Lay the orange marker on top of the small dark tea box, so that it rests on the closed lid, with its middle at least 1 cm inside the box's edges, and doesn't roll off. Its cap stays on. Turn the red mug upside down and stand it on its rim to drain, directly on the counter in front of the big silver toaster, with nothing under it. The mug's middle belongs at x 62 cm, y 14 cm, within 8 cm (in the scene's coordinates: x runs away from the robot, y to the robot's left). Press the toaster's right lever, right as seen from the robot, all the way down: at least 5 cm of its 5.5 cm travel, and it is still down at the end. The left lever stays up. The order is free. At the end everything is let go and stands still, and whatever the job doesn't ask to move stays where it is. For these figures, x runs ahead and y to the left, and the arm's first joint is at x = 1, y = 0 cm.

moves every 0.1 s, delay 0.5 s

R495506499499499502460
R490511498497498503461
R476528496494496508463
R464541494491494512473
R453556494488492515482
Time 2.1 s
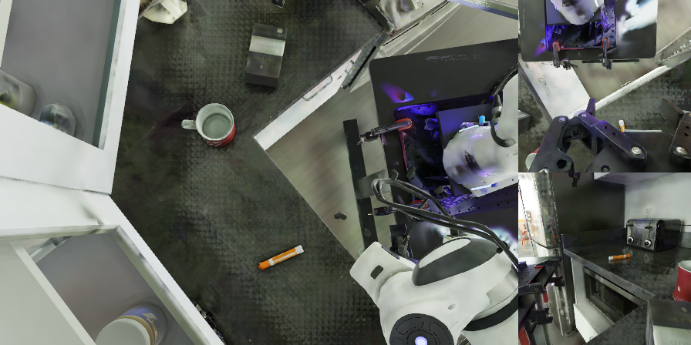C584 R562727235523595520512518402087e645636286

R446564495487490517492
R442568496487489517500
R441569496488489517500
R440569495491489514500
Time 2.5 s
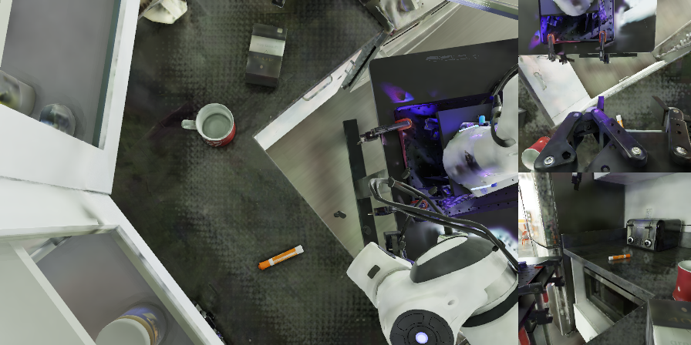C584 R557732233516598515513513402056e644636286

R440570493493490511500
R438571491495490508500
R437573489496490506500
R437570488497491505500
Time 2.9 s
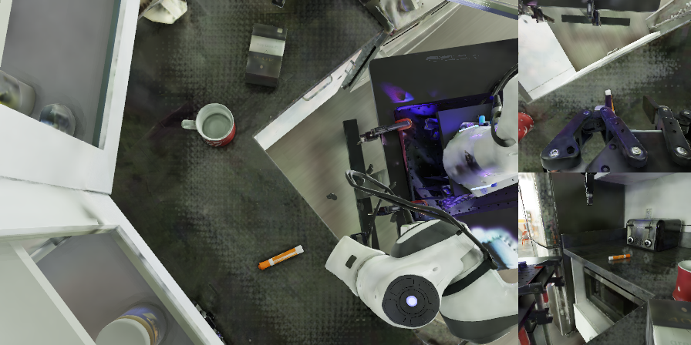C584 R541751230496600502521503402047e636635284

R438567486497493504500
R449553486497495503500
R459541488497497502500
R472524490498498502500
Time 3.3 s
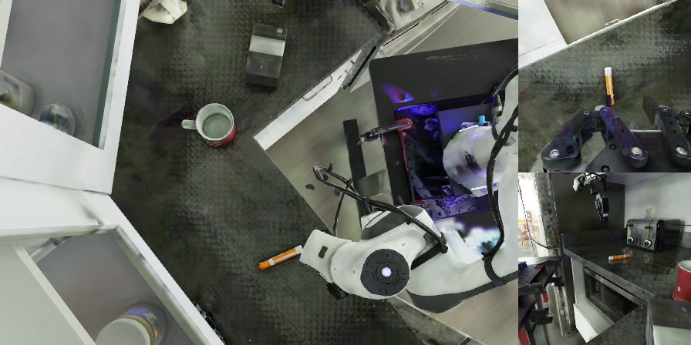C584 R526770230484599496530501405047e616637280

R482510492
R488502494
R492498495
R493498496
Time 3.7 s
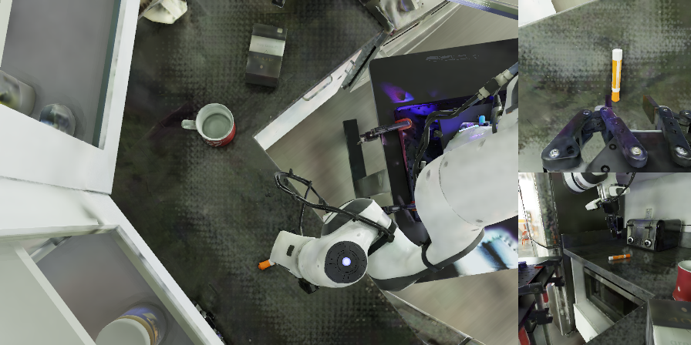C584 R512787228481598492537500407047e595643278

R494498497
R495499497
R497500498
R498501499
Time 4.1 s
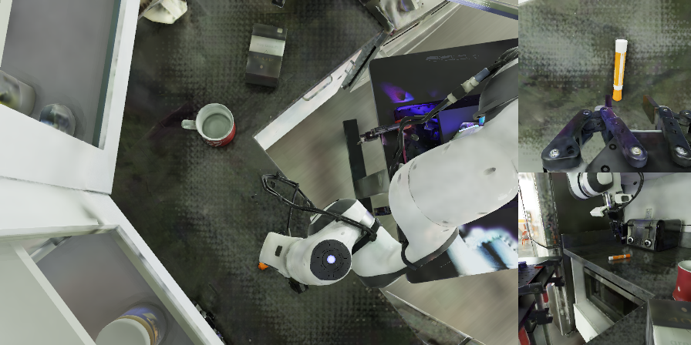C584 R509790227481598491539499408047e589647277

R499502500
hold
hold
hold
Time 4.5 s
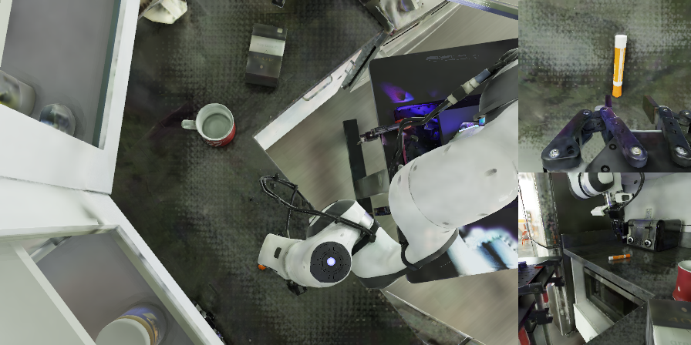C584 R508789226479597491538500408047e589647276

hold
hold
hold
R502507501
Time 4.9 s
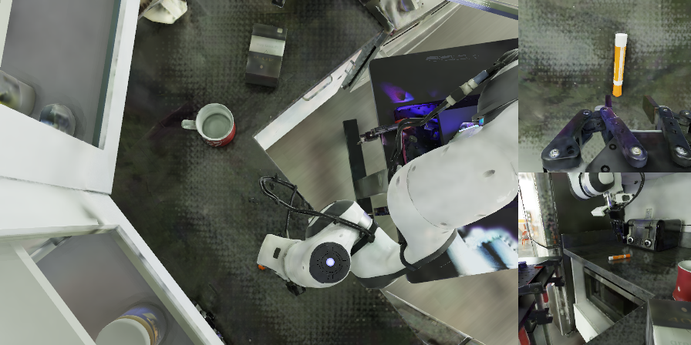C584 R508790226479597491538500407047e588647276

R503514502
R507531504
R510546505
R510549505
R509547503
R505536502
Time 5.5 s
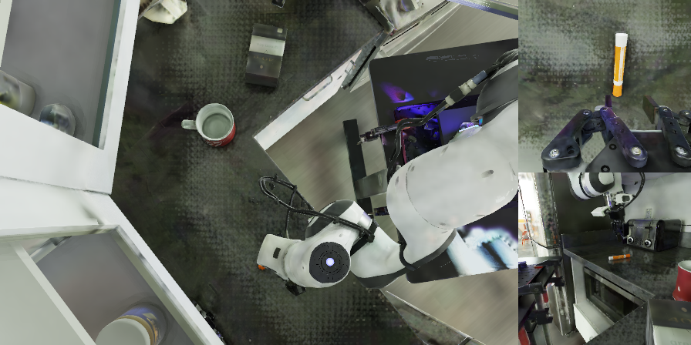C584 R508791226479597491538500408047e587648275

R501527500
R498515499
R497507498
R497502498500500500460
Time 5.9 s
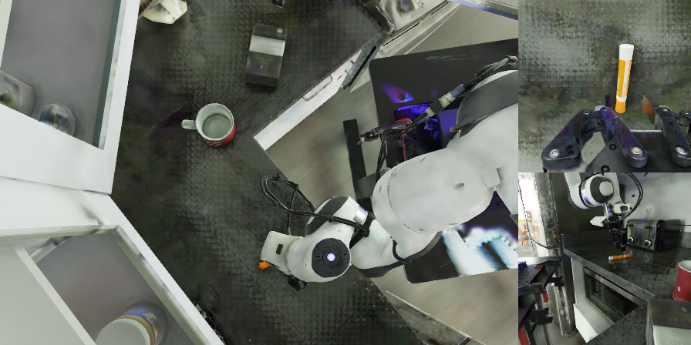C584 R510803228479597491538500408047e581653272

R498499499500500500460
R499500500500500500460
R501500501500500500465
R502501502501501499474
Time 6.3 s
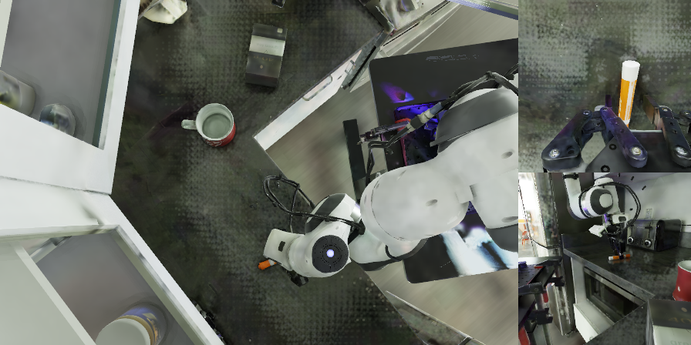C584 R511810228480598491538500408047e577657268

R502501503501501499483
R502501503501501499484
R502501502501501499484
R502501503
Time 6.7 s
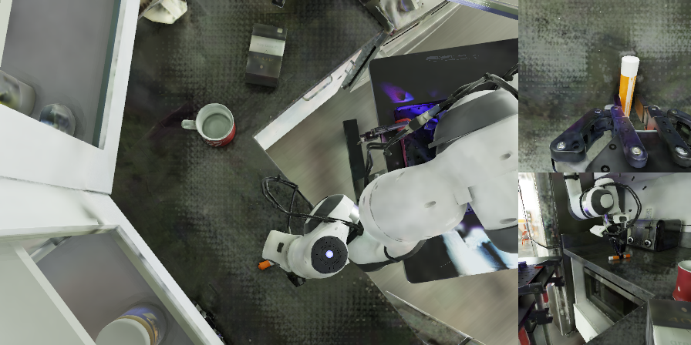C584 R510810227479597491539499408017e577658268

R502501502
R502501502
R502501502
R502501502
R502501502
R502501502
R502501502
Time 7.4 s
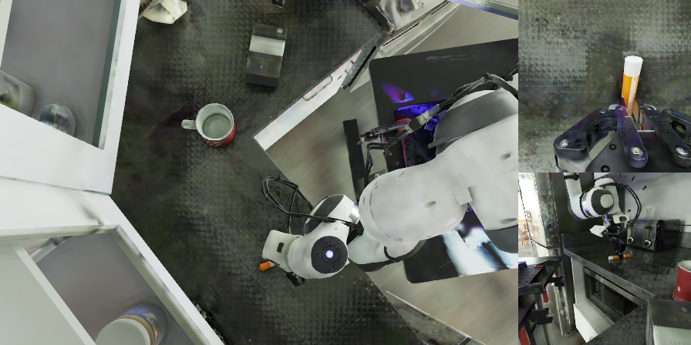C584 R510810227479597491538499407016e578657269

R502501502
R502501502
R502501502
R502501502
R502501502
R502501502
R502501502
R502501502
R502501502
R502486511501501499490
R501472519501503499490
R499461543501507499490
R498453561500511500490
R500449576500512501490
R503449582500512501490
R506451582500512500490
R506452580500512500490
R506452579500512500490
R505453579500512501490
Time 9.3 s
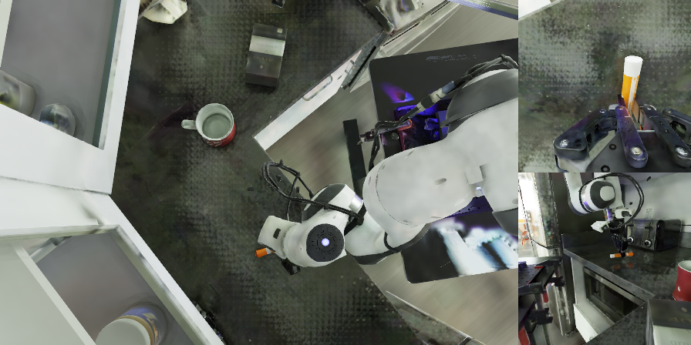C584 R507802241479598494528500404016e582652276

R505455579500512501490
R505458579501512501490
R505466580501511501490
R503474580501511501490
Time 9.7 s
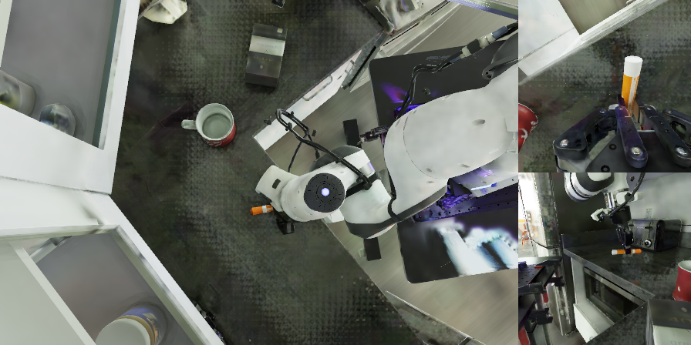C584 R506791266479598497513499401016e592644287

R502484583501512501490
R501491585500512500490
R498494586500512500490
R494496586500512500490
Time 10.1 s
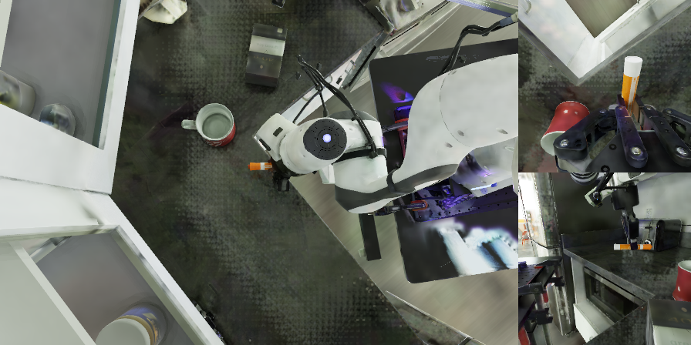C584 R505781290478598500498499400016e601640292

R490499585500512501490
R489502585499512501490
R488503580499511500490
R488504576499511500490
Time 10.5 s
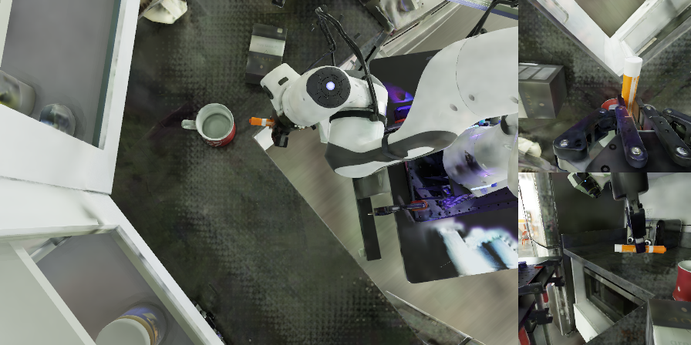C584 R507778315479598504483500401016e604639296

R488502558499508500490
R489502542499505501490
R490501524
R492499512
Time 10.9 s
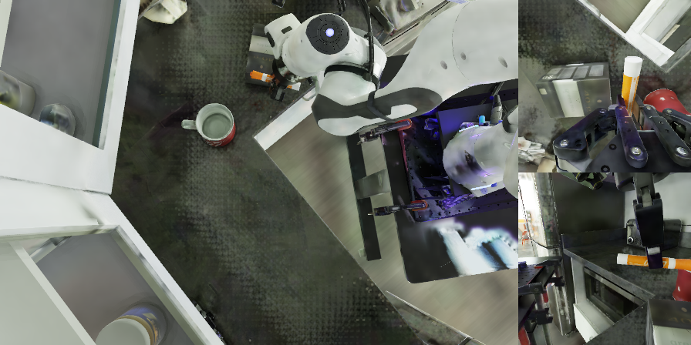C584 R507777340479598507469501405016e602641301

R494498506
R496497504
R496497503
R497497503
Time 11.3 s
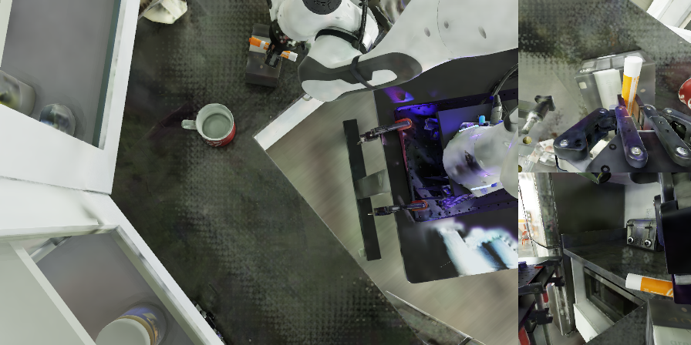C584 R506779355480598509461501408016e598643306

R497497503
R498498502
hold
hold
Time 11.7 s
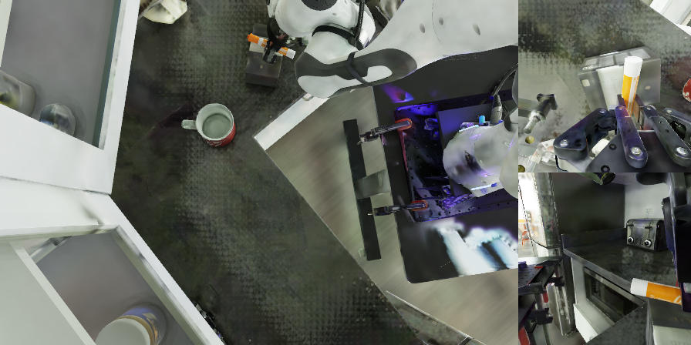C584 R505779356480598509460500408016e597644307

hold
hold
hold
hold
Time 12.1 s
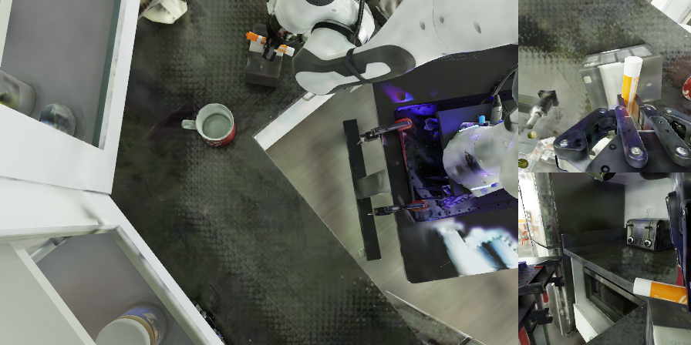C584 R504778357479597509462500408016e597644307

hold
R499507500
R497514500
R496522499
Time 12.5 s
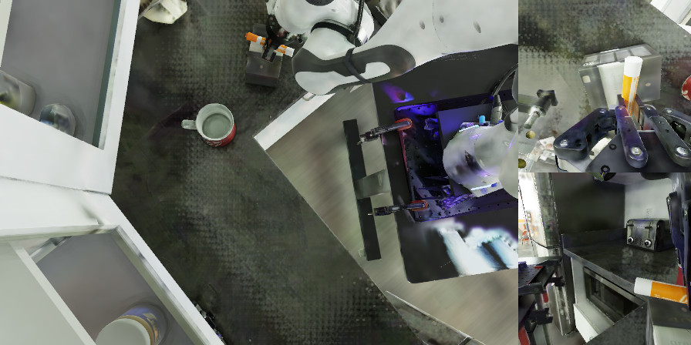C584 R504778356479598508462500408016e596644307

R494528500
R493526501
R494522502
R494514502
R494506503
R495501503
R496500502
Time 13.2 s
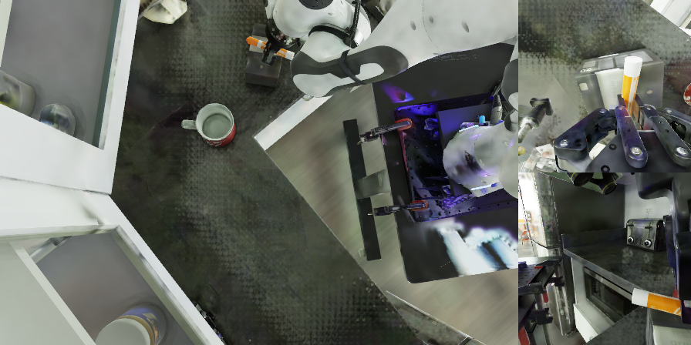C584 R504785356481598507462499408016e594646309

R497500502
R497500502
R498500501
hold
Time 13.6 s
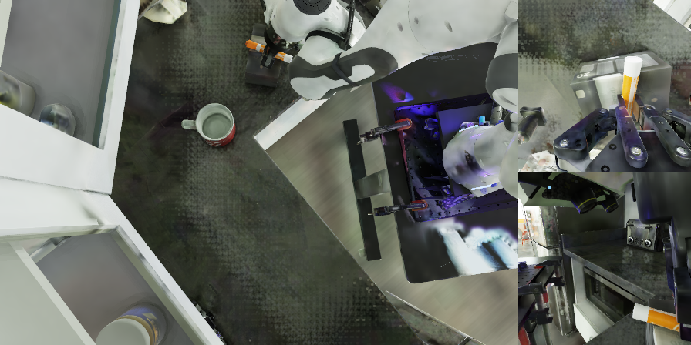C584 R504788356481598507462499408016e591648311

hold
hold
hold
R502500499
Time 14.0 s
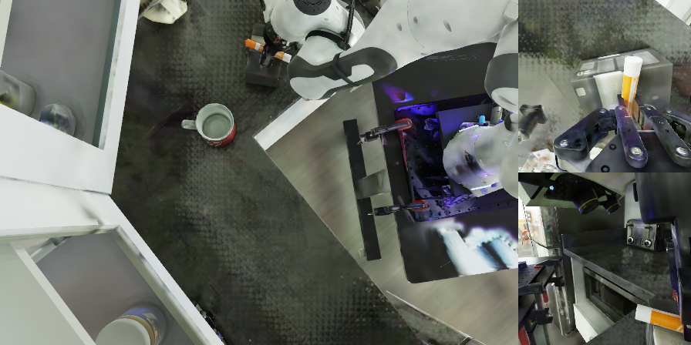C584 R503788356480598508462500408016e590648311

R502500499
R502500499
hold
hold
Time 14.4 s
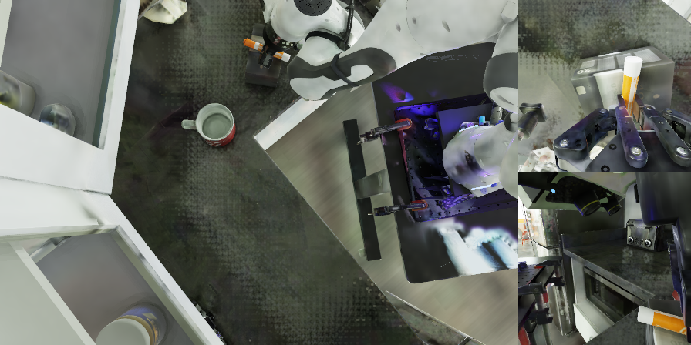C584 R503788356479597508462500408016e590648311

R501499499500500500528
R501499499500500499528
R501499499500500499527
R501499499500500499519
R501499499500500500509
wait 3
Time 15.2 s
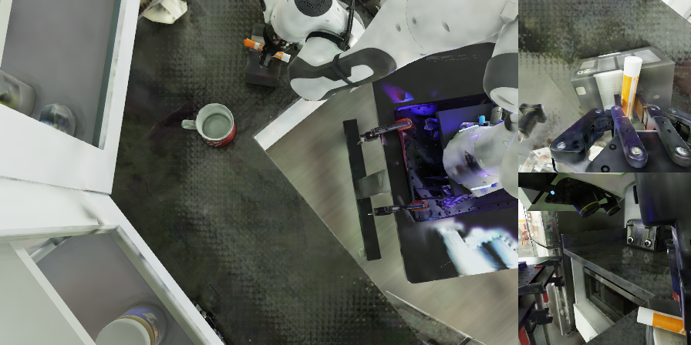C584 R503788356479597508462500408034e590648311

hold
hold
hold
hold
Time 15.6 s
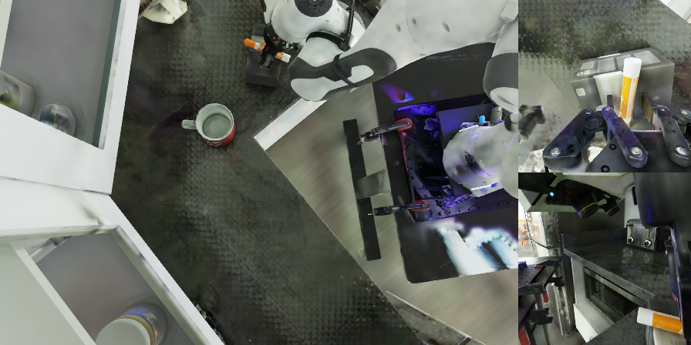C584 R503788356479597508462500408043e590648311

hold
R501491500
R501484500
R492477492500498499500
R486472484500496498500
R470478468499493498500
R456486458500490498500
R446494452500489498500
R440501449500488497500
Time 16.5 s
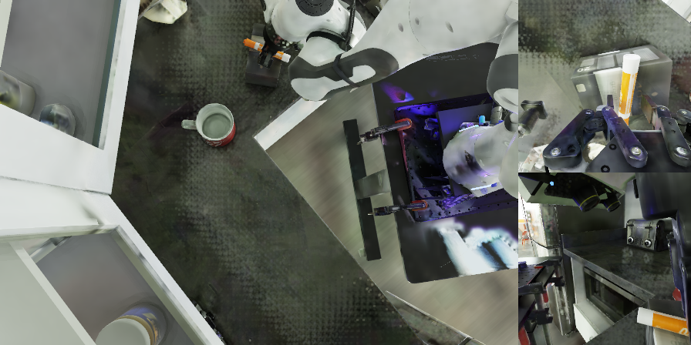C584 R502785356478597509462500407043e592647309

R437508450500488497500
R435513453500488497500
R433518454500488497500
R432521455500488497500
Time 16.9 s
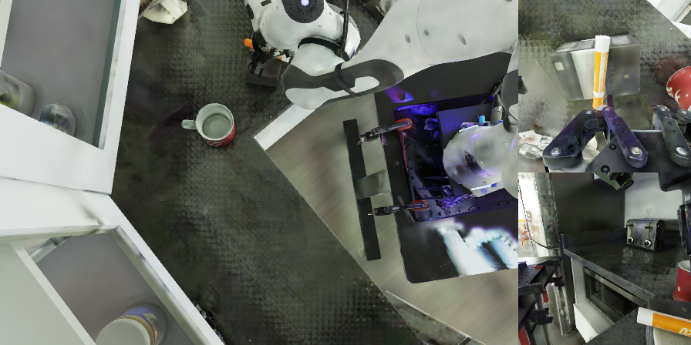C584 R492778345477597507471500404043e592646305

R436521459500489497500
R439521463500491497500
R451518474500493497500
R462516484500496497500
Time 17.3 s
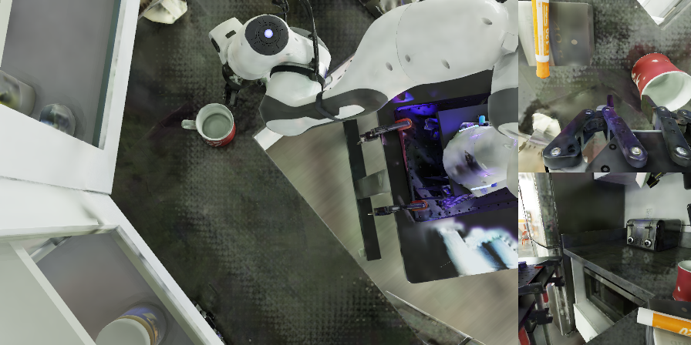C584 R476777327477597503485500401043e585650303

R474513495501498498500
R483511502
R489510505
R492509505
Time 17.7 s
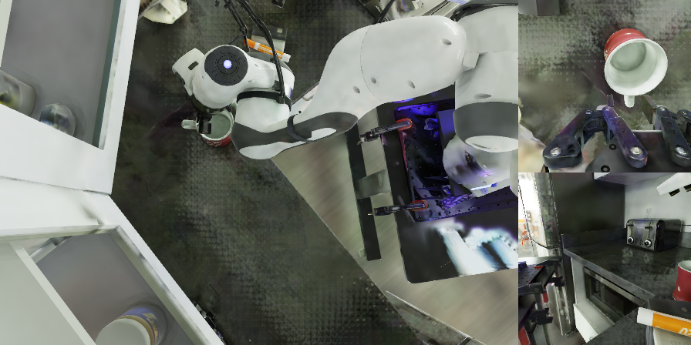C584 R461780314478597500497499400043e576656301

R493508504
R494507504
R495506503
R497503502
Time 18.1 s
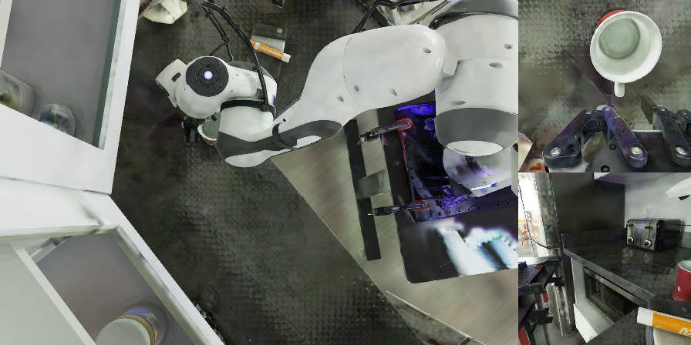C584 R456781311478597500499499400043e572660301

R499501502
hold
R501498500
R502498499
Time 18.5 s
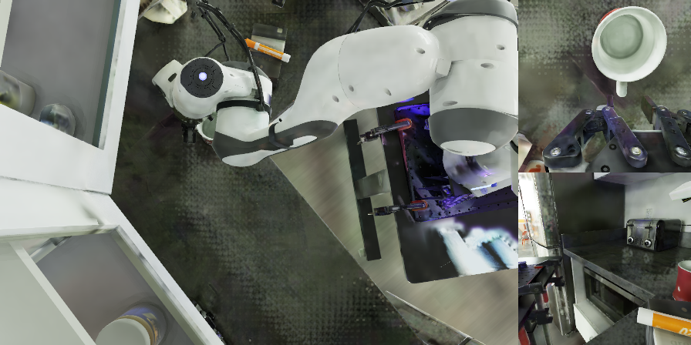C584 R455783312479598501499500400043e571662301

R502498498
R502499498
R502499499
R502499500
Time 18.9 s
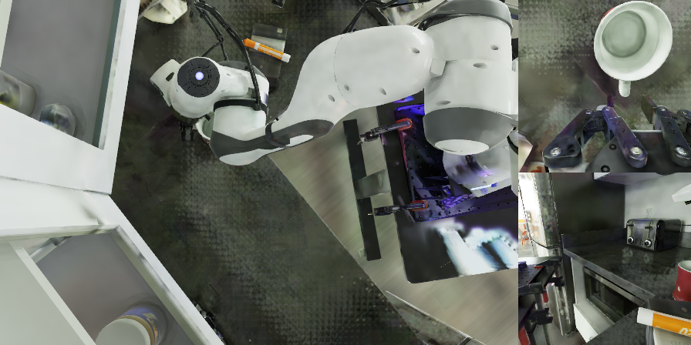C584 R454784313479598501499500400043e570663302

R502499500
R502499500
R501505499500499496500
R500512498500498493500
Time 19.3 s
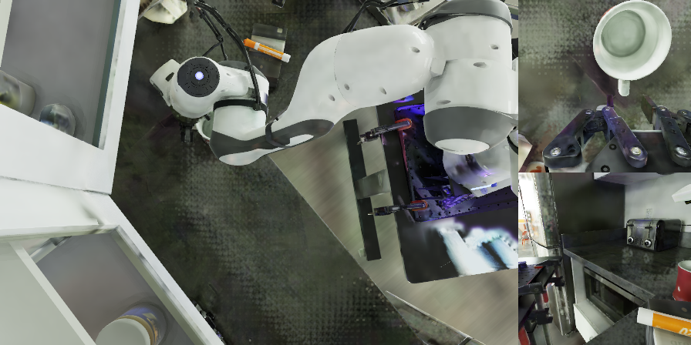C584 R454784313479598500499500400043e570663302

R496525496500496486500
R489538494500494482500
R484543495501495483500
R480544495501496486500
R481539497501497490500
R483533498501497492500
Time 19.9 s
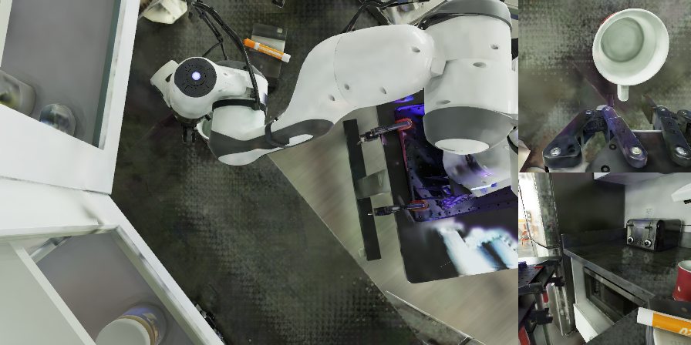C584 R457785312486599500500500400043e568665302

R485522500501498496500
R486513500501498498500
R489507500
R491504499
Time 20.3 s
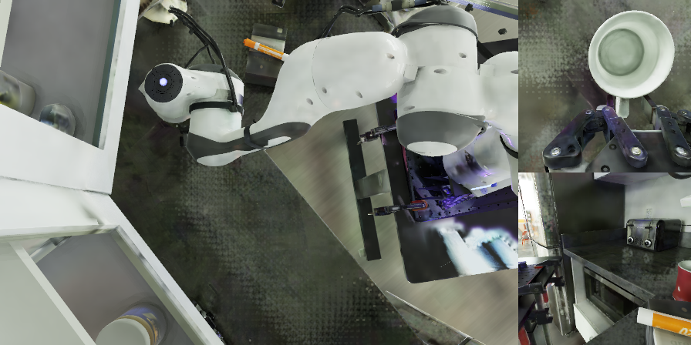C584 R456795311503600499502499400043e561674303

R492504498502497500460
R493504498502497500460
R494505498501498500460
R496504499501498500469
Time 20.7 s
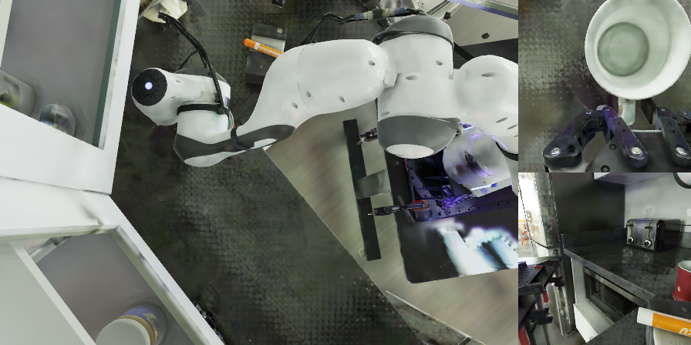C584 R454800311507600499502498400043e557681303

R498503501500499500479
R499501501500500500487
R500501501499500500487
R501501501499501500487
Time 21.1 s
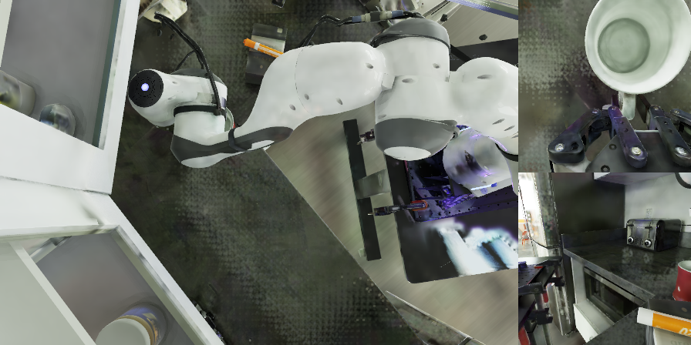C584 R453800311508600500504500400021e557683302

hold
hold
hold
hold
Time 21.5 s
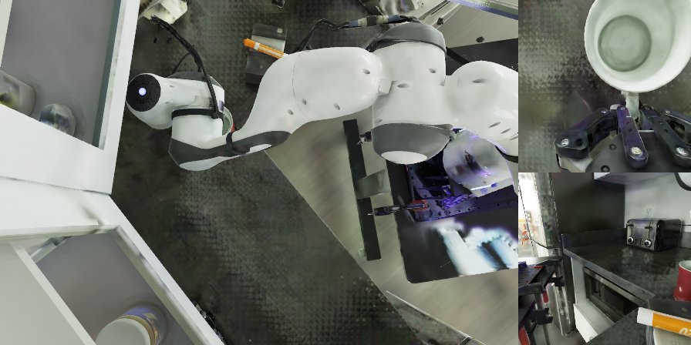C584 R452800311508600501505500400013e556684301

hold
hold
hold
hold
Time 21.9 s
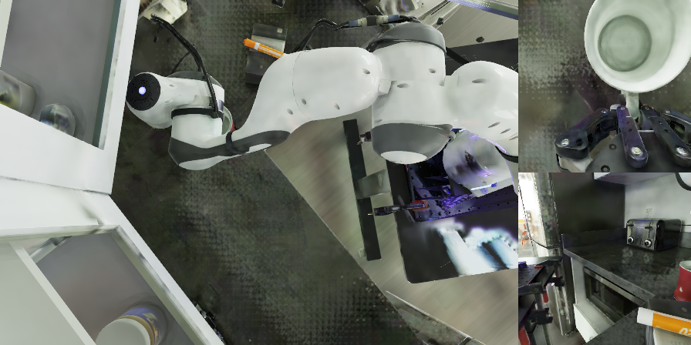C584 R452800311508600501505500400013e556684301

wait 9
R504495499500500504490
R507490499500500508490
R513478500499501515490
R519466500499502521490
R527451501499505527490
R534438500500507530490
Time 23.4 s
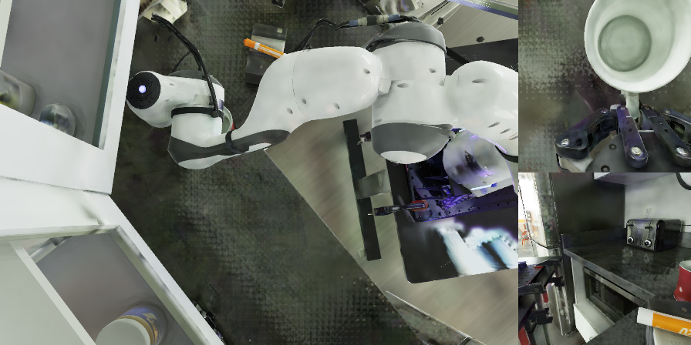C584 R452800311507600500504500400013e557683301

R534427497500516523490
R533420494500525514490
R524413492499535505490
R514409491499541500490
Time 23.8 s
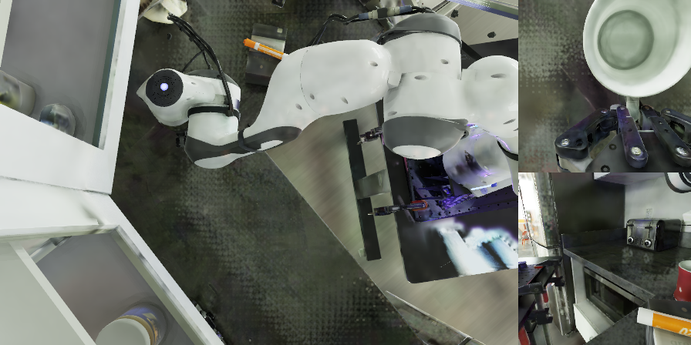C584 R452798312490599499502499400013e562674302

R509411488499544497490
R507415488500545495490
R505425485503543499490
R503435482507541502490
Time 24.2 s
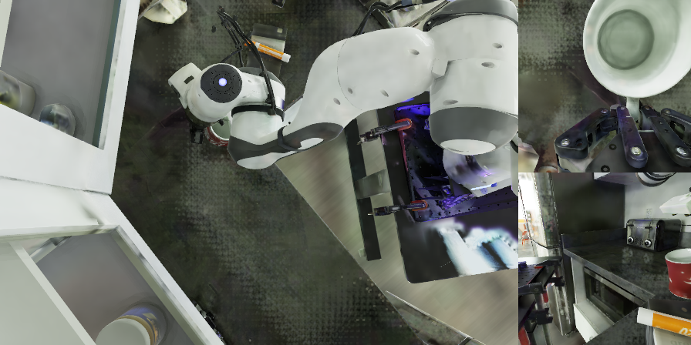C584 R460783312473596503482498402013e574659299

R505451472513537507490
R507462463518534511490
R510476453524529516490
R508482463520520514490
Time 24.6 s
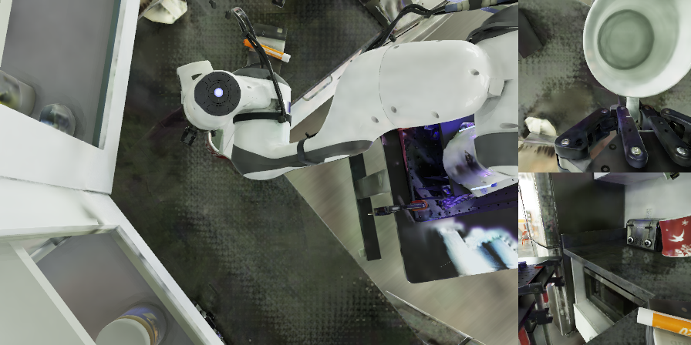C584 R463763307481598510443498418013e583650291

R511488459523517517490
R510493460527514521490
R509498455532512525490
R507507449534506527490
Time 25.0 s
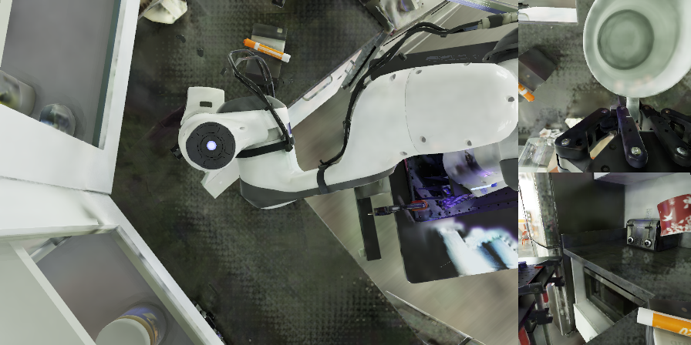C584 R465755297482593531419504441013e587647284

R504512448535501528490
R499517454536495529490
R494519458537490529490
R490518461536487528490
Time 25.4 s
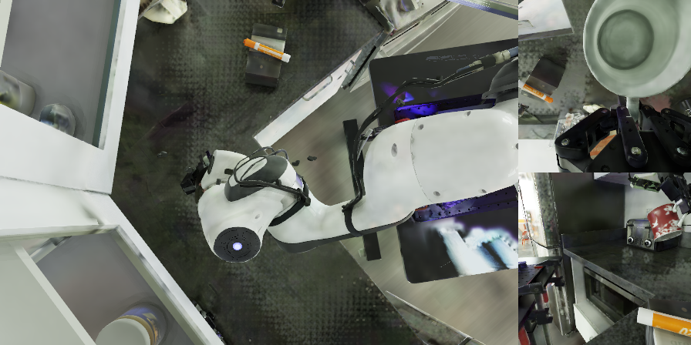C584 R471757283476579556411505454013e587649273

R488516461534485527490
R484506466526487523490
R481497470520489519490
R479486478512493515490
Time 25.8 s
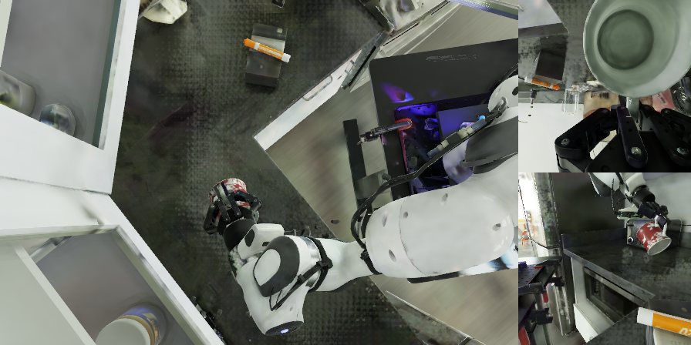C584 R477768269460548578412503453013e585657257

R478480483506495511490
R480479487502497509490
R482479488501497508490
R484480488501497507490
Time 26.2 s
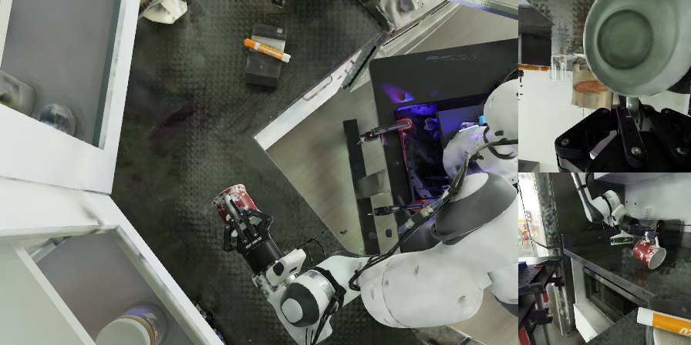C584 R480778262445517582418505444013e582670242

R486481488501497507490
R489483489501498506490
R493488492501498505490
R497494495501499503490
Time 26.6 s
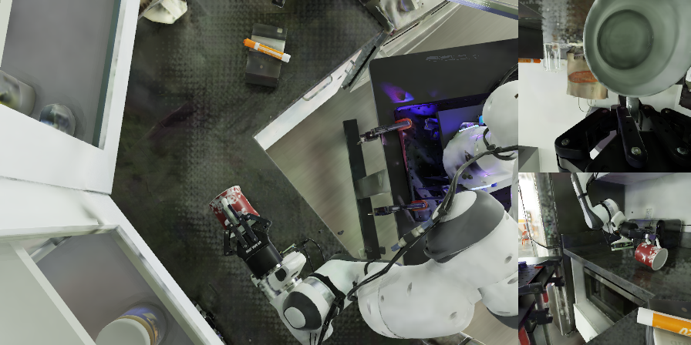C584 R478778260443512582418505443013e581675238

R500498499
hold
R501501502
hold
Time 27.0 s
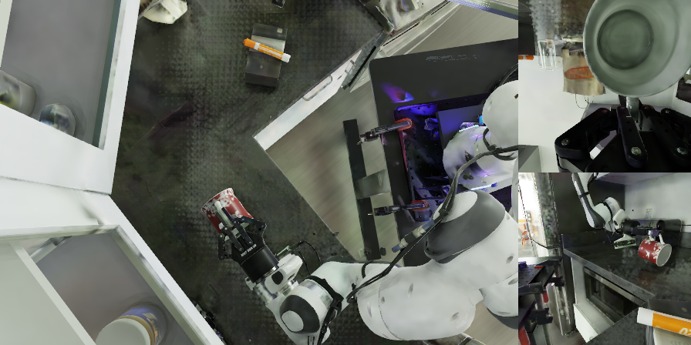C584 R474774258441508580419500441013e581675238

hold
hold
hold
R502504497
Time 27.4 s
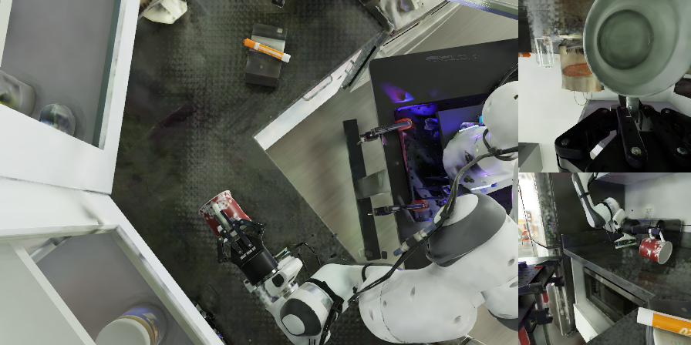C584 R474773257441507580420500441013e582676237

R505507494501500500490
R506512492
R508517491
R506518493
R505518495
R503513498
R503508499
R503505499
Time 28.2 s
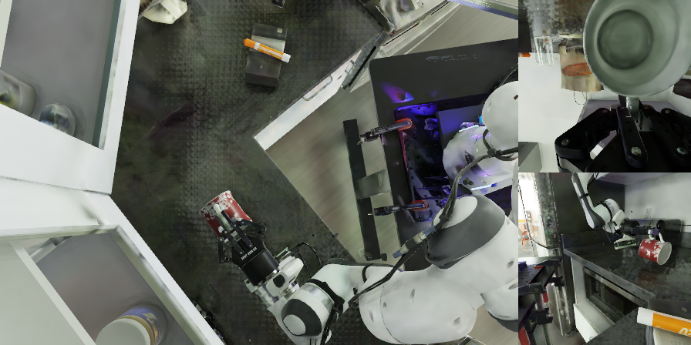C584 R475775256440506580420500440013e582677236

R503503500
R504503500
R504503500
R504504501
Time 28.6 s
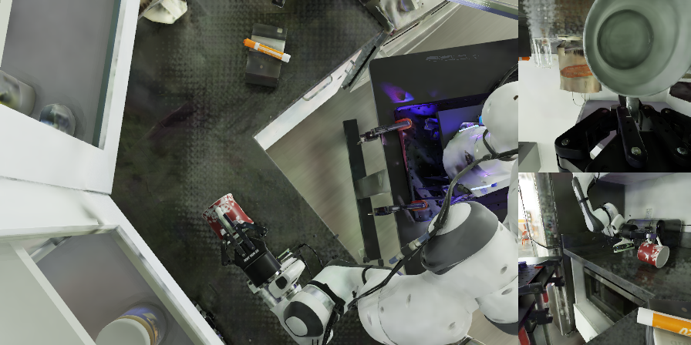C584 R475779255439505579421501439013e581680234

R503503501
R501503501
R500502501
R499502501
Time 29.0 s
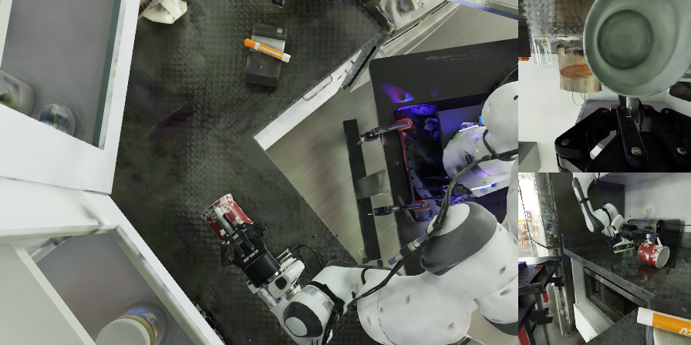C584 R475779255439505579421500439013e581680234

R499502501
R499502501
R500502501
R500502500
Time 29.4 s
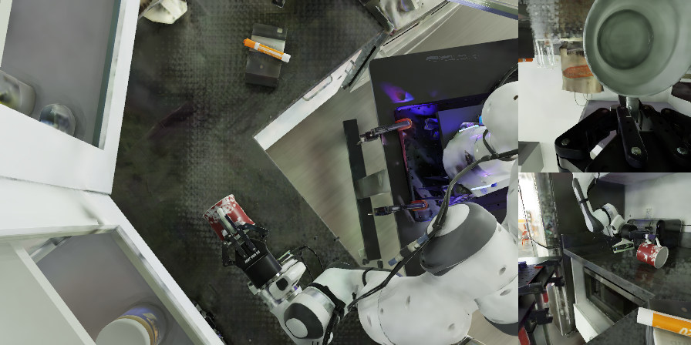C584 R476779254440505580420500440013e581680234

R500502500
R500502500
R500502500
R500502500500500500517
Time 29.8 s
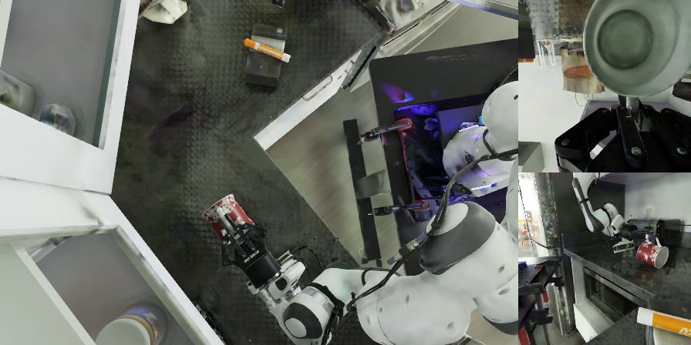C584 R476779255441505580419500441013e581680234

R500502500500500500517
R500502500500500500517
R500502500500500500509
hold
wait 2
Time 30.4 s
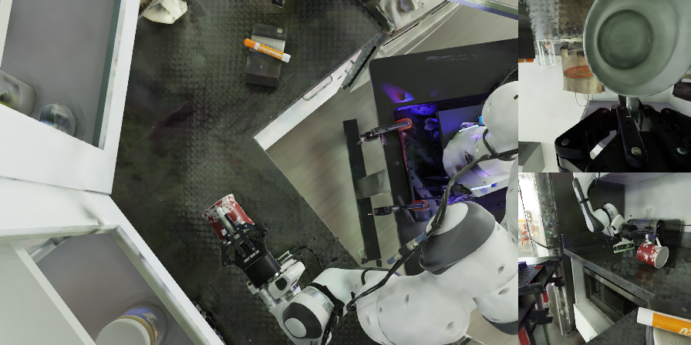C584 R476779255441505581419500441021e581680234

hold
hold
hold
hold
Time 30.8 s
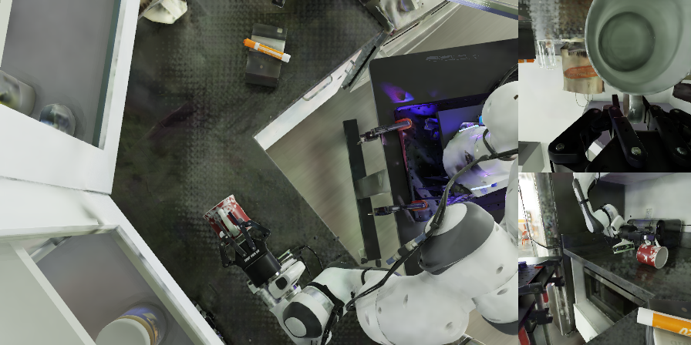C584 R476780255441506581419500441030e581680235

R500501500496500497500
R500502501493500494500
R499504502481500485500
R499503503472500478500
R500499505462500471500
R504494506457499467500
R509492506454499465500
R514493504453498465500
R517495500453497466500
R518497496454497467500
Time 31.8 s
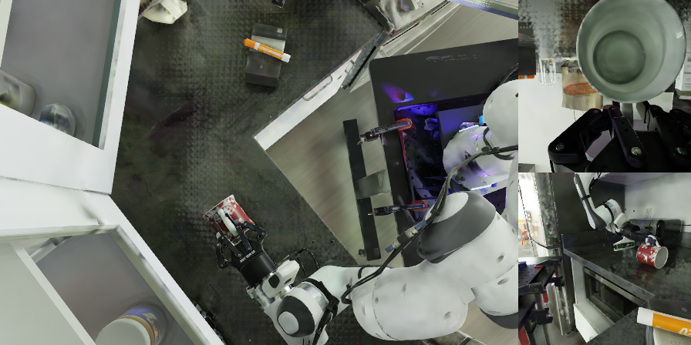C584 R473785254445531577419500442030e579674243

R518499493454497468500
R516499490454497468500
R513499489456497470500
R510498489458497471500
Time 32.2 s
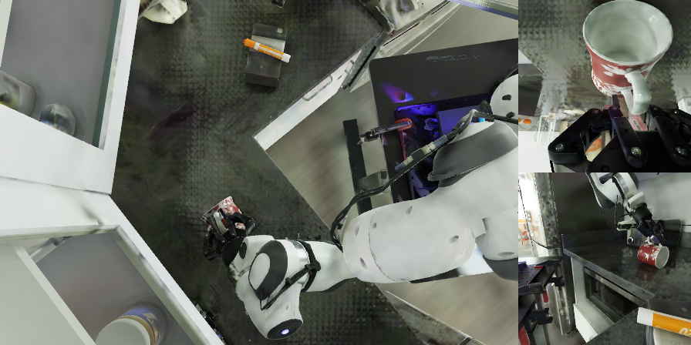C584 R472784256466579551418501443030e577660263

R507499489464497473500
R504502487467498475500
R501505487475498481500
R500506487481498485500
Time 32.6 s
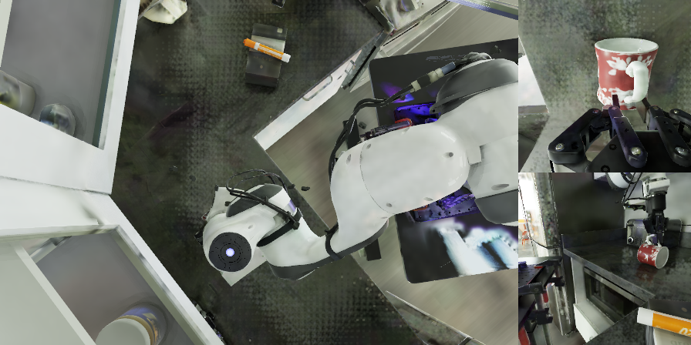C584 R476784256497600506418501443030e575657281

R500506489489499491500
R501503490494499494500
R503501492498499496500
R504500495499499497500
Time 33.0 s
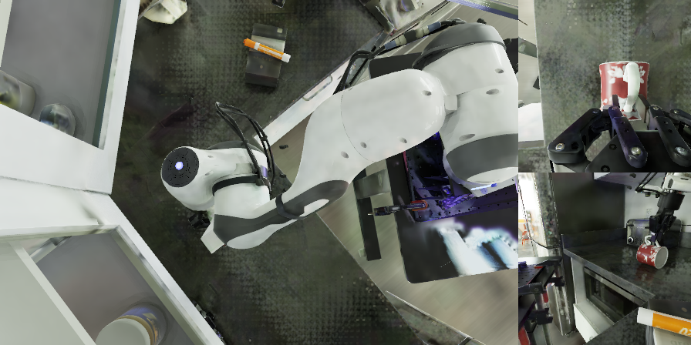C584 R478782255520593471419500442030e569662293

R505500497500499497470
R506501499500500497470
R505502499500500498473
R503502499500500499483
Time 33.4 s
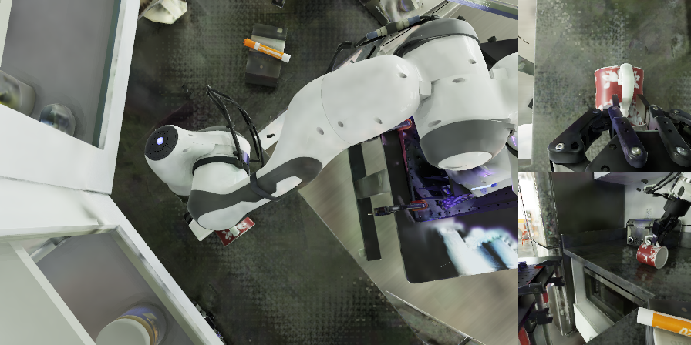C584 R477784253526589462419498441030e565667296

R502502499501500499487
R502502500501500499487
R502502500501500499487
R501502500
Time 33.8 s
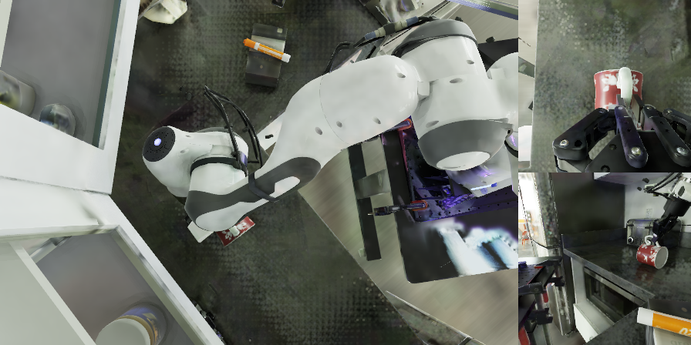C584 R478783252527588462420499441013e565668296

R501502500
hold
hold
hold
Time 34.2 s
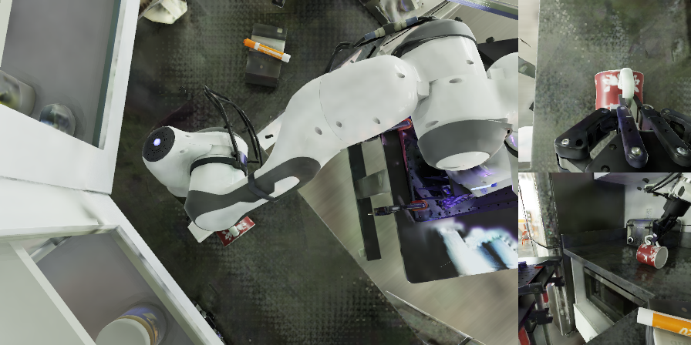C584 R478783252528588462420499441013e565668296

hold
hold
hold
R500502501
R500502501
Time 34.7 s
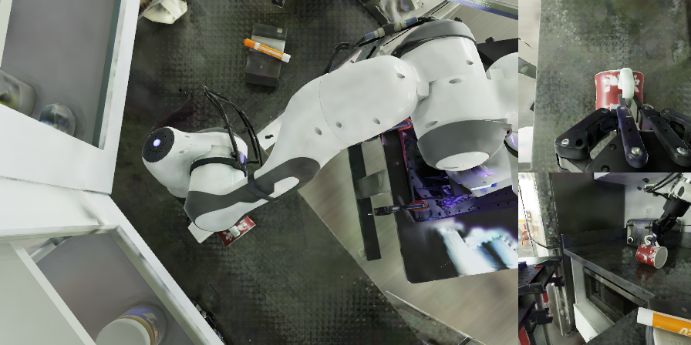C584 R478783252528588462420500440013e564668296

R500502501
R500502501
R500502501
R500502501
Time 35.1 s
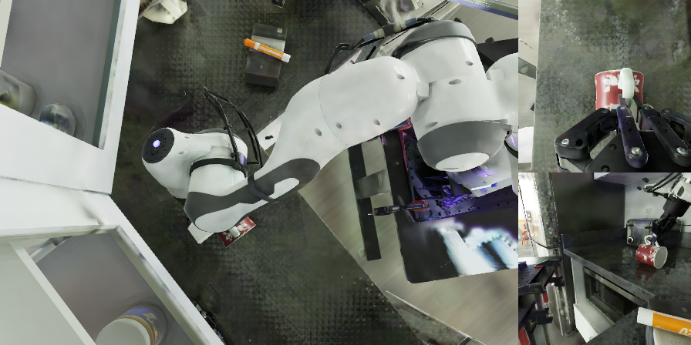C584 R478783252528588462419500441013e564668296

R500502501
R500501501
R500502501
R500502501500500500517
R500502501500500500517
R500501501500500500517
R499499501500500501509
R497495501
R496493501
R497493501
R498494501
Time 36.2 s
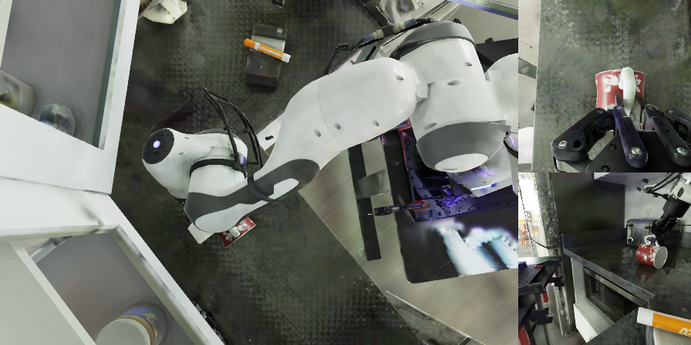C584 R479785252529588462419501441029e564668296

R500495501
R501497501
R502498500
R506500495
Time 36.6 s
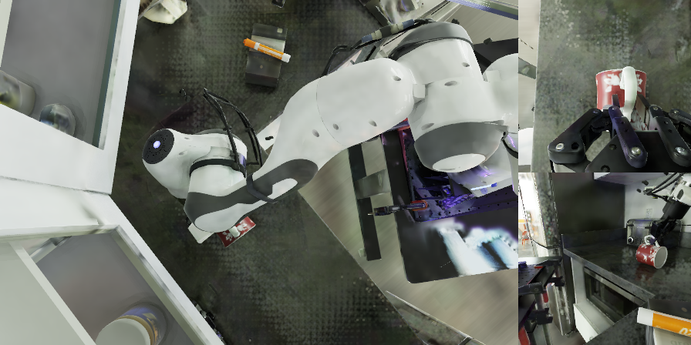C584 R478785252529588462419501441030e564669296

R510501491
R514501486
R516500484
R513500488
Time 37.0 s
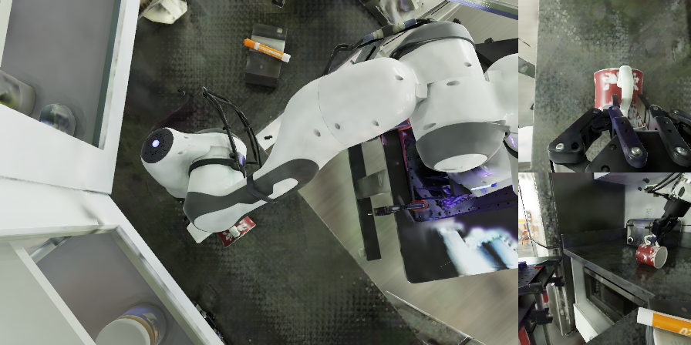C584 R477784252528588462419500441030e564668296

R509499492
R506499496500502499470
R504499498500502499470
R503499498500502499473
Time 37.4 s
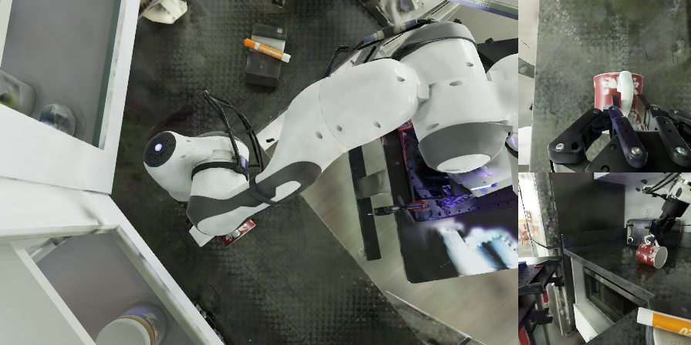C584 R479784249528588462420500440030e565667295

R503500498499502499483
R503500498499502499487
R503500498499501499487
R502500498499501500487
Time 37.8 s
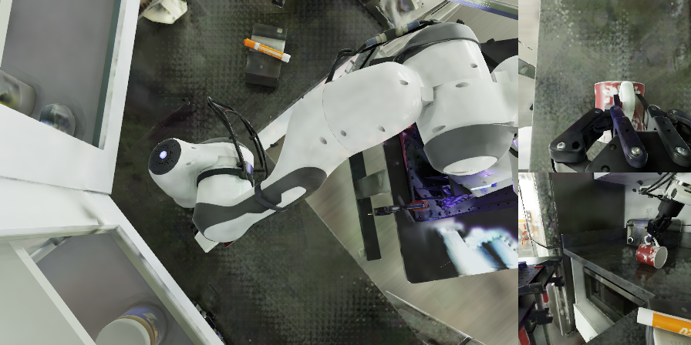C584 R481784248528589463420500439017e566666295

hold
hold
hold
hold
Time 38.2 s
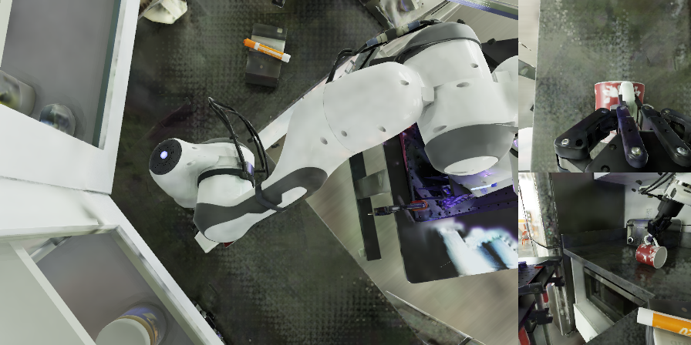C584 R481784248528588463420500440013e566666295

hold
hold
hold
hold
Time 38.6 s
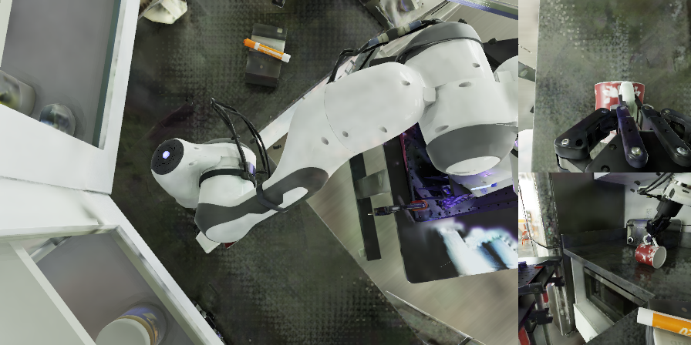C584 R482784247528588462419500441013e566665294

R500495499501500501490
R501490498503500502490
R506485492509500507490
R510480487514500511490
R517479480523499516490
R522480476529499520490
R523486475533499523490
R523491476533499524490
R520498478533500525490
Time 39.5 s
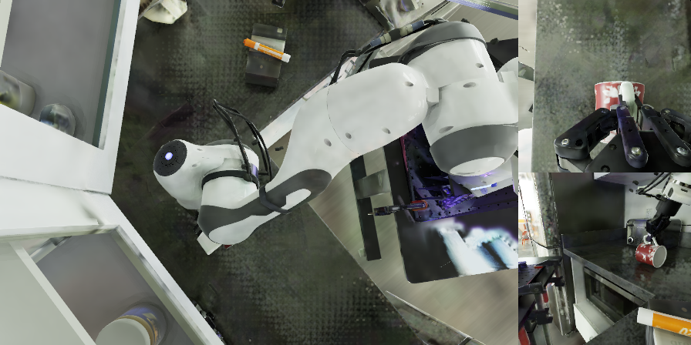C584 R482783246524591465419499442013e569662292

R515503480532500526490
R510509481531500526490
R507512480531499526490
R503517480531499526490
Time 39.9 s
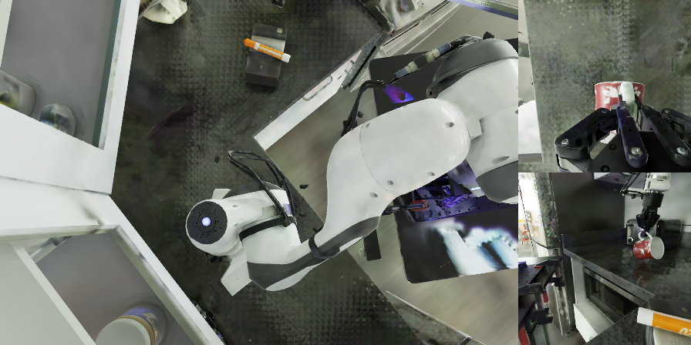C584 R487780236506600494420501441013e578654281

R499522482532500526490
R495527483532500526490
R489530482532500526490
R484530482529499524490
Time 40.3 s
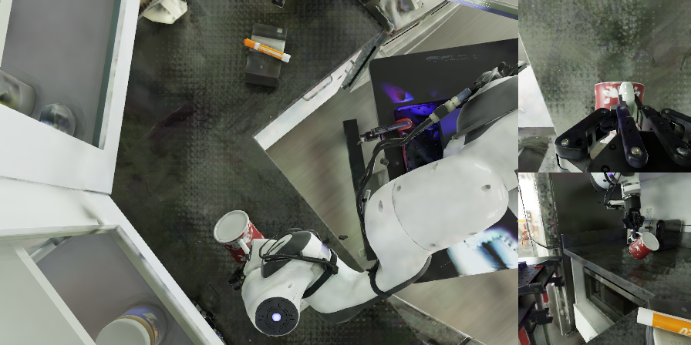C584 R494783230482595526419501441013e584653268

R481528483526499522490
R480525485521499519490
R480523487517499515490
R481520489513498512490
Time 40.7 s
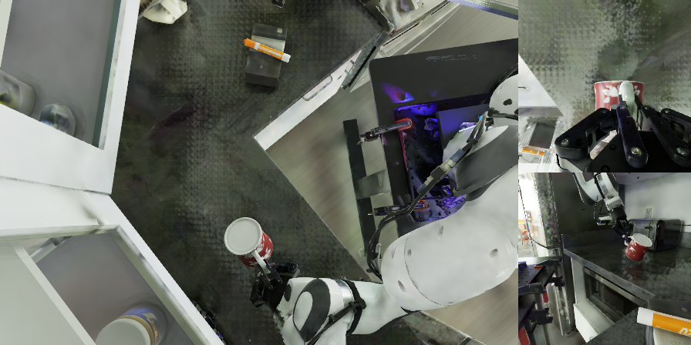C584 R500791226464578552419502441013e585659253

R482517490511498510490
R484511491508498508490
R485506491506498507490
R486502491505498505490
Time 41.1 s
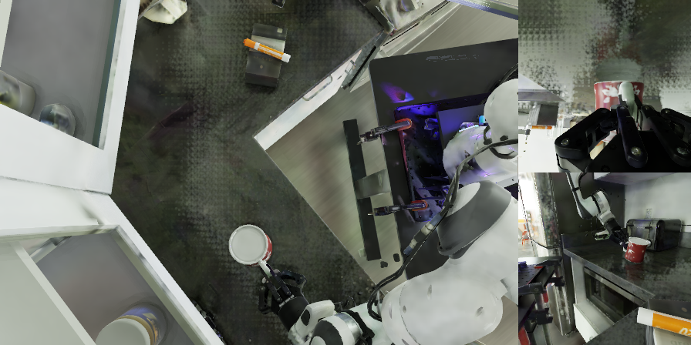C584 R500799223454558567419502442013e584670240

R487501492504497504490
R488500492504497504490
R489500492504497504490
R490500493504498503490
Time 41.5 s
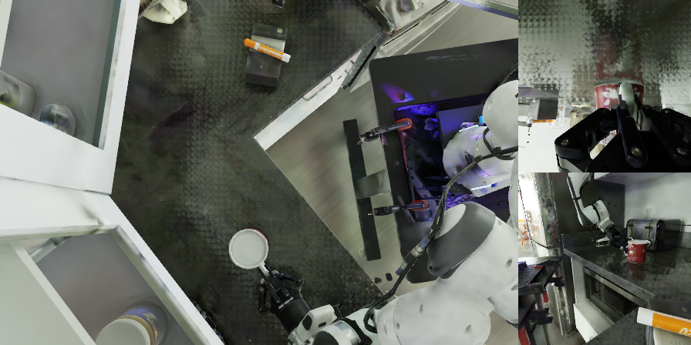C584 R499803223451551570418501442013e583677235

R493500495503499503490
R496500497
R498499499
hold
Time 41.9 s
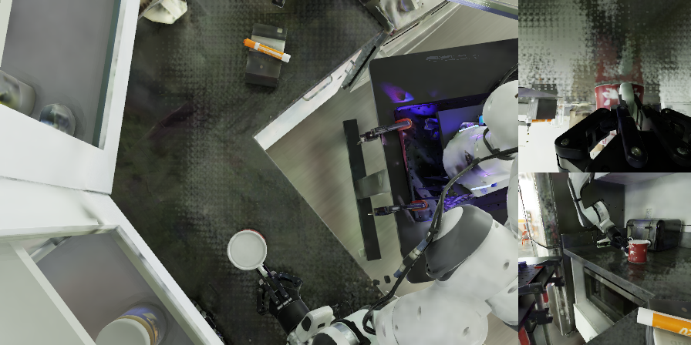C584 R497803222450550570419501442013e583679233

hold
hold
hold
hold
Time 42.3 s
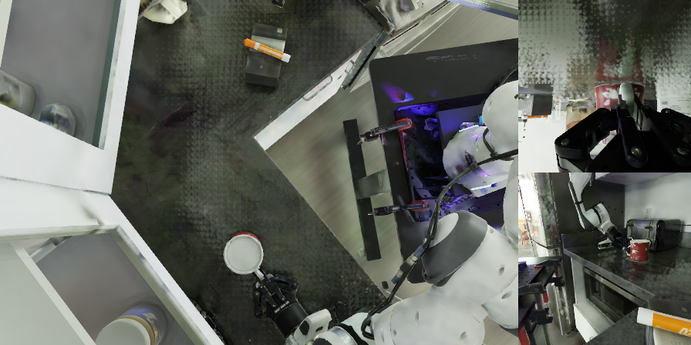C584 R496803221447546571420500441013e583681232

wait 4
R501499501499500499531
R501499501499500499531
R502499501499500499530
R502500501499500499521
R503501501499500499513
R503502500
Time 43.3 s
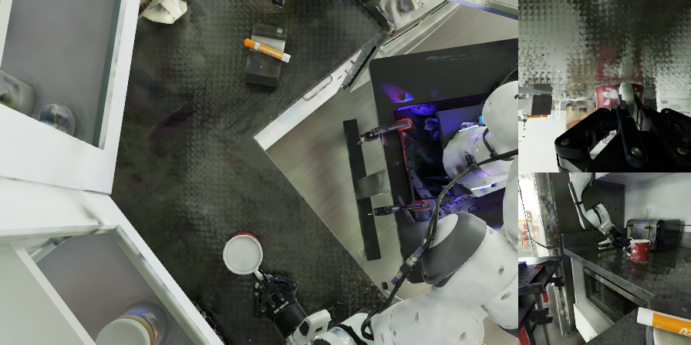C584 R495803221447546571419500441013e583682232

R502502500
R502502499
R501502499
R501502499
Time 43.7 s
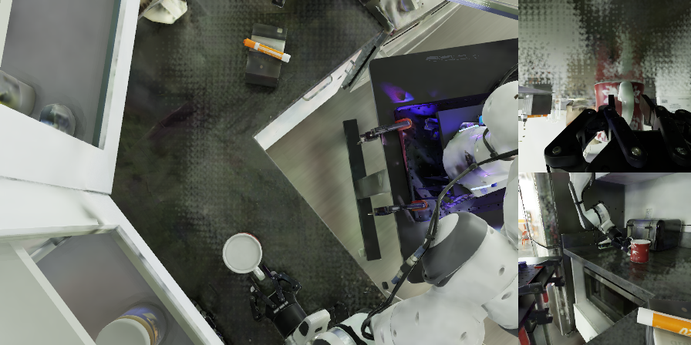C584 R495803221447546572419500441043e583681232

hold
hold
hold
R503495496
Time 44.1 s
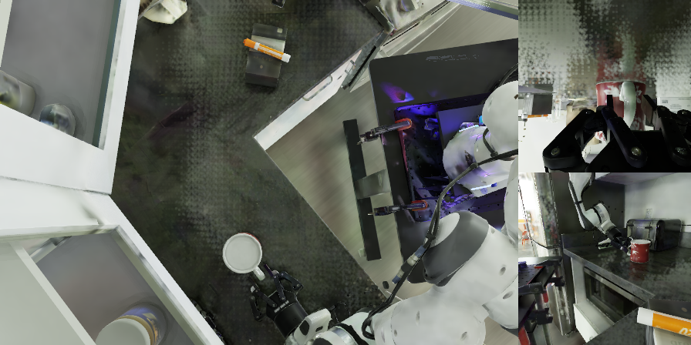C584 R496803221447546571419500441044e583681232

R506489492
R510475485500497499460
R514462481500495499460
R508442481499481496460
R501426483497467494468
R493428486497456490477
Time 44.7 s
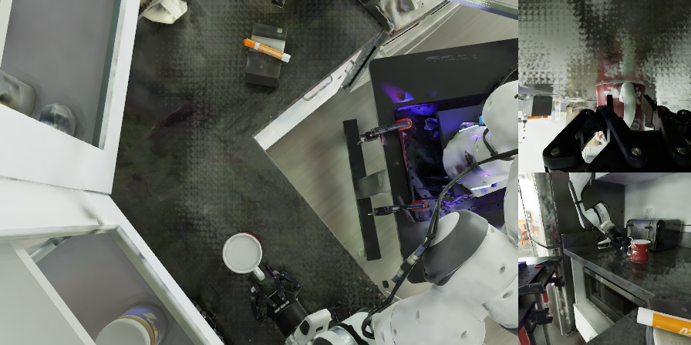C584 R496803220447548571420500440044e584679233

R490436493497452487487
R487452497499450486500
R484464498500450485500
R484474496501452487500
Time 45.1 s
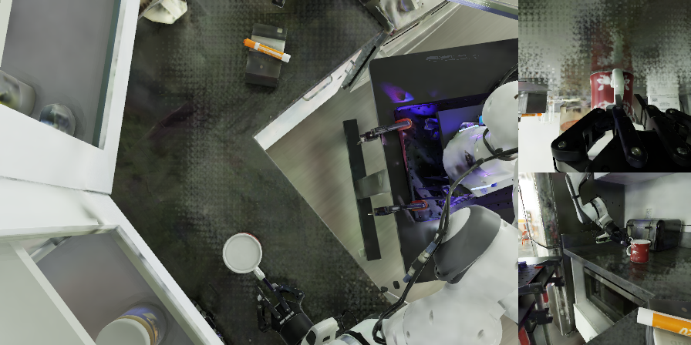C584 R496791212439551561429498430012e587670238

R483478493502455488500
R486484493502465492500
R487489493503474495500
R489494491503484498500
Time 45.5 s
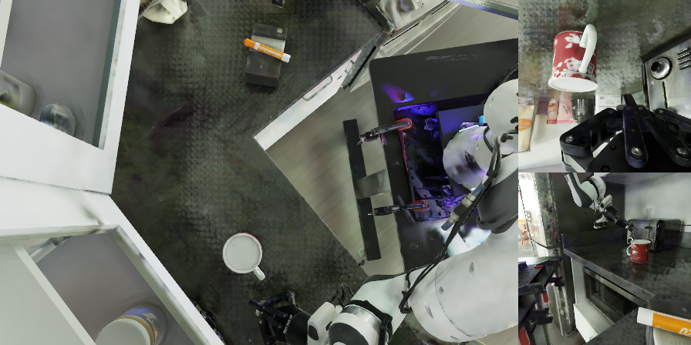C584 R491775206425562522471499404000e593653253

R490498490503491500500
R490500491503495501500
R490501493503496502500
R490501494502497502500
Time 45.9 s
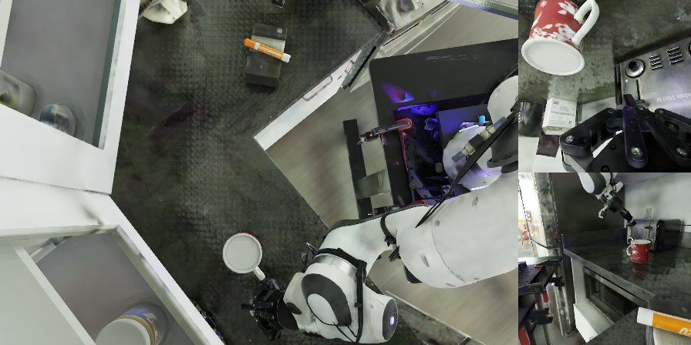C584 R488769206430571492509497400000e593648264

R490501495502497502500
R490502495502498502500
R492504496
R495504497
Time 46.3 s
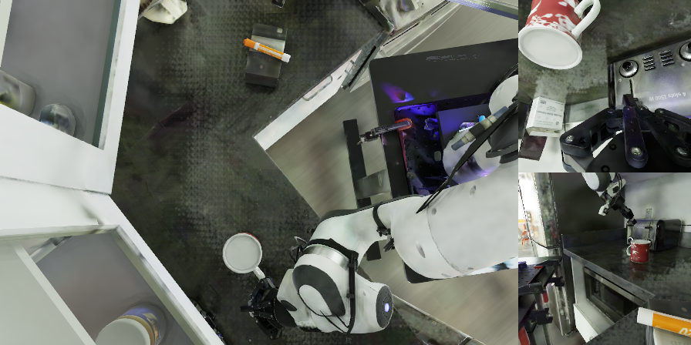C584 R488768205431572488515498401000e592648266

R497503499
hold
hold
R501498501
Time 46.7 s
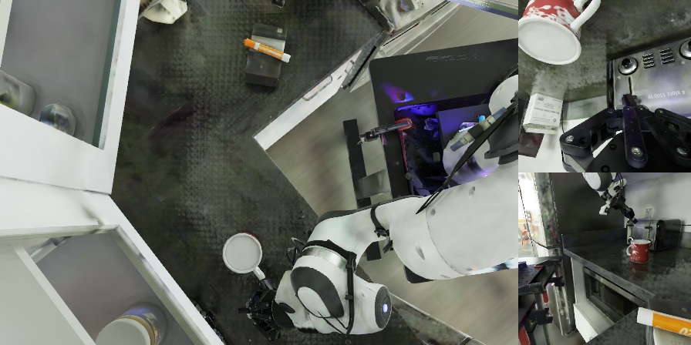C584 R486768204431571488517499401000e592648265

R501498501
R501499501
R501499501
R501499501
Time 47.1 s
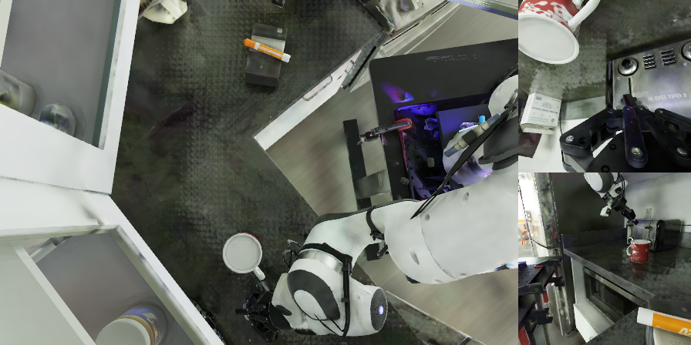C584 R485769204430571488517500402000e591649264

R501499501
R501499501
R501499501
R496499498
R490499495
R479499490
R470500485
R463504481
R460507478
R460511478
R460513479
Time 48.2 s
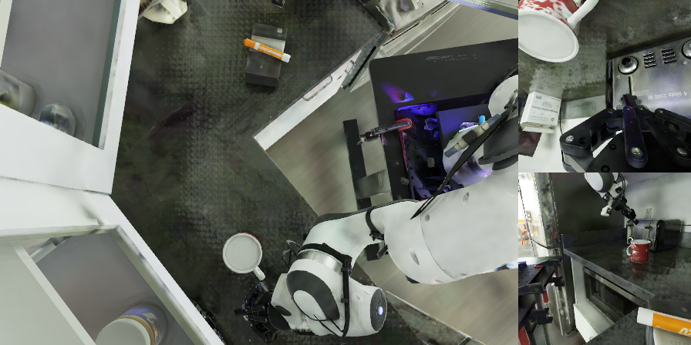C584 R484767203430570488517500401000e590650263

R470522485
R480530490
R488536493
R493538495
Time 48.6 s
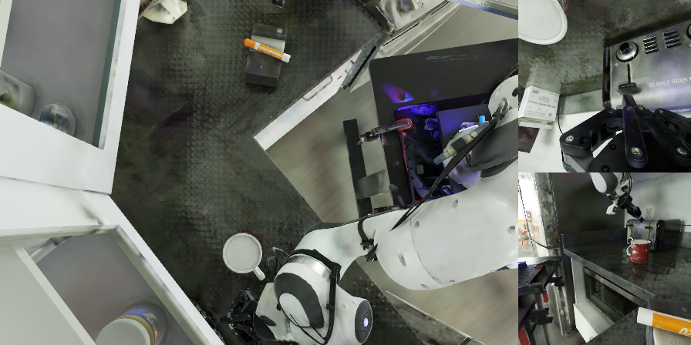C584 R474766198429569489516501401000e586653261

R494537496
R495537496
R495534496
R496531497
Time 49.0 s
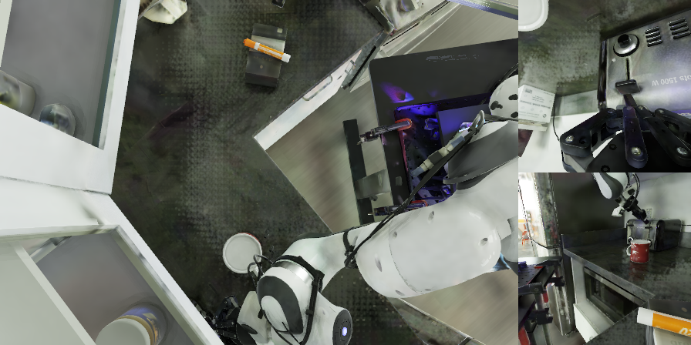C584 R468771196429570489517502401000e581659257

R497527497
R497523497
R497518497
R497513497
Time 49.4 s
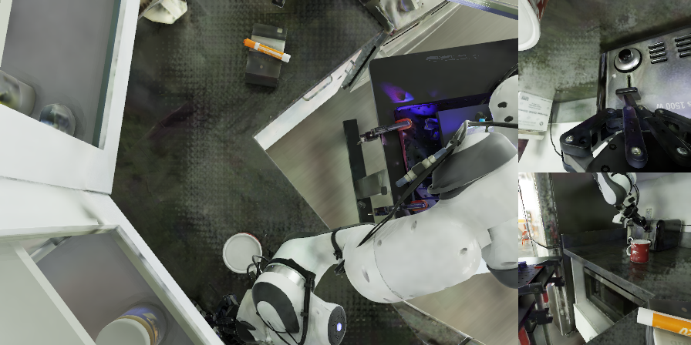C584 R468780196429570489517502402000e578663255

R497509498
R497508498
R497508498
R497508499
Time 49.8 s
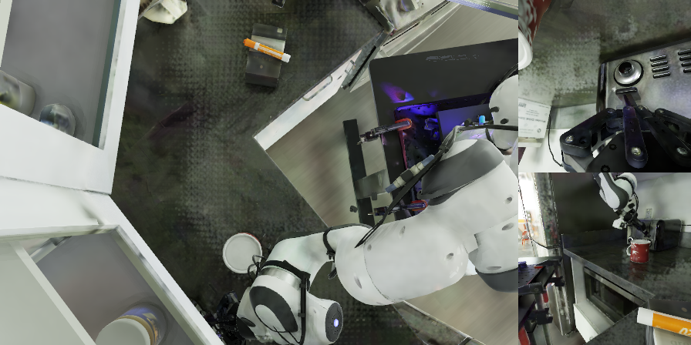C584 R468785196430570489518502402000e576666254

R498508499
R500508500
R501508501
R502508501
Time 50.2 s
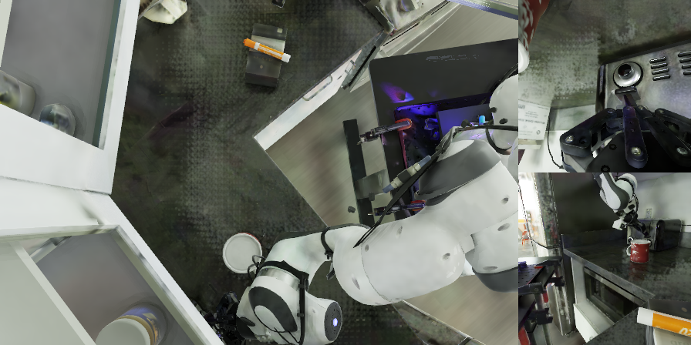C584 R468786195430570488518501402000e575667254

R502507501
R502507501
R502507501
R503502502
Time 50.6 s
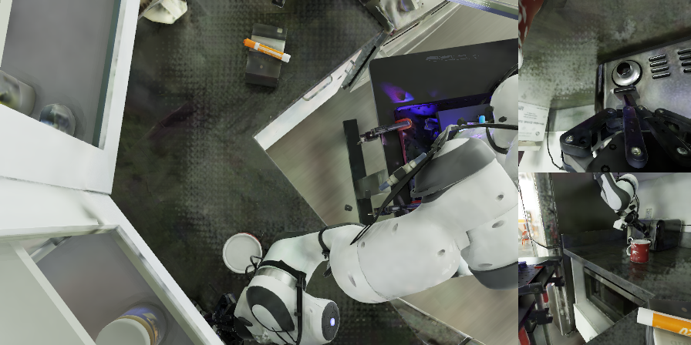C584 R467786195430570487517500402000e574667255

R503496503
R509483506
R515469509
R530455515501501499540
R544441522501500499540
R556434527501500500540
R563432530501500500540
R558443528502501500540
R550454525502501500540
R536469521503501500540
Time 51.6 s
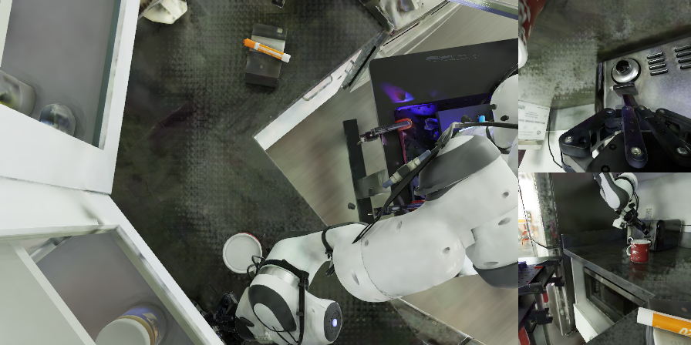C584 R470781195430571487517499401011e578663257

R525480517503501500540
R516487513502502500532
R512489510502502501523
R510489509502501501514
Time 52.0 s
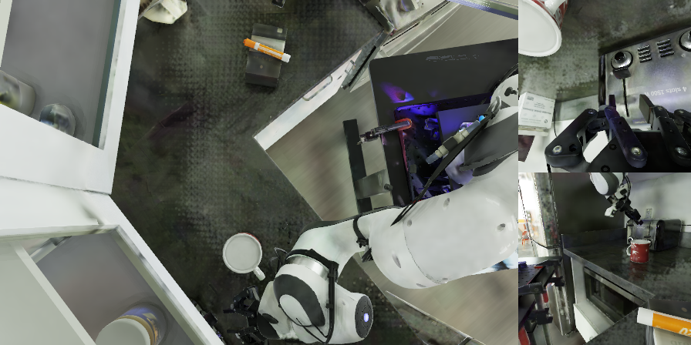C584 R482767199431571486518498402047e587652263

R509488508502501501505
R508488506
R506489505
R503493504
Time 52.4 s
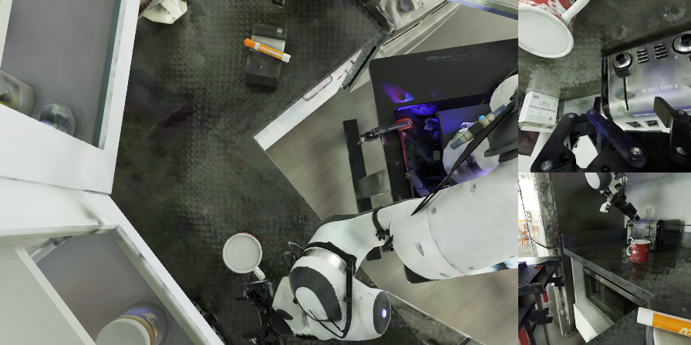C584 R486765202431571486518498402082e592647266

R501497503
R499501502
R498503500
R498503498
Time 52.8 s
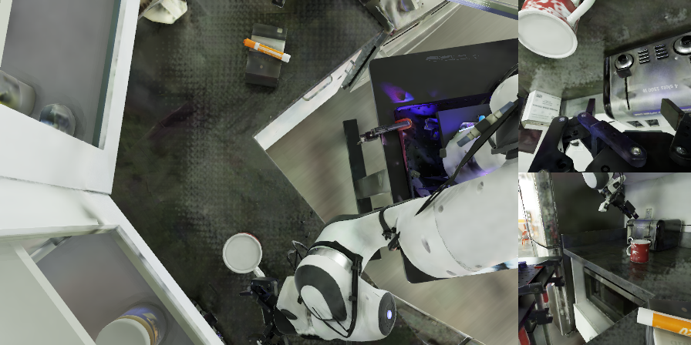C584 R488762203431571488517500401088e594646267

R498503497
R498502497
R498502497
R498502498
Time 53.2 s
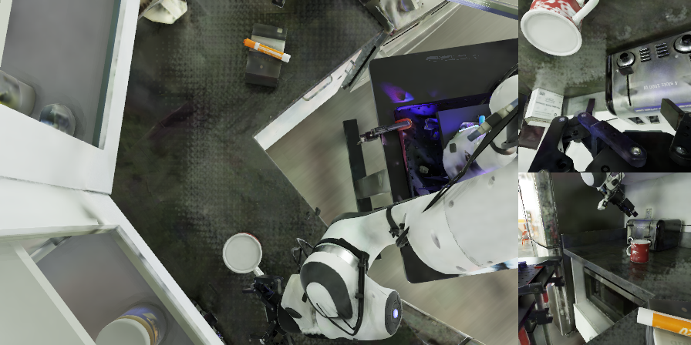C584 R489761204430571488517500401088e596645268

R497502498
R497502498
R497502498
R497501498
R498501498
R499500498
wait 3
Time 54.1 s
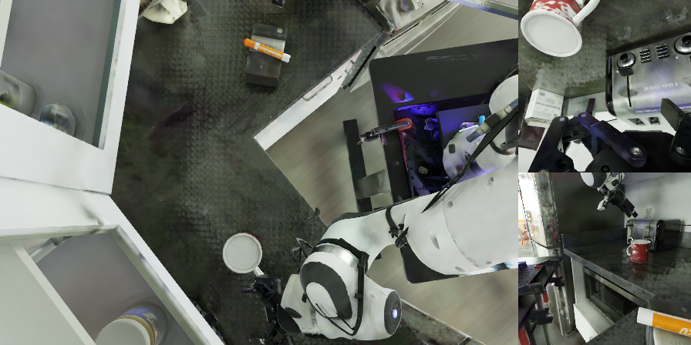C584 R489762204431571488517500401088e596645268

hold
hold
hold
hold
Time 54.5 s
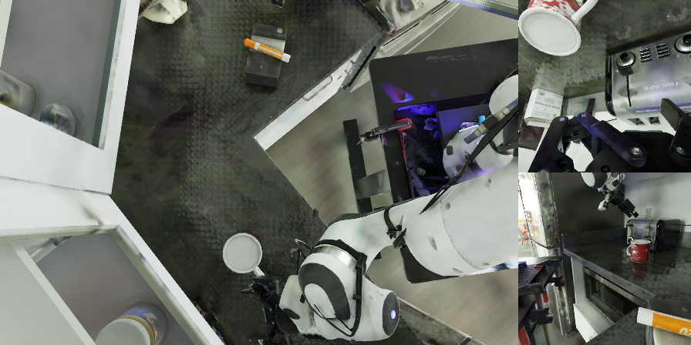C584 R488762204430571488517500401088e595645268

done
